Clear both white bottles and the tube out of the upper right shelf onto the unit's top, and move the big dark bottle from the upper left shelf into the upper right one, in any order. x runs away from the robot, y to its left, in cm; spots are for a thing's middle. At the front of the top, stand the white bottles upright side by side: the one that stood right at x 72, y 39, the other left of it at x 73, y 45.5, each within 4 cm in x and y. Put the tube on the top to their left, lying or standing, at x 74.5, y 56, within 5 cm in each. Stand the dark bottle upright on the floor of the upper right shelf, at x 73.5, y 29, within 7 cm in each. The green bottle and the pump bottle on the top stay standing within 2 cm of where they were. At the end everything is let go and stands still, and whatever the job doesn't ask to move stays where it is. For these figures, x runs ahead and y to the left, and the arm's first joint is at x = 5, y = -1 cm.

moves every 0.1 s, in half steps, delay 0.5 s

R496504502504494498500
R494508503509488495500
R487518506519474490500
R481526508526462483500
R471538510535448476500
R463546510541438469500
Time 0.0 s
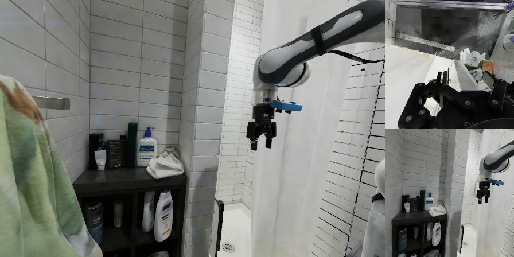C506 R566533389506600496416503446089e625447291

R457552511540432463500
R455556509537430459500
R449560512533432458500
R445564513527434458500
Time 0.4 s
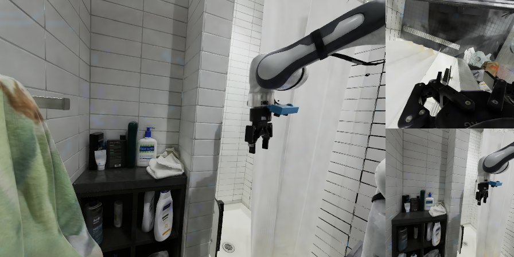C506 R564536390512599505423513438089e625447290

R439568513521440459500
R435572512519446459500
R429574511516452462500
R423578511514456462500
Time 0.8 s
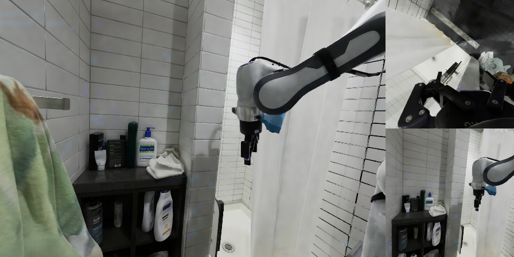C506 R558544392525592532451540422089e622446290

R415580512510458465500
R405582511508458467500
R398586510508460467500
R396590508508460465500
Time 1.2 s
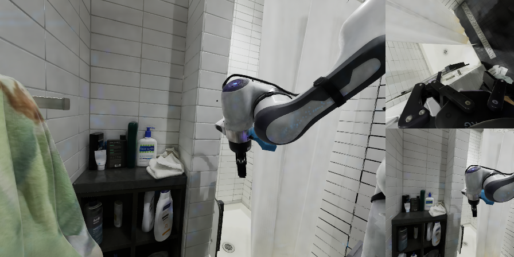C506 R550554393531580552489557419089e614444296

R390594503508460465500
R385600502508458463500
R379606496510456463500
R374610491511454460500
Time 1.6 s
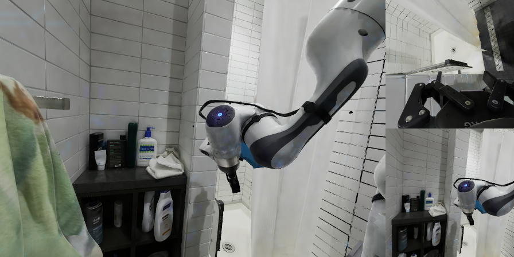C506 R540565392531570565521562424089e601443308

R370614487515450456500
R367618486519446453500
R366620488522440445500
R366620488525438441500
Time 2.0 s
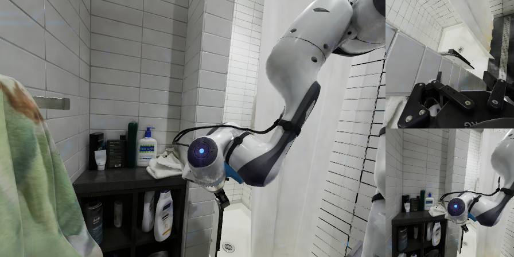C506 R526578392526561575550558436089e585447328

R368616490531436438500
R370612487537436435500
R382596490537442441500
R394582493536450447500
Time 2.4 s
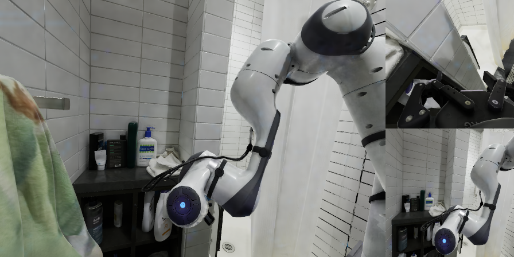C506 R509593389515550585577548458089e566461343

R417558496529462460500
R432538502525472471500
R452516506518484482500
R466502506513490490500
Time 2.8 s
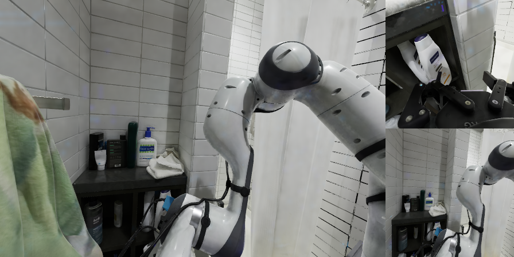C506 R492610385496536593597524494089e548480346

R475494507509496495500
R480490504508496497500
R482490504506498497500
R484490504506498497500
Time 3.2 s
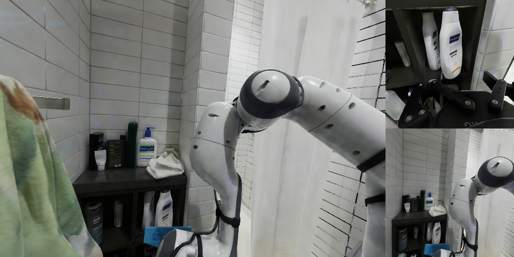C506 R482621383484526595599504516089e539494342

R486492504
R492496501
hold
hold
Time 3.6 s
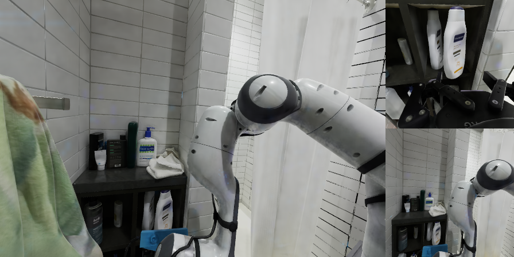C506 R480621384482525595598501518089e538496342

hold
hold
hold
hold
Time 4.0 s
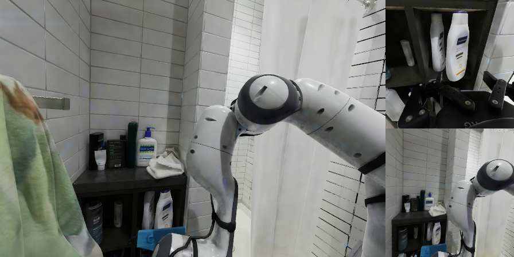C506 R478620384482523596598500519089e538496341

R494496517492500499479
R486492534484502498479
R475490559473508497483
R467486580467512496492
R474486570471512497500
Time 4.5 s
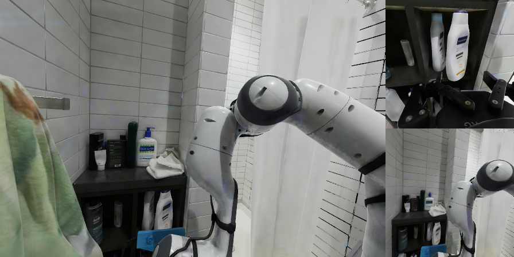C506 R478620384482523596598499519089e537496341

R480490565475520497500
R482498551480524498500
R483504530484522500500
R485510524486524500500
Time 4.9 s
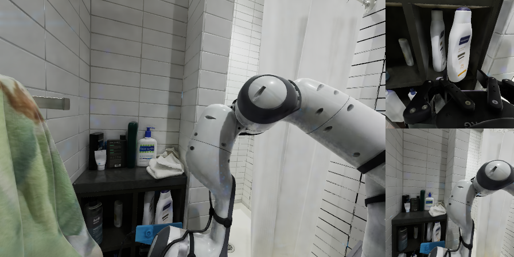C506 R476620389484528595598499517067e539495343

R489518524488528499500
R494522517490524499500
R496520519492526501500
R500516518494530501500
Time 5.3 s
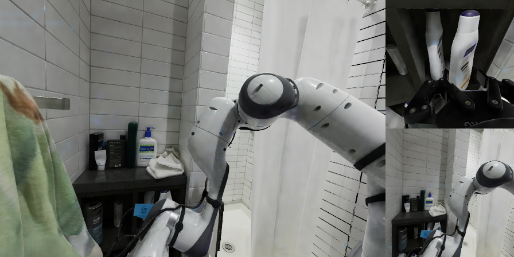C506 R472617401492535593600500508067e542493349

R502512518494532501500
R502510518496532500500
R501510512496526500500
R503510510496526498500
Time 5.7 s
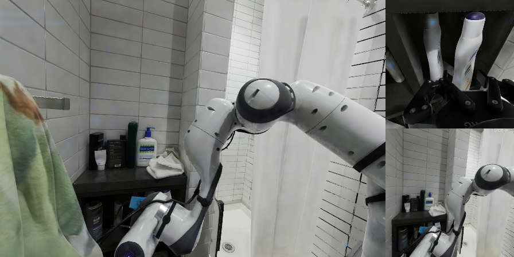C506 R470617405502538592600500498067e541496349

R507510507496526498500
R507508507496528500500
R507506507496528500500
R504506503496522500500
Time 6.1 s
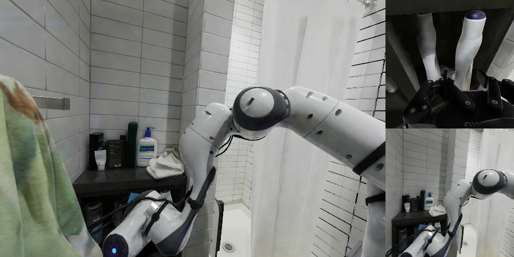C506 R470618408514539591599500485067e540501350

R500506500496516500500
R500506496498510500500
R502504496498508498500
R501504494498506498500
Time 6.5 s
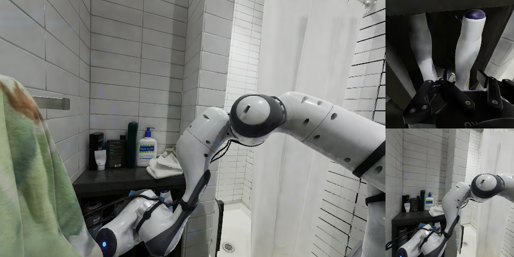C506 R472619410524539589596500474067e538505350

R501502494496506498500
hold
hold
hold
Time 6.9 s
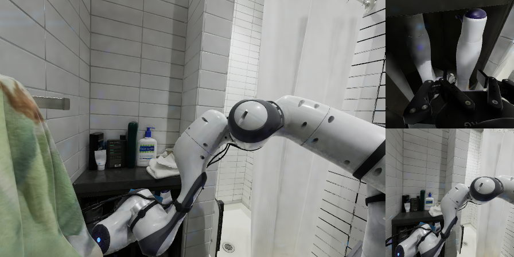C506 R472619411529540587595501468068e538508350

hold
hold
hold
hold
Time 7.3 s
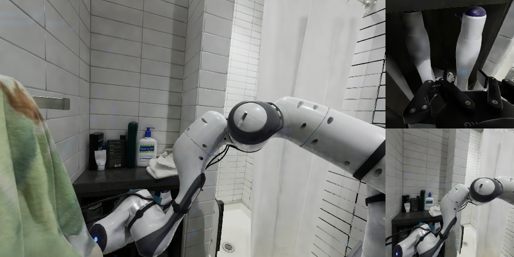C506 R472619410531540586594500466068e537509350

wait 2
R502500502500500500460
R502500502500500500460
R500500502500500500460
R500500502500500502460
R500500502500500502460
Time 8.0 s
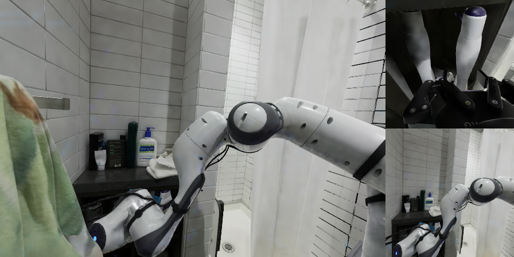C506 R472620410532541586594499465068e537510350

R500500500500500502463
R500500500500498502472
R500500500500498502477
R500500500500498502478
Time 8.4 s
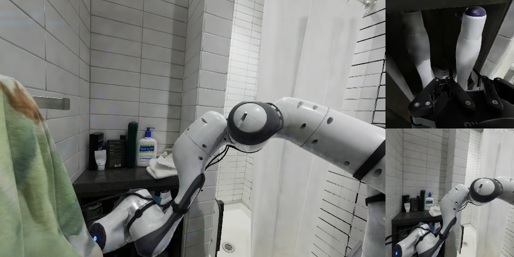C506 R472620410532541586594499465042e537510350

R500500500500498502478
hold
hold
hold
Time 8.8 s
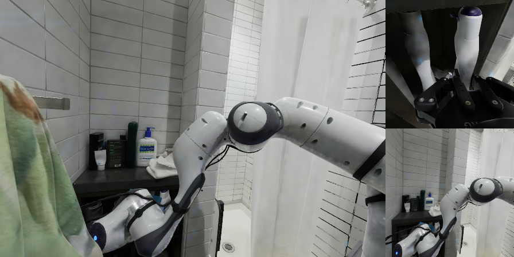C506 R472619410532541586594499465023e537510350

hold
R500494498
R502488498
R519490488500492500490
R534490478500486500490
R548490466500478500490
R559490459500472500490
R566488450500466498490
R570488445500460498490
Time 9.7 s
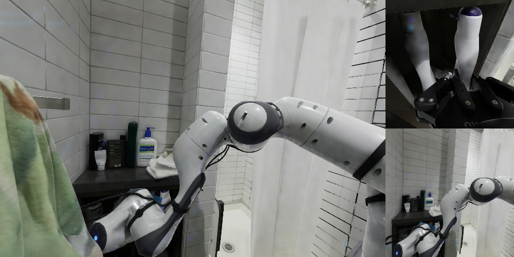C506 R472620410532541586594500465023e538509350

R571480437500454498490
R571470433500450500490
R538422445500454500490
R503372461502458500490
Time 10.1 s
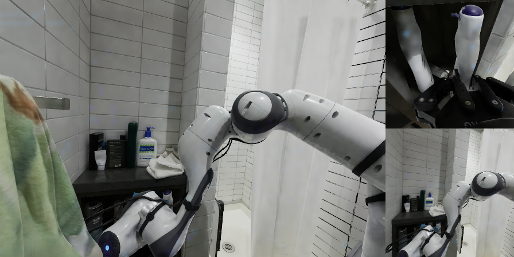C506 R477620406523541589597500475023e540502350

R467330480504462502490
R467354492506474501490
R463350492506474499490
R458352489506472497490
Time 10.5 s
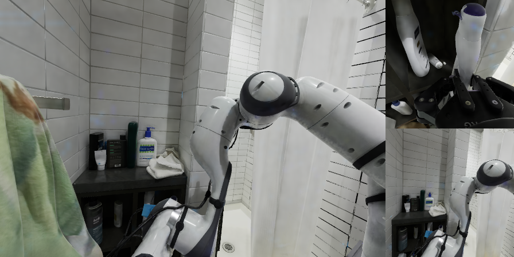C506 R485621395503542591600500497022e544490349

R448340488503468496490
R444326487506466497490
R461362493506474497490
R463360492508474497490
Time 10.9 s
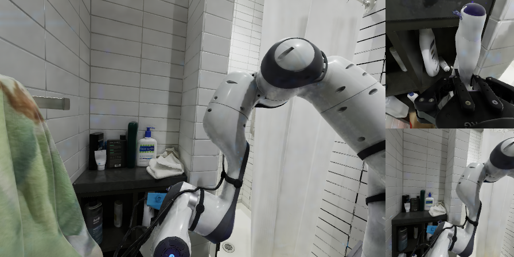C506 R482605391487542590599502513022e552474344

R458358489506472497490
R448342484506468497490
R442324485508466497490
R461360491508476499490
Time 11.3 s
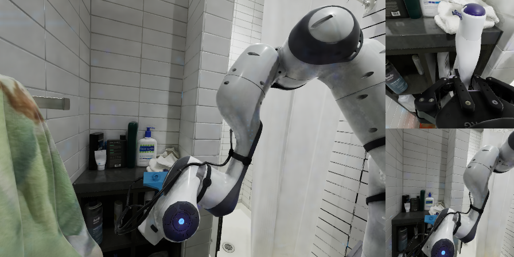C506 R475586388475543587596502527022e561462339

R463362490508476499490
R467380490508478497490
R463382490508478497490
R471408495508486499490
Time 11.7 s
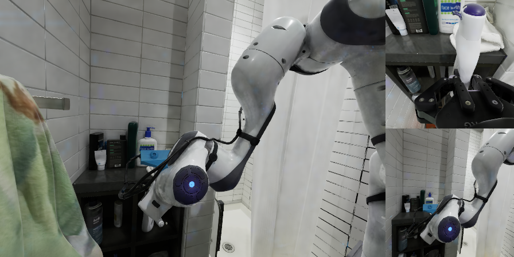C506 R468569386464544582592502539022e571454333

R478434501506492499490
R484456502504496500490
R486470504
R487472506
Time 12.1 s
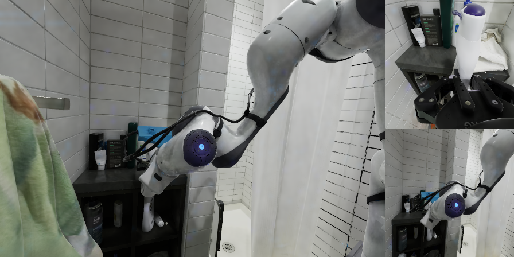C506 R463552384454543578587502550022e580448327

R489472507
R489472505
R489478505
R492488503
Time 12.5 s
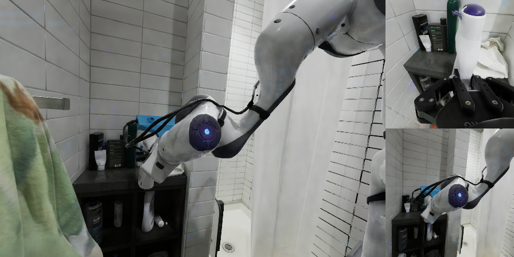C506 R461546383451542576584501554022e584446325

R496496502
hold
R500504500
R500504500
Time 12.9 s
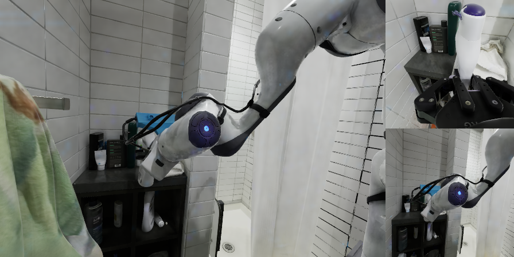C506 R460544383450541576584500554022e584446324

R500504500
R500504498
R498504498
R498504498
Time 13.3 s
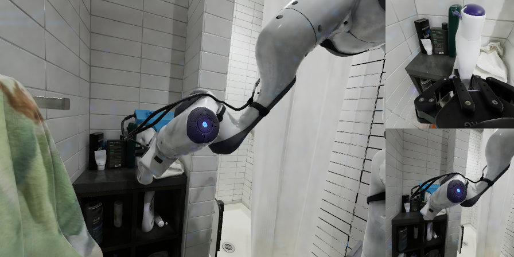C506 R460542384450541577584500554022e584446325

R498504498
R498504498
R486504520
R475504539
R459504563498502498490
R447506579
R447508577
R443510581498500498490
R443508577498500498490
R442506573
R454506554
R459510545498500500490
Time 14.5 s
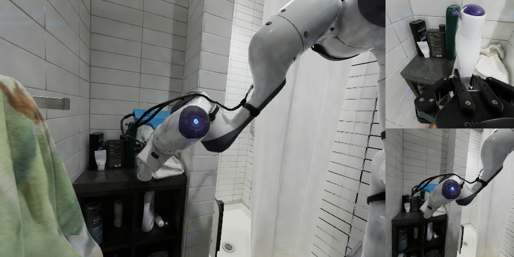C506 R456542391452542577585500553022e581448328

R464512537
R468512534
R472512532
R475510529
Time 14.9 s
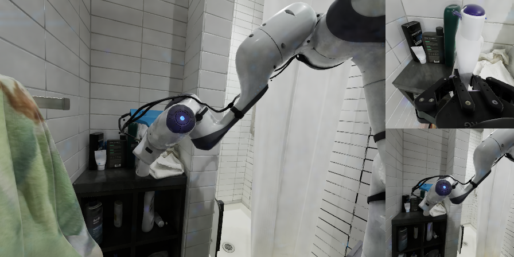C506 R450543402454543577586499551022e576452335

R480512520
R484514514
R487518510
R489518507
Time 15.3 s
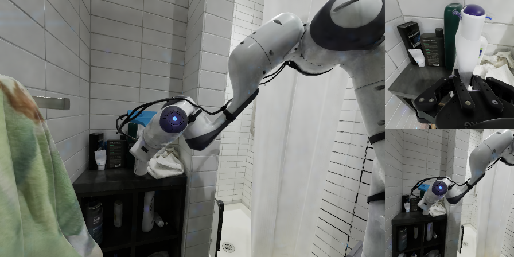C506 R447544407454544578586499551022e573454339

R489514507
R489506507
R491504507
R493504505
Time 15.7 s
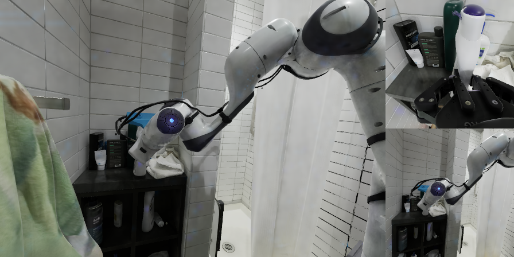C506 R445546410455545577586500550022e571456341

R493504505
R493504505
R493504505
R495504505
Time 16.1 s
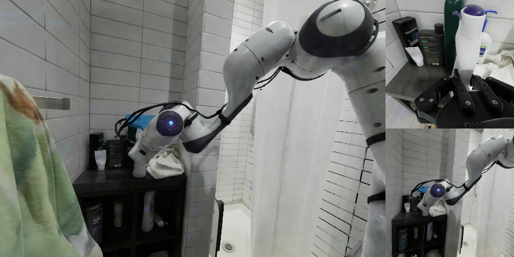C506 R445548410455545577586499551022e570457341

R498504502
R500504500
R502504498
R502504498
R502504498
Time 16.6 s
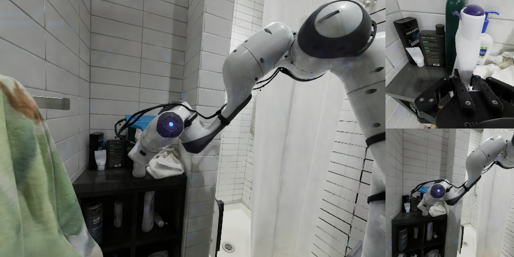C506 R444548410454544577586499552022e569457342

R502504498
R502504498
R502504498
R502504498
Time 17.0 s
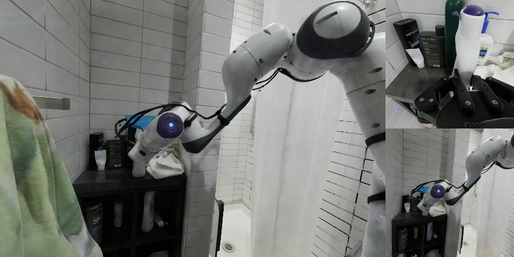C506 R444548411454543577586500552022e569458342

R502504498
R502504498498500498532
R502504498498500498532
R502504498498500498531
R502500500498500498523
R502494500500500500514
R500490500500500500505
R500490500
R500490500
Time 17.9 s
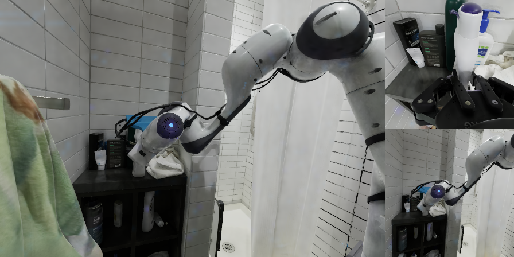C506 R444549411454544577586500552035e569458342

R502492500
R502494500
R502494500
R504496500
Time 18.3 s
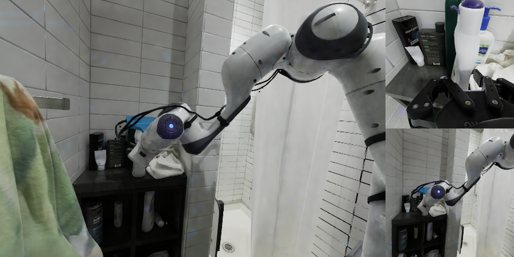C506 R444550411453544577586500552054e569458343

hold
hold
R504502500
R504502500
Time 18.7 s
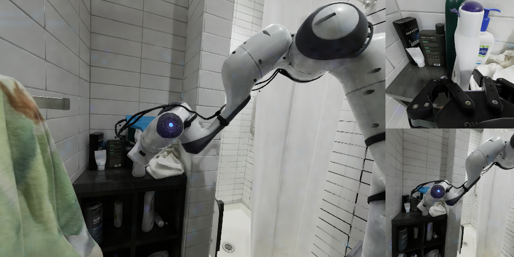C506 R444549411453544577586501552054e569458343

R504502500
R504502500
R504502500
R504502500
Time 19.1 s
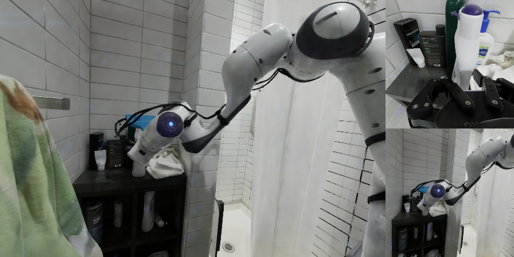C506 R443548411453544577586501552054e569458342

hold
hold
hold
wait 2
R512500480
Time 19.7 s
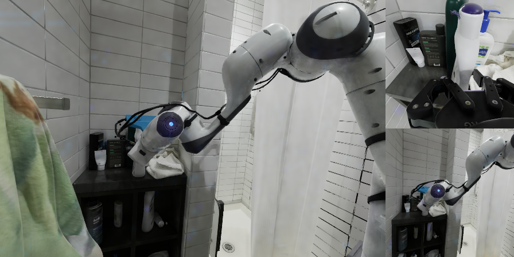C506 R444548411453544577585500552054e569458342

R523500459
R539502435
R547500418
R543498424
R542522445507504507500
R536548467511506509500
R530566480513504510500
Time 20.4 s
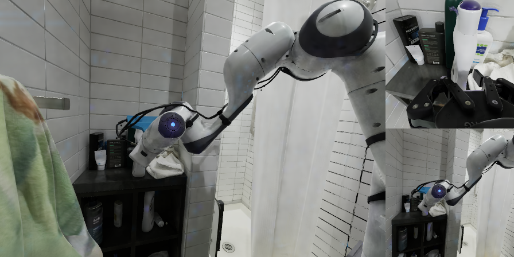C506 R446549408454545576585499552054e571456341

R519580490514500512500
R507586495514498512500
R500592500514498514500
R494596501514498514500
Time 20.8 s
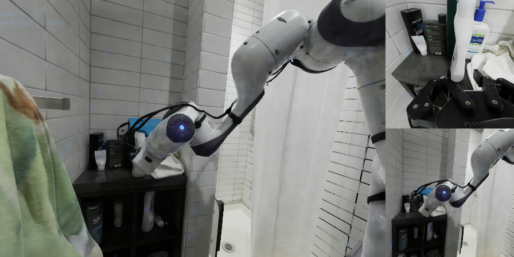C506 R452552398453546576585499553054e574453336

R492598499514498514500
R490596497514496514500
R488596497512496517500
R488596497512494517500
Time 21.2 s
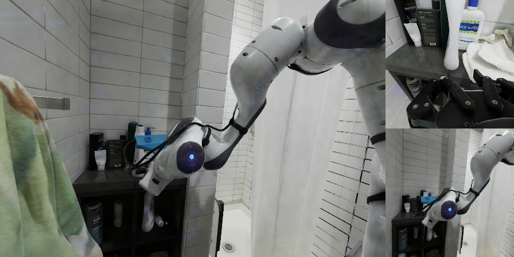C506 R458563397453541578585498552054e571455337

R487596495512494517500
R487596495514494516500
R485598494514494518500
R483598492512494519500
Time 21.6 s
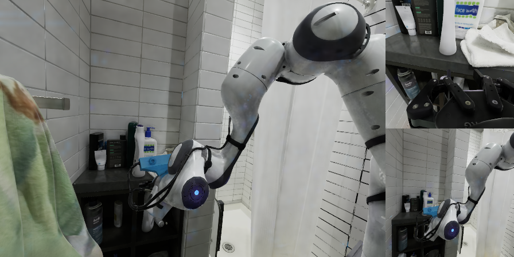C506 R461578397452535581585497552054e564461341

R479596492512494519500
R473588495510494517500
R471578495510492517500
R469566494508492517500
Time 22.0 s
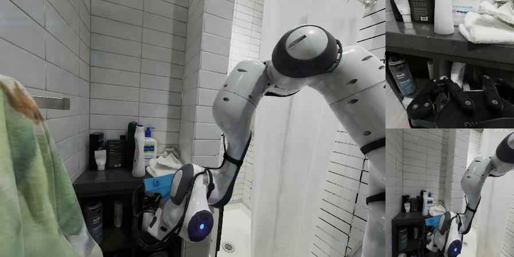C506 R465592398451529582585496552054e556470345

R467550494506494515500
R467542492506494515500
R467534492506494515500
R467530490504492516500
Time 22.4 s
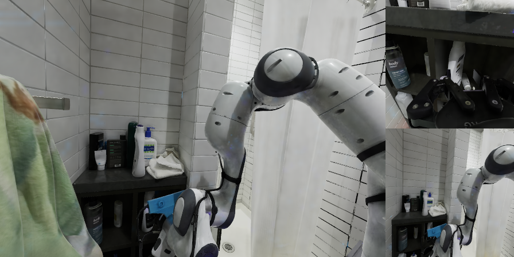C506 R468605398450523583585496553054e549480347

R469528490504492514500
R471526489504492514500
R471526489504494514500
R470526487504494514500
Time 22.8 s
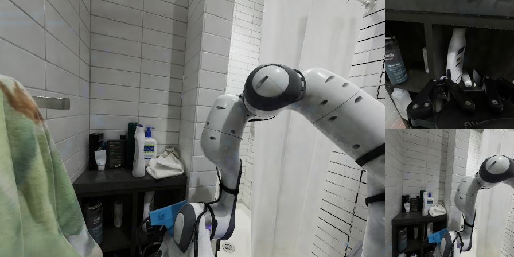C506 R468612399449520584585496553054e545487349

R468522488504494514500
R468516488504492514500
R468512488502492514500
R468508488502492514500
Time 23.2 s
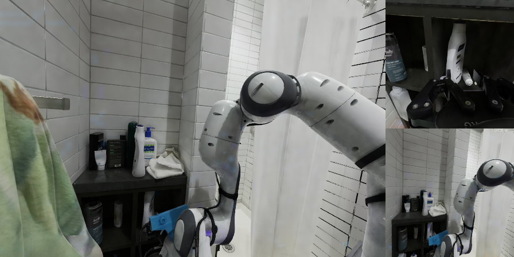C506 R469616399448519584585496553054e543490349

R468506488501494512500
R470506487501494512500
R475508489501494510500
R485508492501496506500
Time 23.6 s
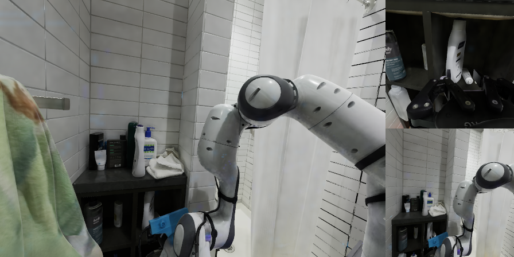C506 R469618399448518584585496553054e542492349

R492506497
hold
hold
R502496502
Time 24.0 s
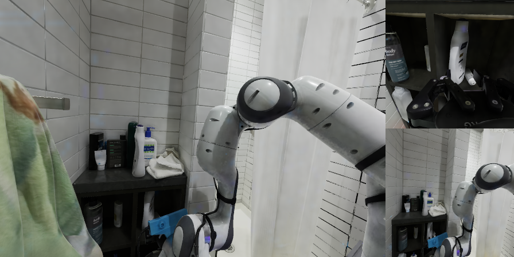C506 R466618398446516583584498555054e542494349

R502496502
R504498500
hold
hold
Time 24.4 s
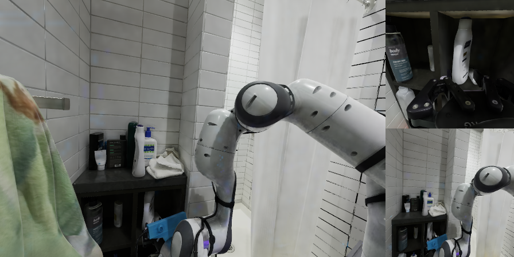C506 R465619397445514582583500556054e541496348

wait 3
R486498518
R468498536500496500500
R451498558
R439502576498494498500
R451508560
R459514559e493526507
R464520555500498496500e490530503
R469522540
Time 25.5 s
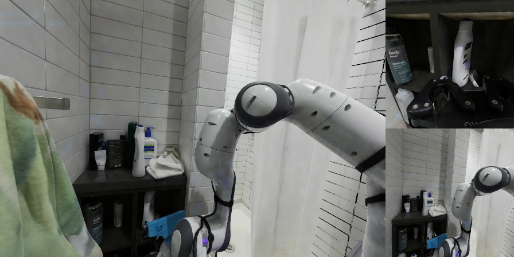C506 R463618400444513582582500557054e541496348

R472520538
R480522535498502498500
R483520528
R487520528498504498500e487524492
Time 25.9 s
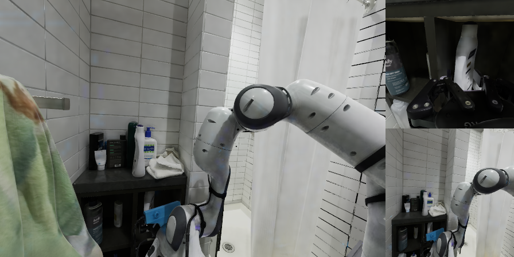C506 R457616409442513581581501558054e541497350

R491520527498506498500e487522490
R495518525498506498500
R496518519498510500500
R498518516496514500500
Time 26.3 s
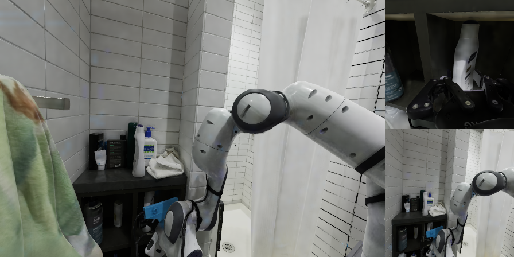C506 R455616415442513581581500558054e541498351

R500518516496516500500
R500518516498516498500
R500518518498516498500
R502520518500516496500
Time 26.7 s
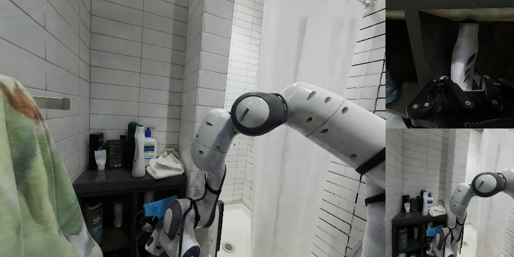C506 R454616419443513581582499557054e540500350

R502520518500518496500
R502518516499518494500
R501518512499514494500
R499518508500510496500
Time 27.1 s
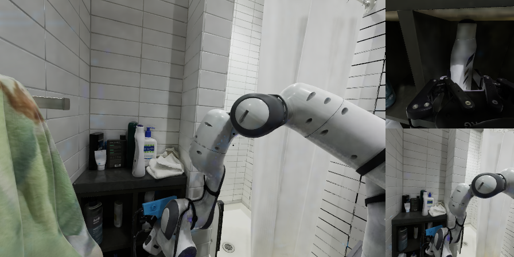C506 R455616420447513584585501553054e540500350

R499518508500508496500
R501518506500508496500
R501516506500508496500
R498514504500506496500
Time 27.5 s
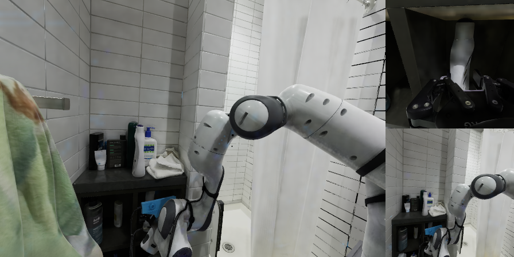C506 R455617422452513587588502548054e539502349

R498510504
R498506502
hold
hold
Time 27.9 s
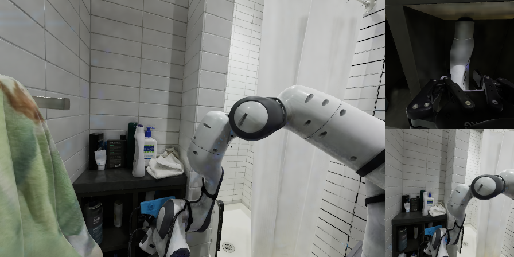C506 R455617422454513588589501546054e539502350

hold
hold
hold
hold
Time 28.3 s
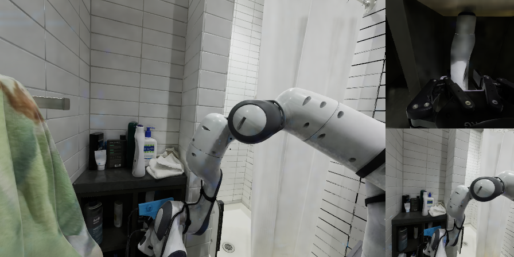C506 R455619423456514589590500545054e539504350

hold
hold
R502498500500498500460
R502498500500498500460
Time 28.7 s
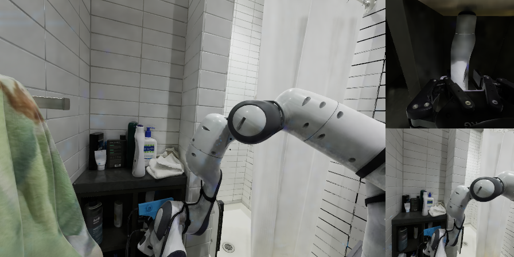C506 R455619423456514589590500544054e539504350

R502498500500498500460
R502498500500498500460
R502498500500498500468
R500498498500498500478
R500498498500498500483
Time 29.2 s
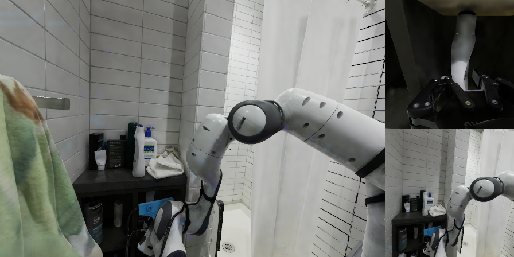C506 R455619423456514589590500544046e539504350

R500498498500498500485
R500498498500498500485
R500498498500498500485
hold
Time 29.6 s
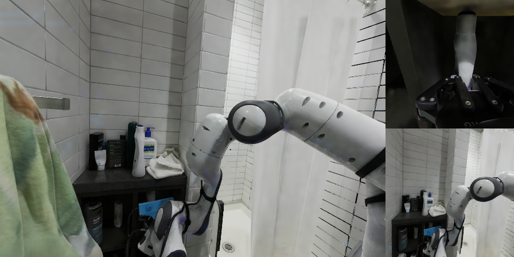C506 R455619423456514589590500544016e539504350

hold
hold
hold
R502492496
R502488496
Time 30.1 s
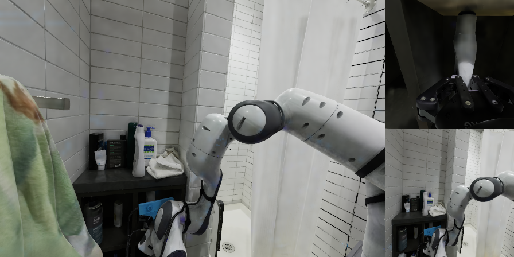C506 R455619423456514589590500544015e539504350

R506488479
R509488461
R513488442
R515488426
R522488413
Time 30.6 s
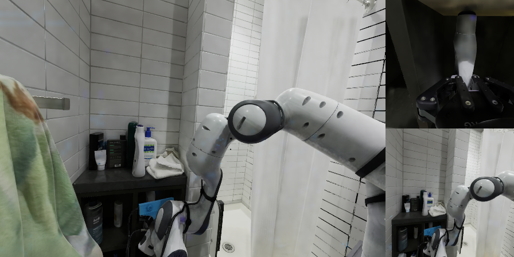C506 R455619423456514588589500545015e539504350

R529488406502504504490
R533488403502504504490
R535486403502504504490
R533486420503506506490
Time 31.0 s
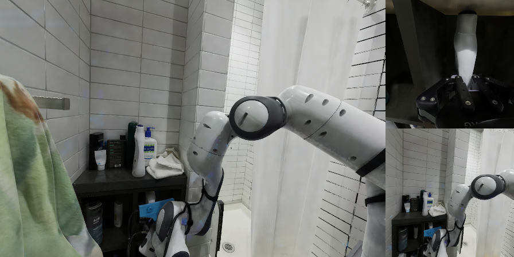C506 R456619418454516588589499546015e539502349

R531478420505506505490
R527470420505506505490
R524464419505506505490
R505418437505504505490
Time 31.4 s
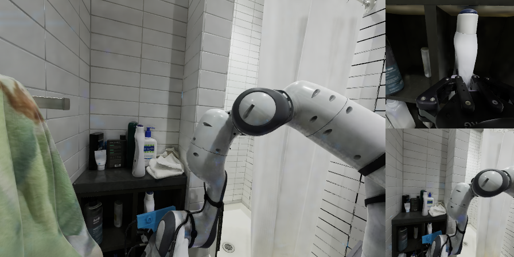C506 R459619404453516587588499548015e538499344

R483372458507502507490
R467332480507502507490e544388461
R475356497509504505490e539406469
R475354495506502501490
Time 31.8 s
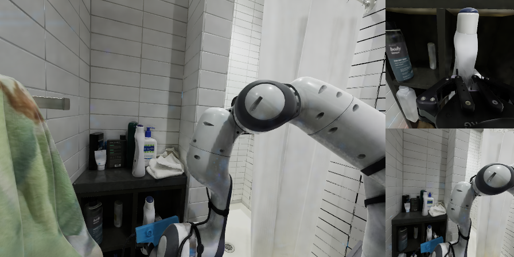C506 R462620391453518586588498548015e537496340

R473354491
R468344488506500499490
R462330486
R460324485504498500490
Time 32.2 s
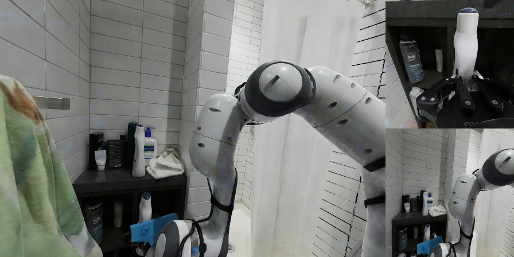C506 R459608383451517586587501549015e540488336

R460322485
R462322486504500500490
R465326490504500500490
R465330490
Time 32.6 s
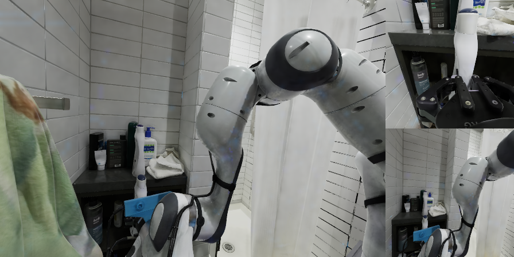C506 R454590382450516585586501551015e547475332

R469352494502500500490
R471370495
R480412500
R485444506
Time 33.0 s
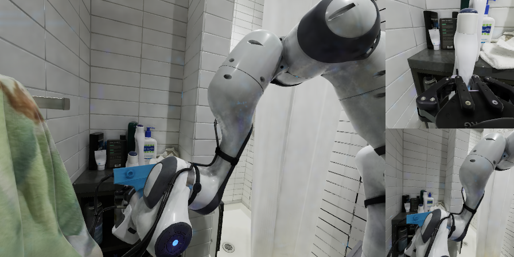C506 R447567379447515583584501554015e556463329

R489468507
R489480509502506500490
R489480507502506500490
R489480507502506500490
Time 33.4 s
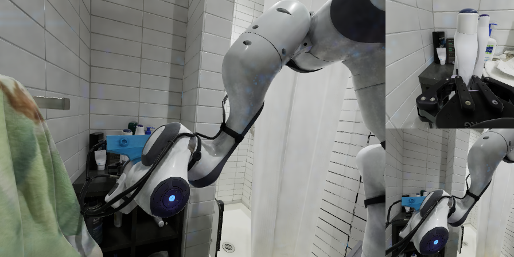C506 R443547377444515582583500556015e565456326

R489478507
R489480505
R493488505
R496496502
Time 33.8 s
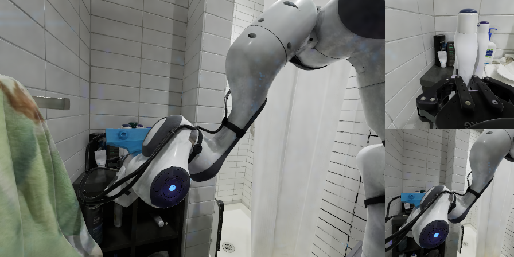C506 R442545377444515582583500556015e567455325

hold
R500504502
R500506500
R500506500
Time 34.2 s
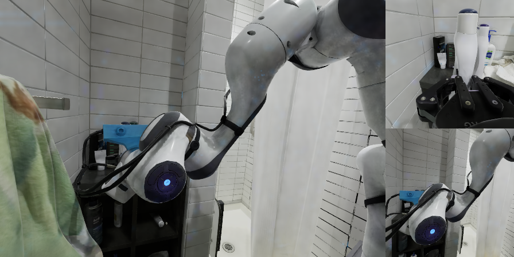C506 R441542377446515583584500555015e567454325

R498504500
hold
hold
hold
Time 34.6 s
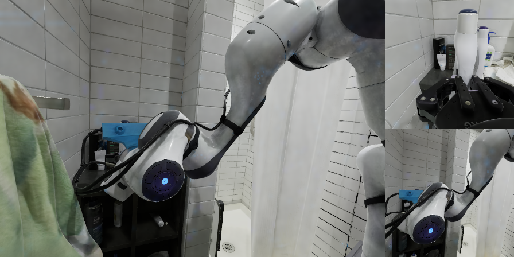C506 R441541378446514583584500554015e567455325

hold
hold
hold
hold
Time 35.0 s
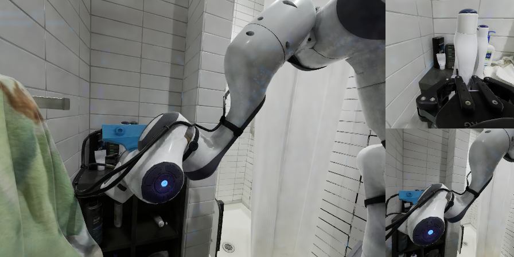C506 R441542378447515583584499554015e566455326

R488502520
R476502539
R461504563498502500490
R449506581
R447508575498498496490
R443510577498498496490
R442510571495496495490
R443508565496496497490
R453506546498494496490
R460510537498494496490
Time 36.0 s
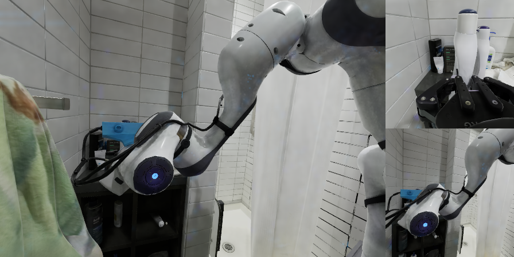C506 R438542386449514585586501551015e564457329

R463514529500494496490
R467516526500494498490
R469516526500494498490
R473514523498494498490
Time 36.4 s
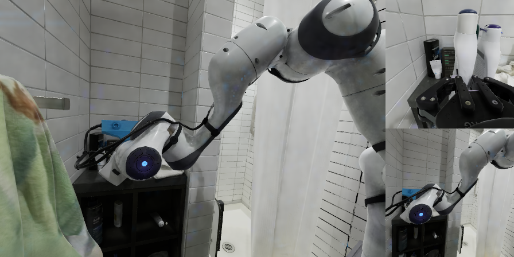C506 R432542397451516586587501550015e559462333

R478514517498494498490
R481516508500492498490
R484518504500492498490
R486522502500492498490
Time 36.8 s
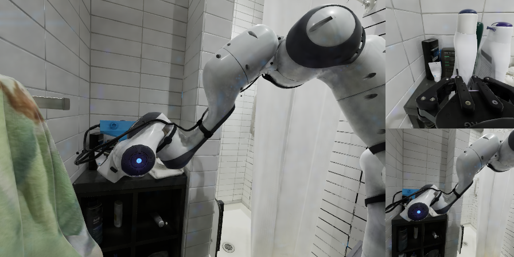C506 R428544402452517586587500549015e557465336

R488518501500492498490
R488510501500494498490
R490506501500494500490
R492506499500494500490
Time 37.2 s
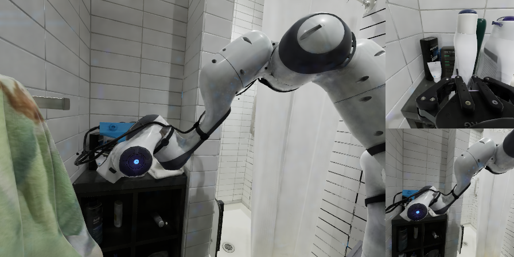C506 R427546404452517586587501549015e555467337

R492506499500494500490
R492506499500494500490
R492506499
R494506499
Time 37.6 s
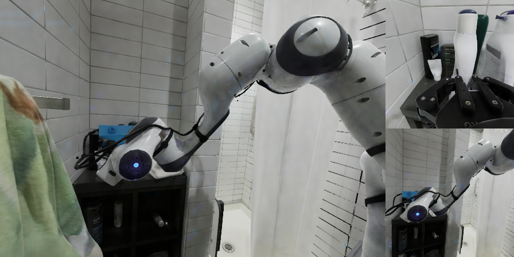C506 R426547404452518586587500549015e554468338

R496506498
R498506496
R500506496
R500506496
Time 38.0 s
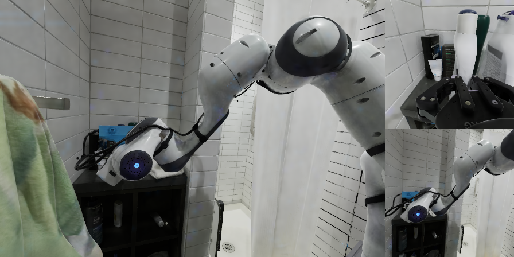C506 R426547404451517585587499550015e554468338

R500506496
R502506496
R502504498
R502504498
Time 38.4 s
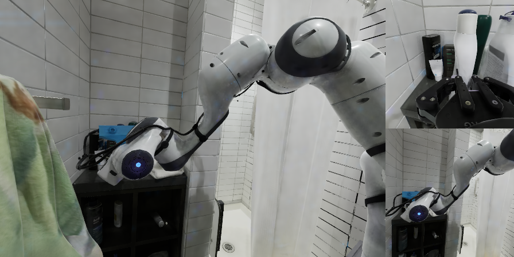C506 R425547405450517585586499551015e554468338

R502504498
R502504498498500498540
R502504498498500498540
R502504498498500498538
R504502502500502500529
R504500503500502500520
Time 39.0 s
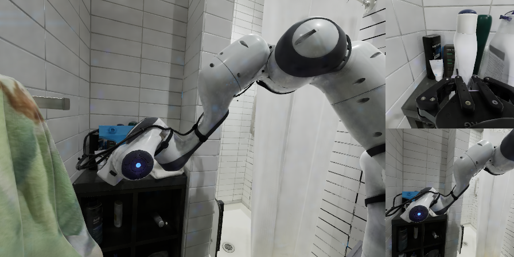C506 R425548404449517585586500551015e554468338

R505498505500502500511
R505498505
R505498505
R504498503
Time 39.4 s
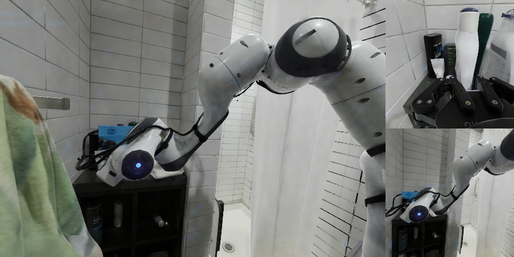C506 R424548404449518584585500552038e554469337

R504498503
R504498503
R504498502
hold
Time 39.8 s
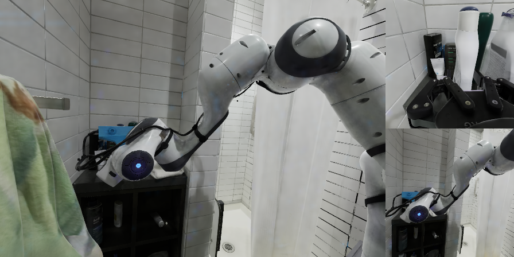C506 R425548404449518584585500552054e554469338

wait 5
R513498476
R527496452
R546502432
R561504418
R563504424
R566528450498504498500
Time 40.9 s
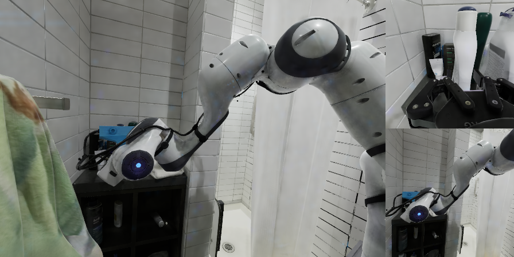C506 R425548404450518584586500551054e554468337

R568550476496506497500
R566570494496508497500
R548554500496506498500
R543560505496508498500
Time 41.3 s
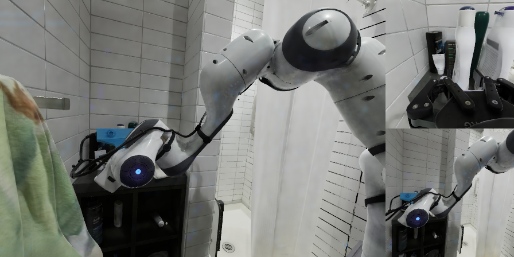C506 R428550396450518584586500551054e555466335

R541568509496508498500
R544584513494510499500
R533572510496508498500
R534574512496508498500
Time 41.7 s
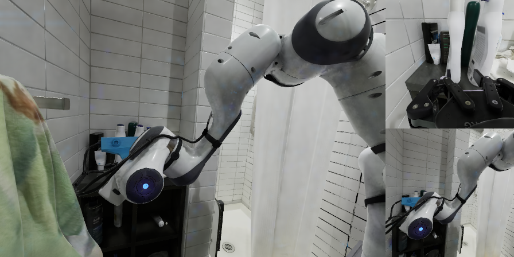C506 R437557391453521585587499549054e557464333

R536576512494508499500
R540586513494508499500
R531570510496506498500
R534572512496508498500
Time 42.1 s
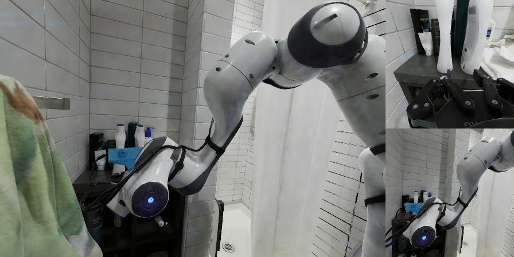C506 R443566392457524587589499545054e555466334

R536576512494508501500
R540586513494510499500
R532570512494506501500
R534574512494508499500
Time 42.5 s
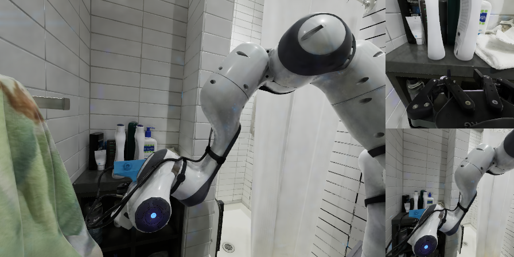C506 R448577394460527588591499541054e552469335

R534576512494508501500
R538586514494508499500
R528570513496506500500
R528574513496508500500
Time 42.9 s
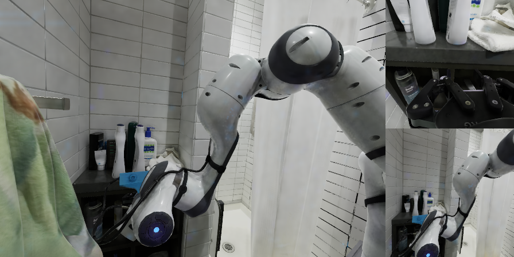C506 R453587395464530589593499537054e549473337

R528578513494508501500
R530588515494510501500
R522572515494508501500
R522576515494508501500
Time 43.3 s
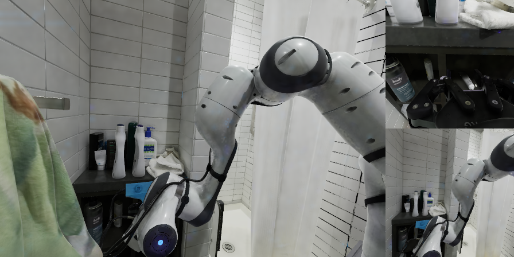C506 R459598397468533589594499534054e547477339

R520572516494508501500
R520572516496508500500
R518568514496506500500
R511554511496504500500
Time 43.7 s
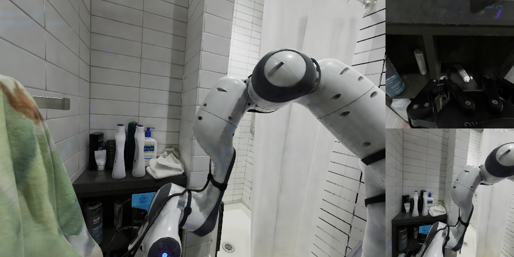C506 R465608398472536589595499530054e544482341

R507546509496504502500
R503538508e486528498
R503534508498504502500e488526497
R501532508
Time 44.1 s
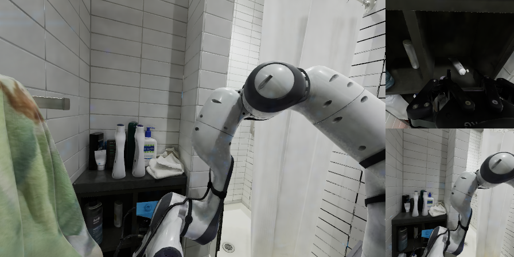C506 R469618399476538589596499526054e542487343

R498532504
R498530502
R500530502498502502500
R498526502
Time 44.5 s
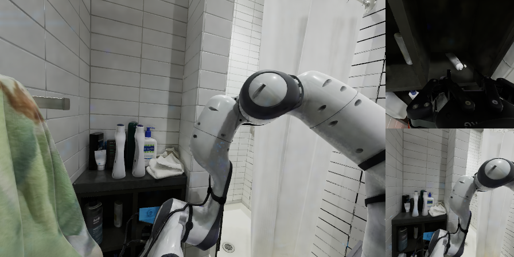C506 R472623400478539589597499524054e541491344

R496520502
R494516501
R492514501
R492512501
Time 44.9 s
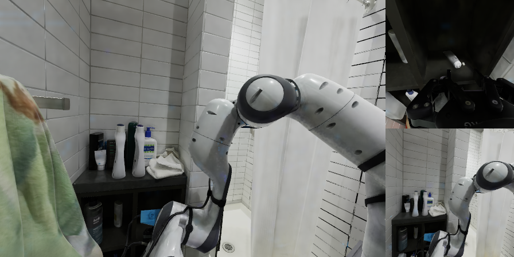C506 R473626401480540589597499523054e540493345

R492512501
R494510499
R494508499
R496506498
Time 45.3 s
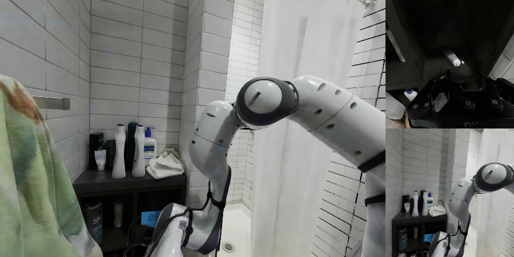C506 R474628401480540589598499522054e540494345

R498504498
hold
hold
hold
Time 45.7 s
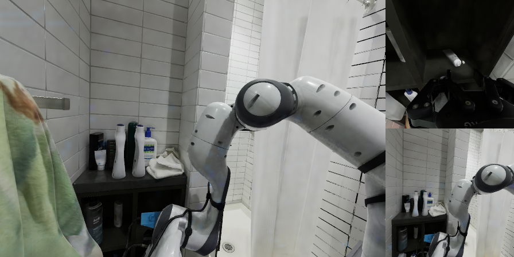C506 R473629402480540590598500522054e539495345

hold
hold
R499506522498498498500
R497514545498496498500
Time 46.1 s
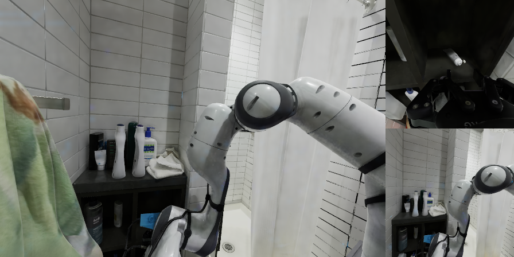C506 R473629401480540589598500522054e539496344

R494524571500494500500
R490534588500492500500
R492532567500492500500
R488536566500492500500
R483536562500490500500
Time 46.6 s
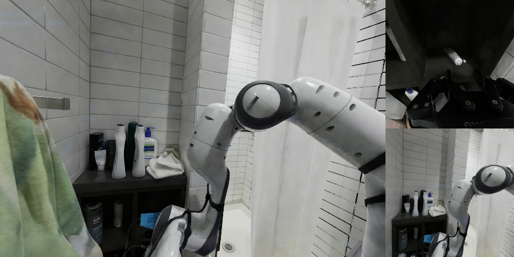C506 R473630402480541589598500522054e539496345

R475536563500490500500
R475536563500488500500
R471534558500488500500
R470532552500486500500
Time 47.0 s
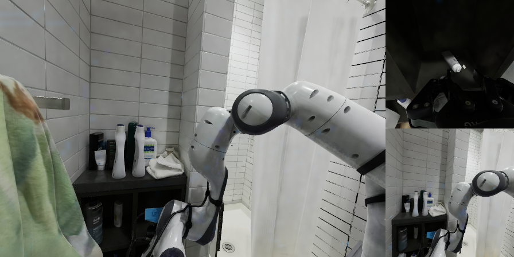C506 R473633413479541589597500523054e539499348

R474526535500488500500
R473524529500488498500
R473522525500488498500
R475520523500486498500
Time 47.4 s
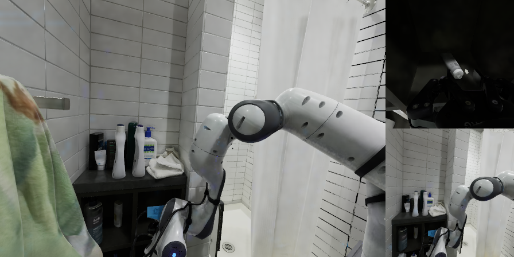C506 R471637422476541588596500527054e540504352

R479516523502488498500
R483516522502488498500
R484516520500488498500
R484516520500488498500
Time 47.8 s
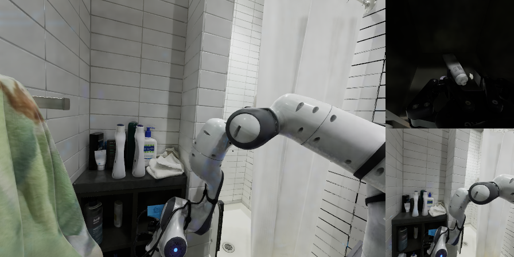C506 R468639427472541587595501530054e540509355

R484516520500488498500
R486514520500490498500
R490512513500492498500
R493510509500494500500
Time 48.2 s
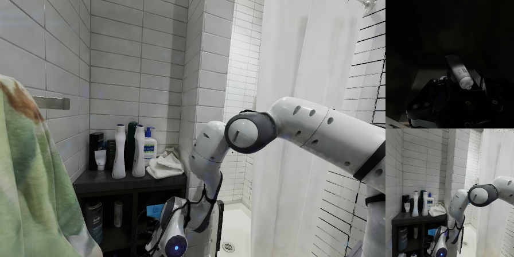C506 R466641430468541586594501534054e540511356

R495508507500494500500
R497508506500494498500
R497508506
R499506506
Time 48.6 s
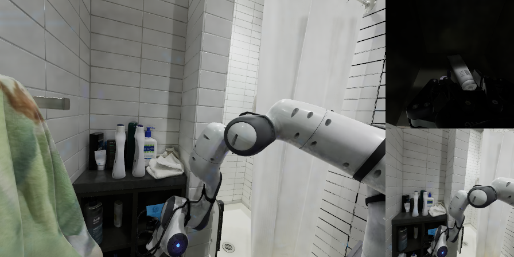C506 R464642432465541584593500538054e540513357

R498504504
hold
R498502496
R498500496
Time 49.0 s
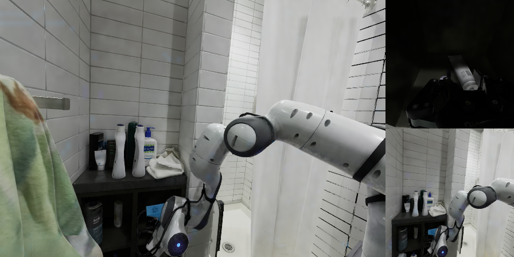C506 R463642432464541584592500539054e541514357

hold
hold
hold
hold
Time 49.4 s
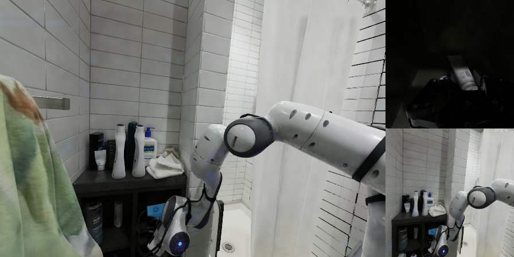C506 R463643433463541583592500540054e541515358

R502498502502500500460
R502498500502500500460
R502498500502500500460
R502498500502500500460
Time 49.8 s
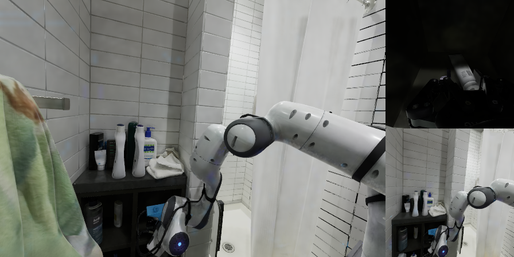C506 R463643433463541583591500540054e541515358

R502498500502500500467
R502498500502500502467
R502498500502500502467
hold
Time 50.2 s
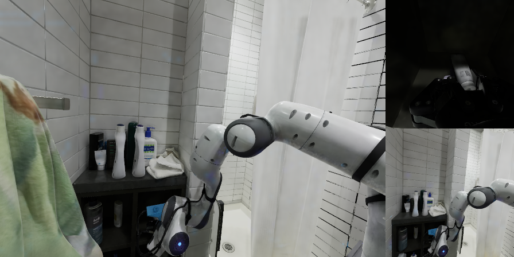C506 R463643433463541583591500541037e541515358

hold
hold
hold
R503490490
R504480481
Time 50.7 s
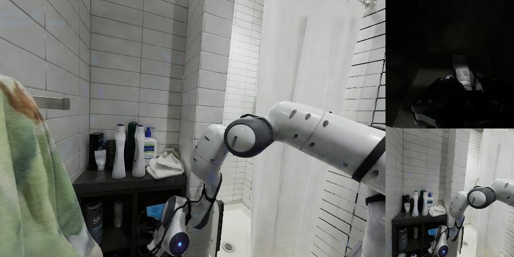C506 R463643433463541583591499541033e541515358

R511478454
R519474427
R525470406498498500490
R532466397
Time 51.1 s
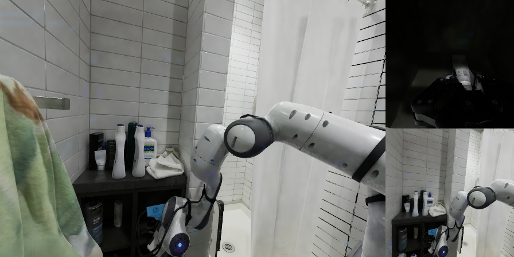C506 R463643433463541584591499541033e541515358

R530466418
R537462421
R539462421
R541462421498504500490
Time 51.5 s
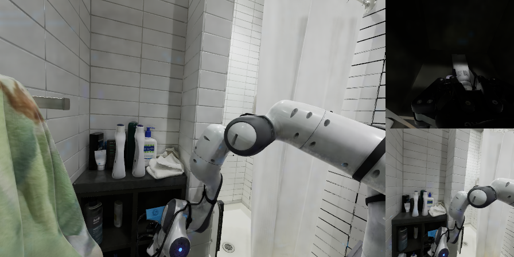C506 R464643428462540584591499541033e541513357

R542458414
R542454410
R543452408500502500490
R536456429
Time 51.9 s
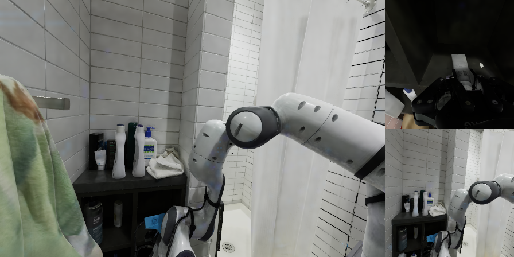C506 R466642414460540582590499544033e539507352

R536452431
R536448431
R537442423498504502490
R533448436
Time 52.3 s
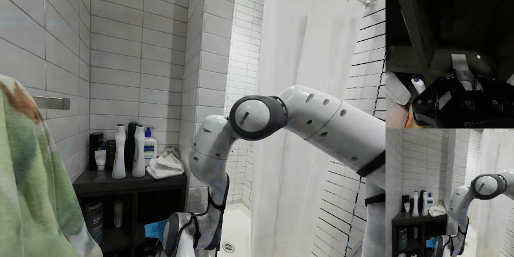C506 R469639401460541582590499544033e538502347

R505418441500498502490
R480390448500492500490
R453364457500488500490
R437350465500484498490
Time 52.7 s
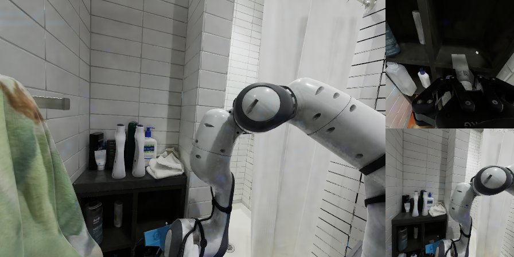C506 R472636390459541582589499545033e538496343

R432348470499482494490
R430350470497482494490
R430354470497482492490
R430358470497480492490
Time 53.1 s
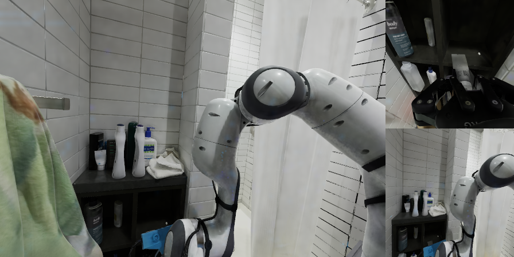C506 R470627381455540580587501549033e540489338

R428362470497480492490
R424364473497480492490
R420366475497482494490
R419368476497482494490
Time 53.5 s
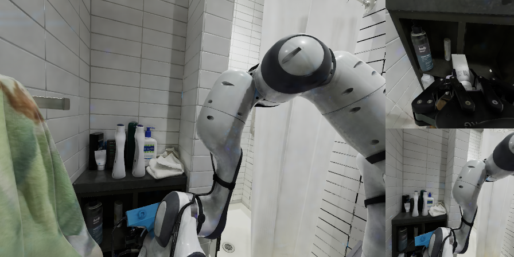C506 R456606376447538576582502557033e546476335

R429386478497484494490
R439404479495486495490
R462440486495492495490
R481468492495496495490
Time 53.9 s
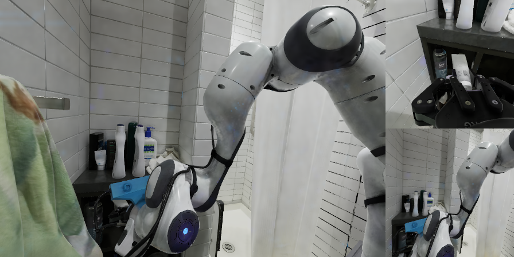C506 R443585371439538569575501566033e553467332

R494488497495498493490
R500496498495498493490
R500496498495498495490
R498494498495500495490
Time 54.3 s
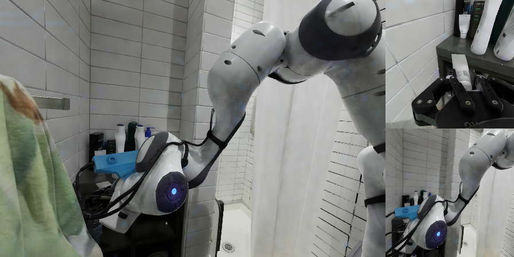C506 R432569368433538564569500572033e558462331

R498492500
R498490498
R500494498
hold
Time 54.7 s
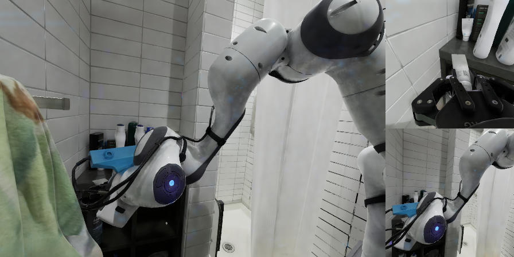C506 R431567368433539563568500573033e558462331

hold
hold
hold
R484502518500504500490
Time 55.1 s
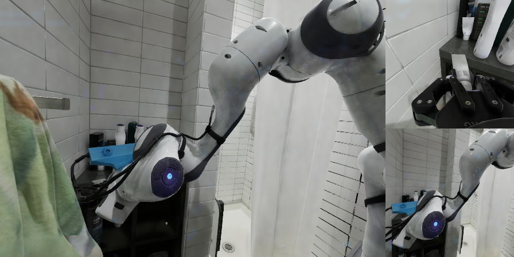C506 R431566367434541562568500573033e559462331

R464504537500508500490
R442504555500510500490
R424510568500512502490
R418518568500512500490
R414524569500512500490
R409526567500512500490
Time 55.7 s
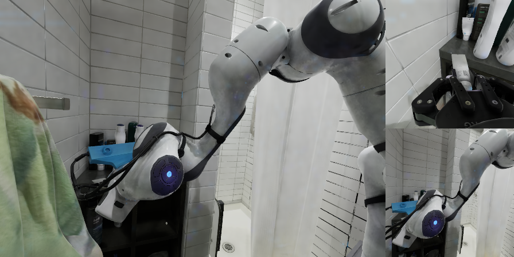C506 R430565368434541563569500572033e559462331

R411526565500512500490
R429524549502508500490
R439526542502508502490
R446526537502506502490
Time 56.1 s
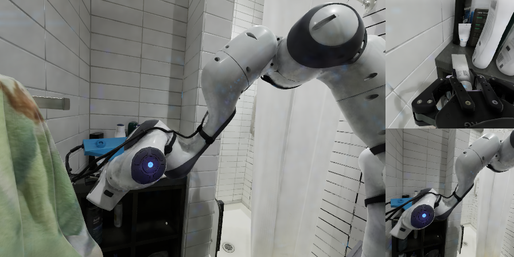C506 R423563377438541567574500568033e555466334

R450524536502508502490
R454522536502508500490
R459522531502506500490
R469520524504506500490
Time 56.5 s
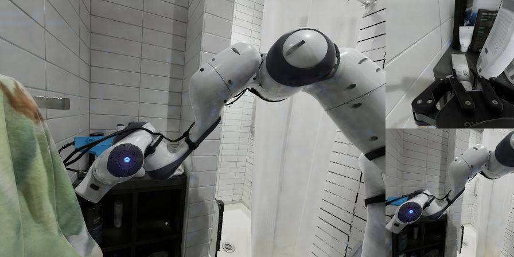C506 R414565385442542570577500564033e549475338

R478524517
R483528512
R487530510
R489532507
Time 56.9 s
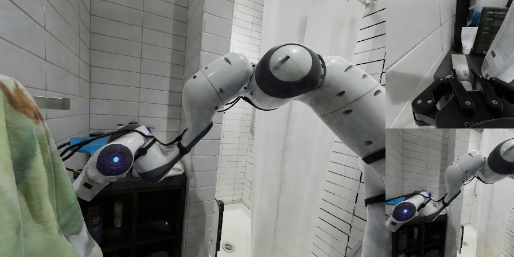C506 R408566389444542571579501562033e545480339

R489530507
R489522507
R489516505504502503490
R489510505504502503490
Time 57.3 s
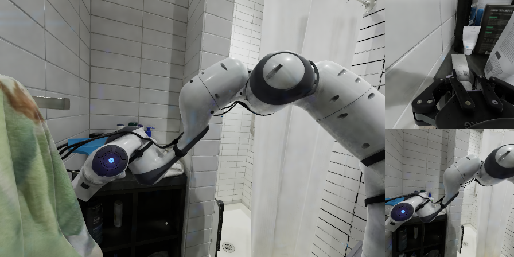C506 R406568391445542572579500561033e543484340

R489510505504502503490
R489510505504502503490
R491510505504502503490
R491510505506502503490
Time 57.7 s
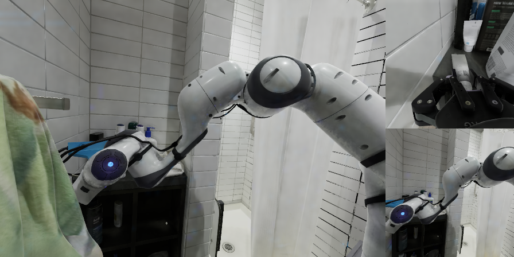C506 R406571391445543571579500561033e542485341

R492508503
R496506500
R498506498
R502506498
R504506500
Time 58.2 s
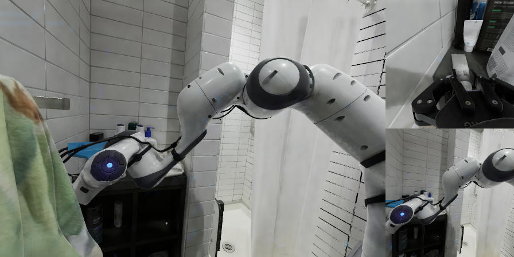C506 R406571392445543572580500561033e542486341

R504506500
R504506500
R504506500
R504506500
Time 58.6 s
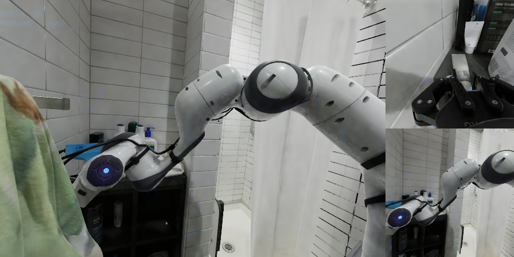C506 R404571392445540573580499560033e541488340

R504506500
R504506500
R504506500498500498523
R504506500498500498523
R504506500498500498523
R502500500498500498516
R502496498498500498508
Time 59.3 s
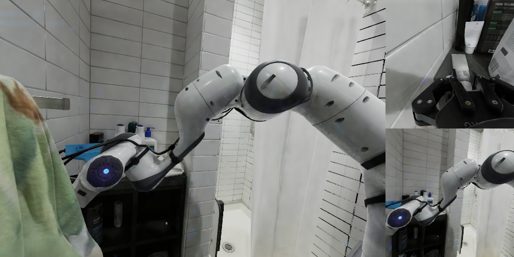C506 R404571392445540573580500560033e541488340

R500496496
R500496496
R500496496
R500496496
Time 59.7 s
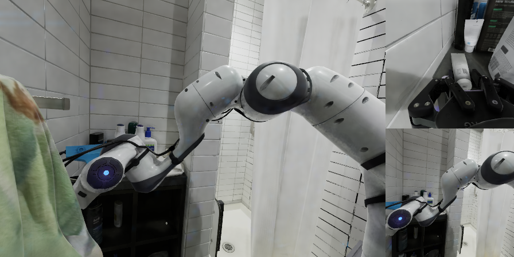C506 R405573392445540574580500560052e541488340

R500496496
R500496496
R500496498
R500494500
R502496502
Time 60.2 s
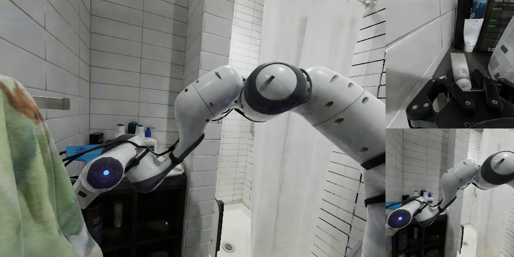C506 R405573392446540574580500559056e541488340

R502496502
R502496502
R502496502
R502496502
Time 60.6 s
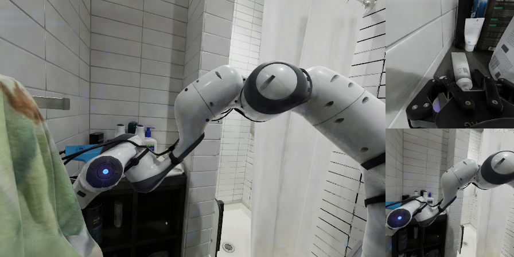C506 R405573392446541573580500560056e541488340

R502496502
R502496502
R502496502
R502496502
R502496500
R502496500
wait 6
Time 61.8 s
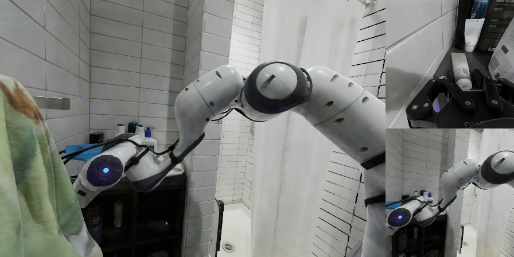C506 R405572392446541573580500560056e541488340

R516494482500496502500
R534488464500490502500
R552486443500484502500
R564488430500480504500
R565490434501482506500
R555522453503484508500
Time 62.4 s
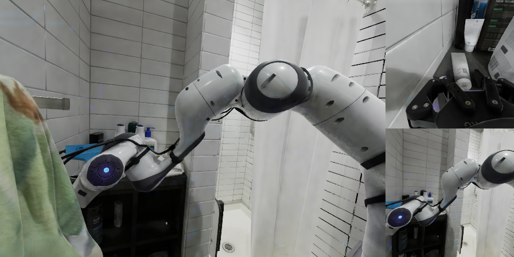C506 R405572392446541573580499560056e541487340

R541550471505484509500
R529576486507484511500
R518564498505488511500
R506570501506490513500
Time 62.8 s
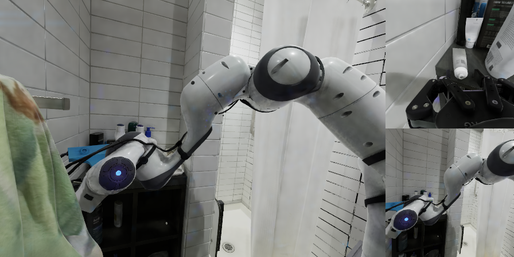C506 R411572385441541569575498566056e544481339

R496574502508488515500
R494588501508486517500
R492576501506488515500
R490580499506488515500
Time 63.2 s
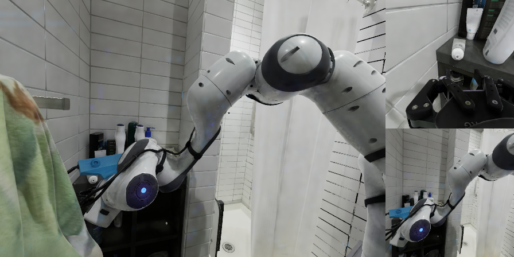C506 R418578380434538565569498572056e547477338

R488582499506488515500
R488590497508486517500
R486574498506488515500e462566482
R486580498506486515500e461572476
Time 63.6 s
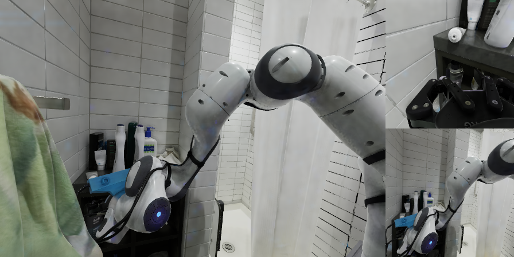C506 R421589381429533562565498576056e544481339

R479574494506484515500
R475570493506484517500
R475568495504486516500
R473556495502488514500e467570464
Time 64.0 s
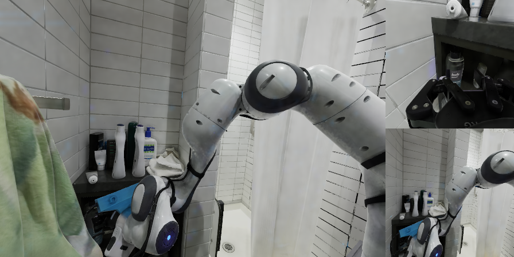C506 R423601382424527559561498579056e541488340

R473548495501490512500e468564455
R469538492501490512500
R468532486501488512500
R470530487501490512500e477554456
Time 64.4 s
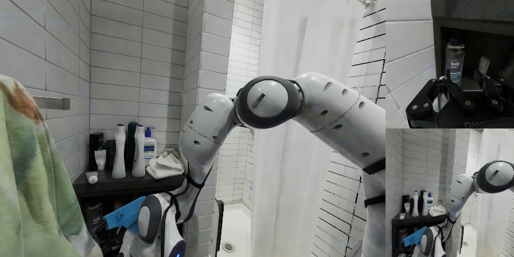C506 R425611382420522556557497582056e537495339

R475532493501490510500e476554454
R475530493501490510500
R475530489501492510500
R475528489501492510500e483552456
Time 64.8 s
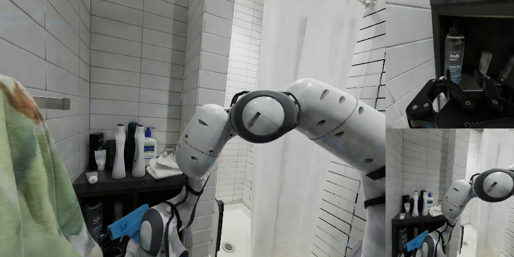C506 R426617382418520554555498584056e534501335

R475524491499494508500e485546461
R475518491499494508500
R475512489499496506500
R477512491499498506500
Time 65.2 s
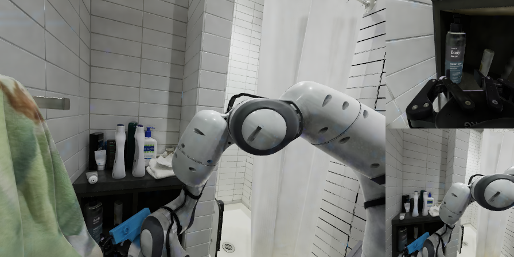C506 R426620383417517552553498585056e532504331

R479512492499498506500
R479514492499498506500
R481512492
R485510496
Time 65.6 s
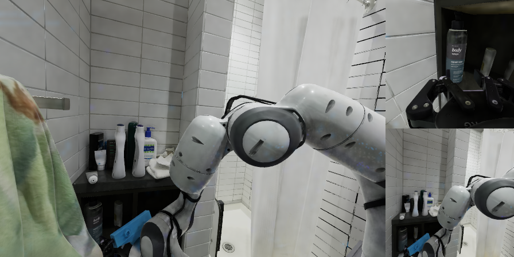C506 R425622382415516551551498586056e531507328

R492504497
hold
R500496504
R502496504
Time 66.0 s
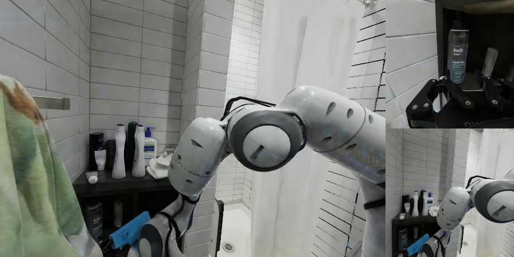C506 R424622382415515550551499586056e531508327

R502496502
R504498500
R504498500
R504498500
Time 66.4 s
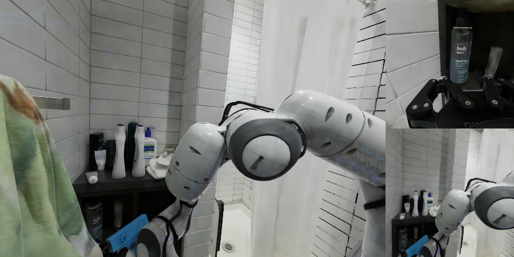C506 R422624381414514550550500586056e530511326

R504498500
R504498500
R504498500
R483506512500500498525
R465514526500498498525
R444524541500498498521
R430536553500498498513e495594509
R430538551e494600503
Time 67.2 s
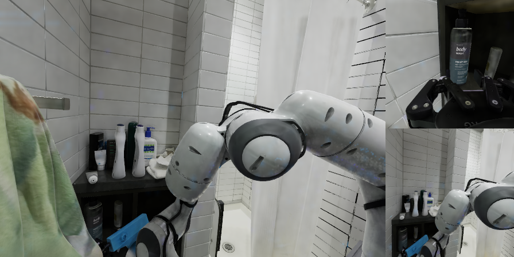C506 R422623381414513550550500586056e530511326

R433534542
R438528524500494498500
R446524517498494498500
R454520520e504572498
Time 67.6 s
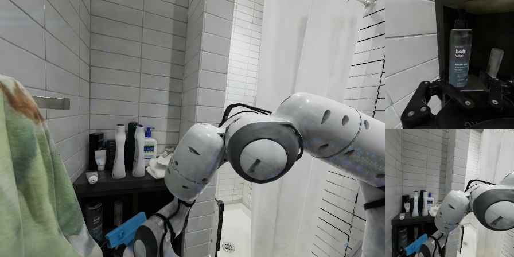C506 R419623385415513550551501586079e530514327

R459518525e504570500
R468516518
R469516510
R473518507
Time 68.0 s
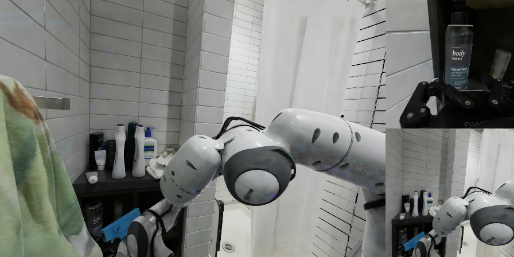C506 R411625391414513550550500586081e530523328

R475516511
R478516517e509550507
R480514520e509552509
R480514519
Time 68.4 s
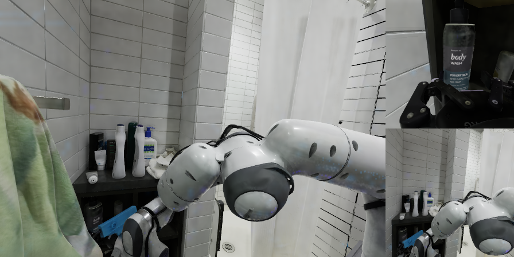C506 R407626395414513550550500586081e530529328

R481516510
R485516506
R491516505
R493514507
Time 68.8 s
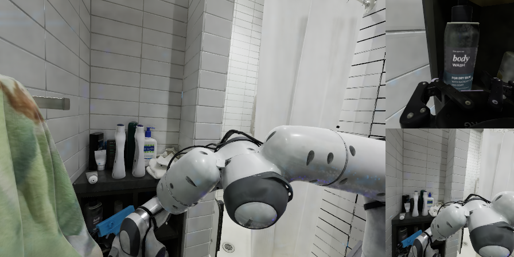C506 R405626397414513549550500587081e530533329

R495512507
R497512508
R497508506
R497504504
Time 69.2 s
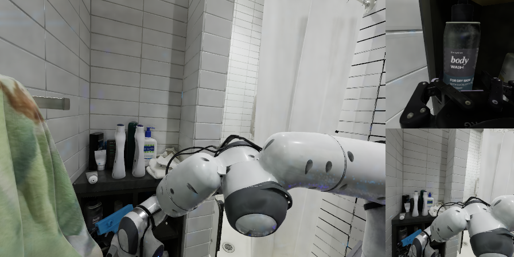C506 R403626398414512549549500587081e531536329

R496502502
hold
hold
hold
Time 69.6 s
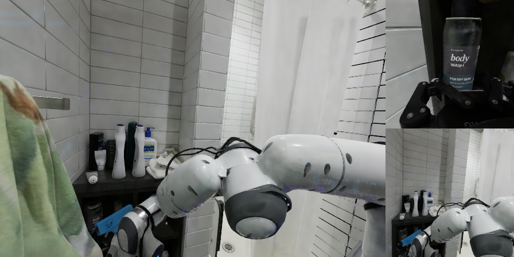C506 R402627398414514549549500587081e531538330

hold
hold
R502498500502500500460
R502498500502500500460
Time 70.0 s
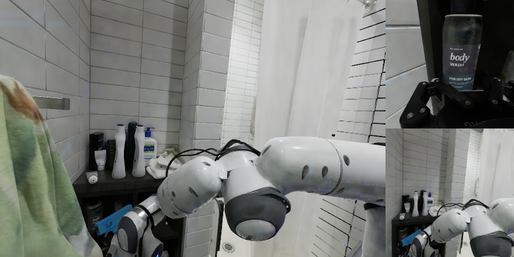C506 R402628399414514548549500587081e532540331

R502500500502500500460
R502500500502500500460
R502500500502500500460
R502500500502500500460
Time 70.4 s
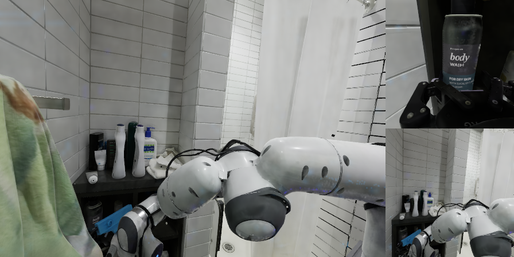C506 R402628399414514548549500587080e532540331

R502500500502500500460
hold
hold
hold
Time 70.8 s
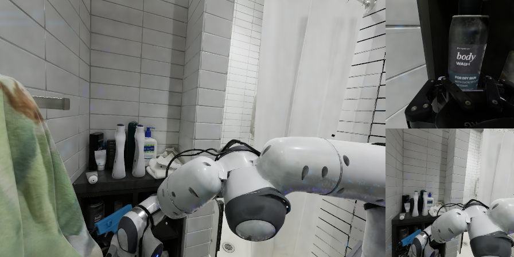C506 R402628399414514548549500587060e532540331

hold
R502496500
R502492500
R502488498
R504484498
R507484491
R510484485498502500490
R514486478
R517486474496504500490
R518486468
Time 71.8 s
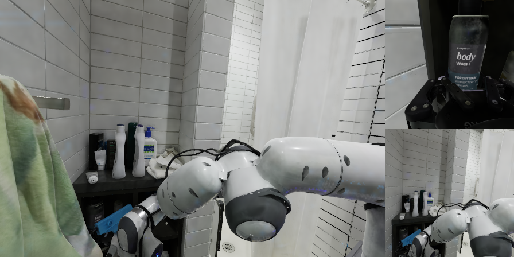C506 R402628399413514548549500587060e532540331

R522486463496504500490e488454451
R527486456496506500490e487450445
R530486448496506500490
R538486433496506500490
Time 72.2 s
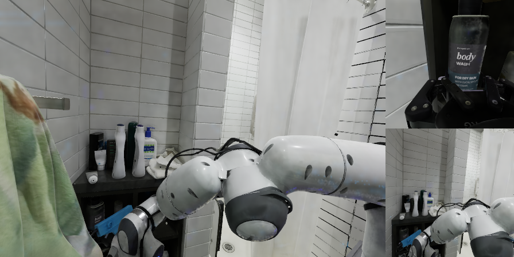C506 R403628397414513548549499587060e531538329

R547486424496506500490
R568486427496512500490
R585486433496518500490
R588484445496520500490
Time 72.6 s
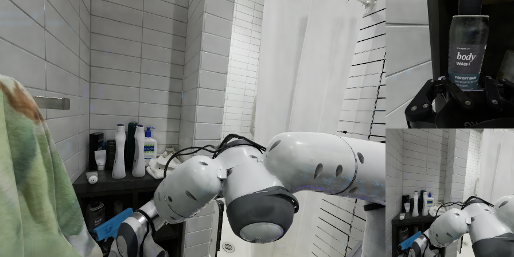C506 R405628394415513550550498586060e530535324

R595482472496524500490
R598478496498528500490
R600470514500532502490
R574466513500524502490
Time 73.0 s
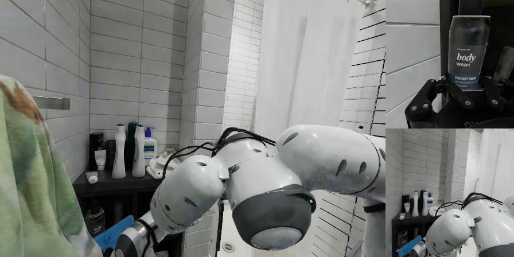C506 R411628385416513553553498584060e529529315

R574466509500524502490
R576466509500526502490
R586468510500530504490
R564468500500524502490
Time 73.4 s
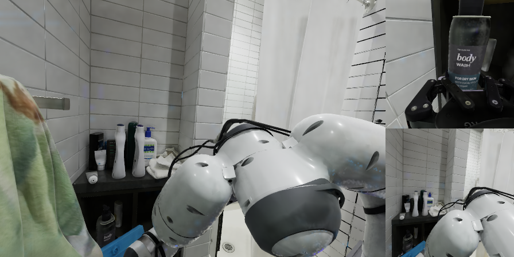C506 R425630382423514563563499577060e529523307

R566470500502524502490
R571468502502524502490
R583470506502528504490
R564470500502522502490
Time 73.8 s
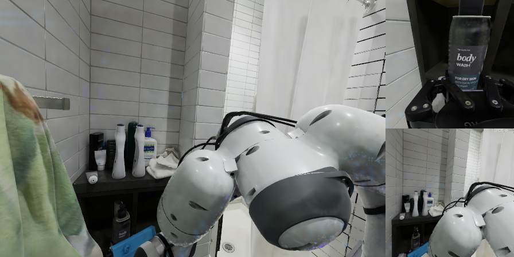C506 R437630387433513573573499568060e529519305

R564470500502522502490e505454507
R561470501502522502490e505454509
R561470503500522502490
R555472503500522502490
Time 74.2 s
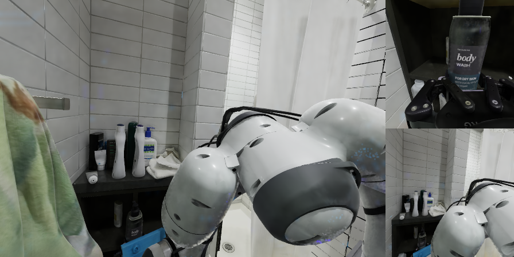C506 R449630391443512581582499557060e530517304

R540472501500516502490
R530472498500514502490
R524472495500512502490
R519472494498510502490
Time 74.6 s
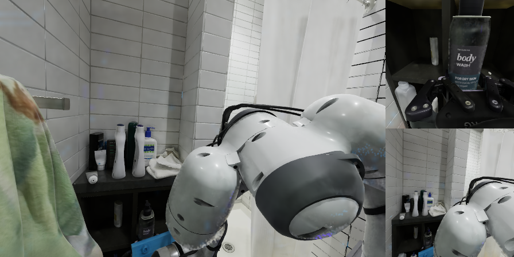C506 R460630393453510588588499547060e530515304

R515472492498510500490
R513472492500508500490
R513472492500508500490
R513474492500508502490
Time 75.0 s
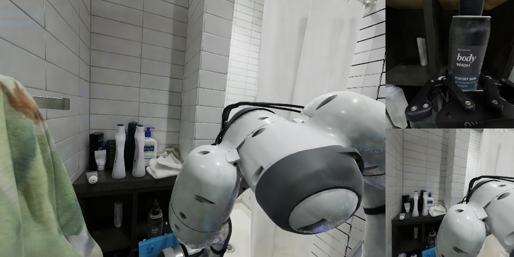C506 R467630396460510591592499540060e530514304

R509474493500508502490
R503474490500506502490
R497474488
R494474487
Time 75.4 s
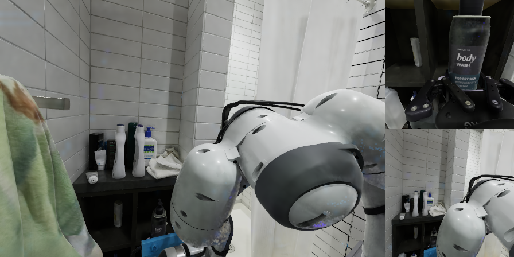C506 R471630397464510593593499536060e530513305

R492476487
R492476487
R495478489
R497484492
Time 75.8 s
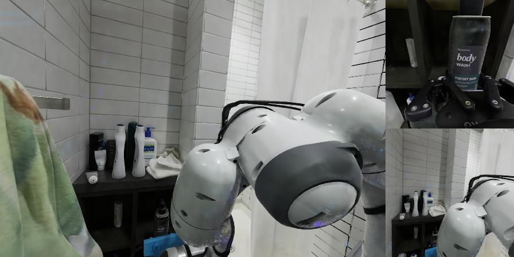C506 R473630397467509594594499533060e530513305

R500490498
hold
hold
R500506500
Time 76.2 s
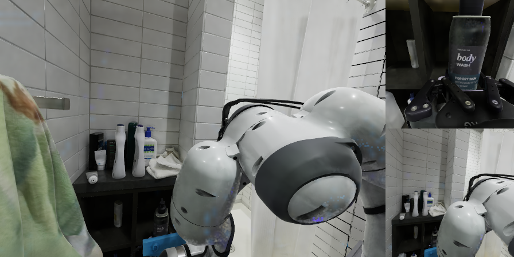C506 R473628396467509594594499533060e530512305

R498506498
R496504498
R496502500
R496502500
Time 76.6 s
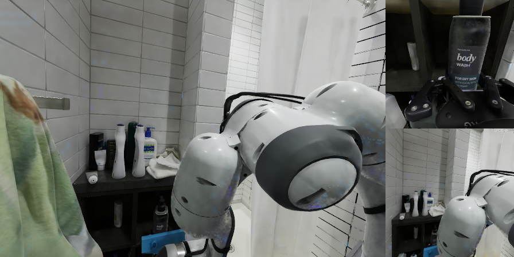C506 R473626396468510594595500532060e530509306

R496502500
R496502500
R496502500
R490504515
R483504530498498500490
R479506543
R476508551494498499490
R476512549490500497490
R475516545487500495490
R477514541487498495490
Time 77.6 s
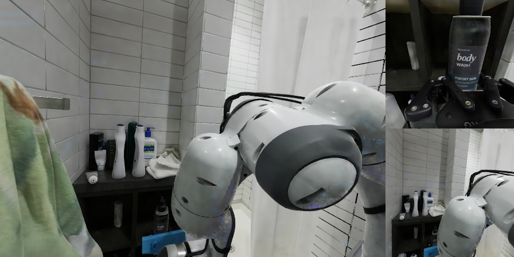C506 R473626396468510594595499532060e530509307

R476514537487498495490
R476512535489498495490
R478510535492498497490
R476510535492498497490
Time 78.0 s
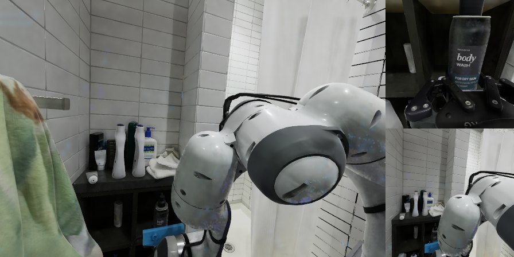C506 R471625402468511594595500532060e530509310

R476510537494498497490
R473512544494498497490
R472512550494498497490
R469512558494498497490
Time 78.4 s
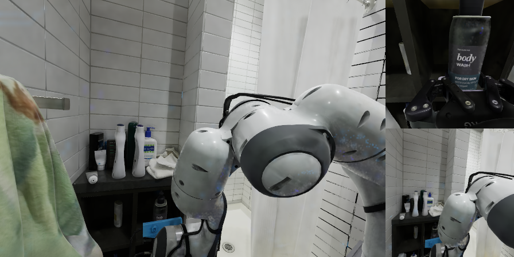C506 R469626408468514594595500532060e530509314

R467512562496498497490
R470512550
R471512544
R472512536496496498490
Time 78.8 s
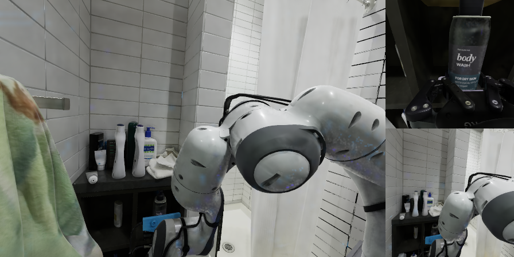C506 R468626413469516594595500532060e530509317

R471512530496496497490
R473512527494496497490
R477512523494496497490
R478516521496496498490
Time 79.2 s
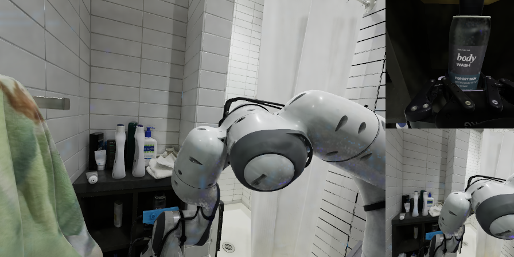C506 R466626421469517594595500531060e530511322

R480518520
R480522520
R480522519496496497490
R482520514496496497490
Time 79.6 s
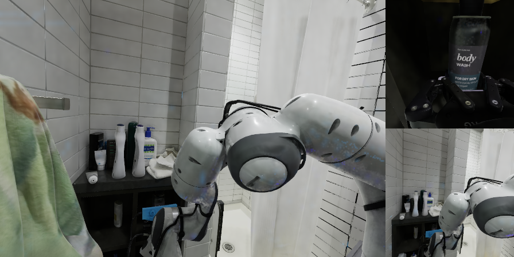C506 R464626424469517594595500531060e530513324

R483518510494496497490
R485514508496496497490
R485512506496498497490
R486512504
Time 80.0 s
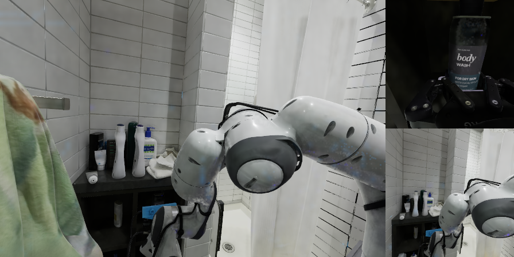C506 R463627427469517594595500531060e530514326

R486512504
R491510505
R495508505
R498506502
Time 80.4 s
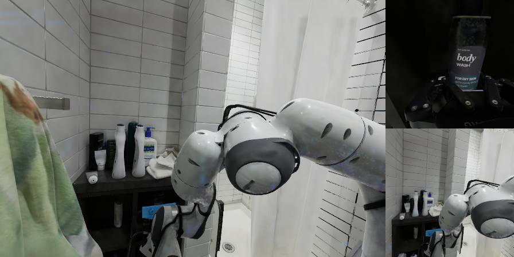C506 R463627428469517594595500531060e530515327

R500506500
R502506498
R504506498
R504506498
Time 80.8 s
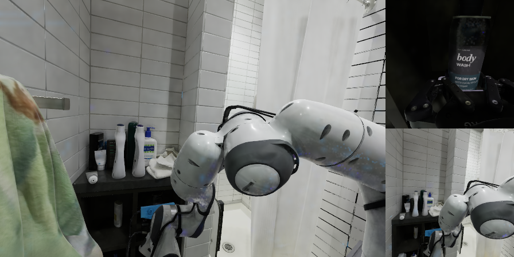C506 R461628428468519593595499532060e530516327

R504506498
R504506498
R504506498
R504506498
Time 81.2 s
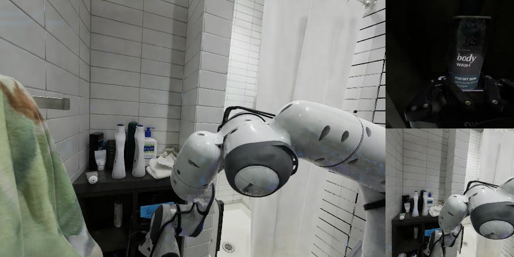C506 R460628429468519593595499533060e530517327

R504506498
R504506498498500500520
R504506498498500500520
R504506498498500500520
R502500500500500500513
R500494500500500502505
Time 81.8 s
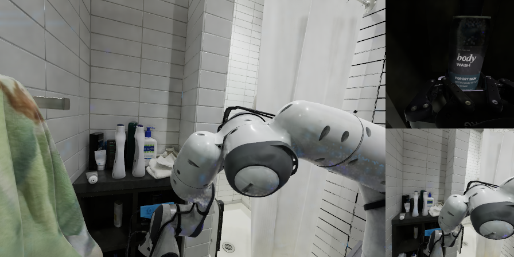C506 R460628429468519593595500532060e530517327

R498492500
R498492500
R498492500
R498492500
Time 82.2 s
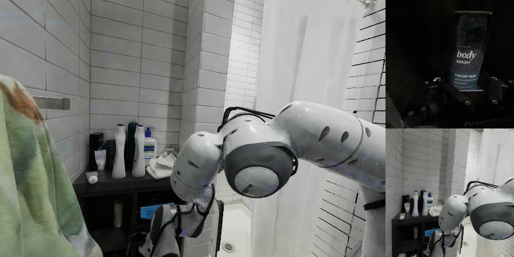C506 R461630428468520593595499532078e530517327

R500494500
R500494500
R500494500
R508494481
R515494460
R526496434
R536494413
R542488400
R546482396
R541482421
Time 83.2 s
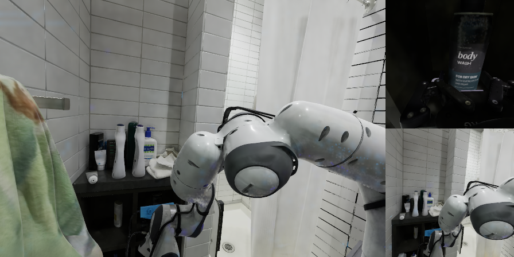C506 R460629428468520593595500532080e530516327

R542478429504502500500
R541476439
R539478443
R536478447
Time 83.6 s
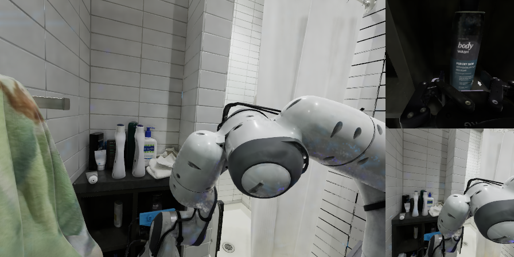C506 R463630418467521592594500533080e529514321

R529480460504502502500
R526482465
R524484469
R523486471
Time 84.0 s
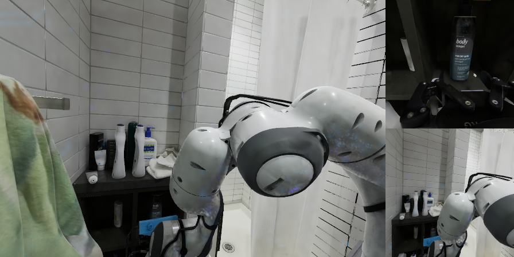C506 R466629407467520592594500533080e530510315

R523486471
R521484473
R521484473
R519484474
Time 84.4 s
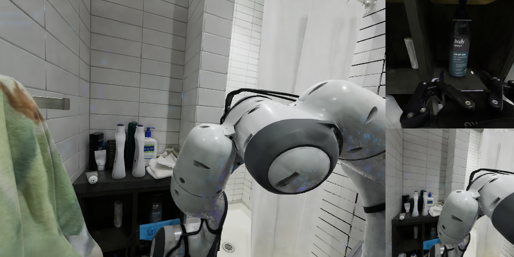C506 R468627402468519593594500533080e530507312

R518486480
R516488484
R515488488
R515490490
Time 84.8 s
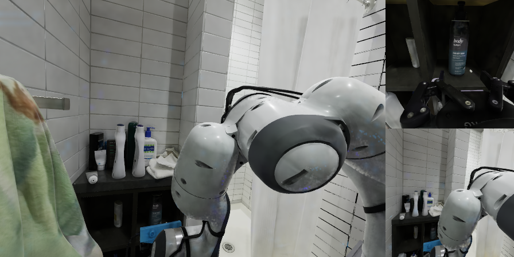C506 R470627399468519593594500533080e531506310

R511492491
R507494493
R503496496
hold
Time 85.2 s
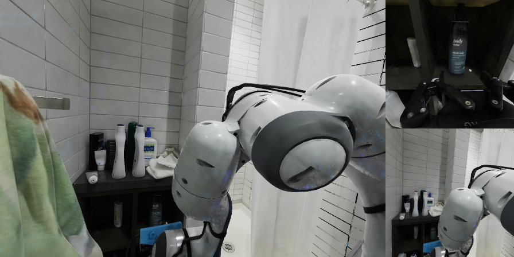C506 R470626397468519593594500533080e531505309

hold
hold
hold
hold
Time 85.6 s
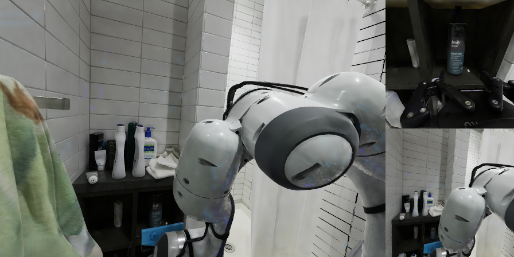C506 R472625396468518593595500532080e531504308

hold
hold
hold
hold
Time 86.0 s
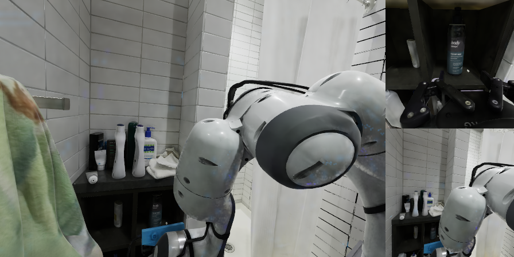C506 R472625396468518593595500532080e531503308

hold
hold
hold
hold
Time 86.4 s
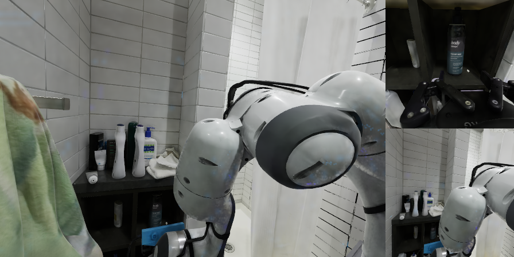C506 R472625396468518593595500532080e531503308

hold
hold
hold
hold
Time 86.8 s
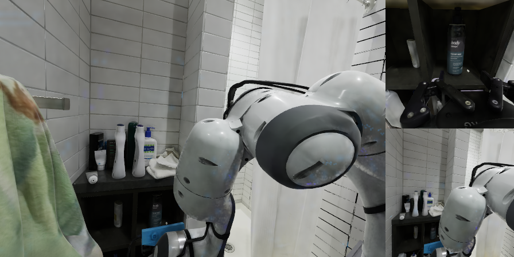C506 R472625396468518593595500532080e531503308

hold
hold
hold
hold
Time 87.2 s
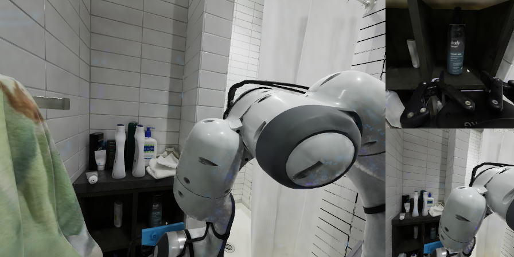C506 R472625396468518593595500532080e531503308

done
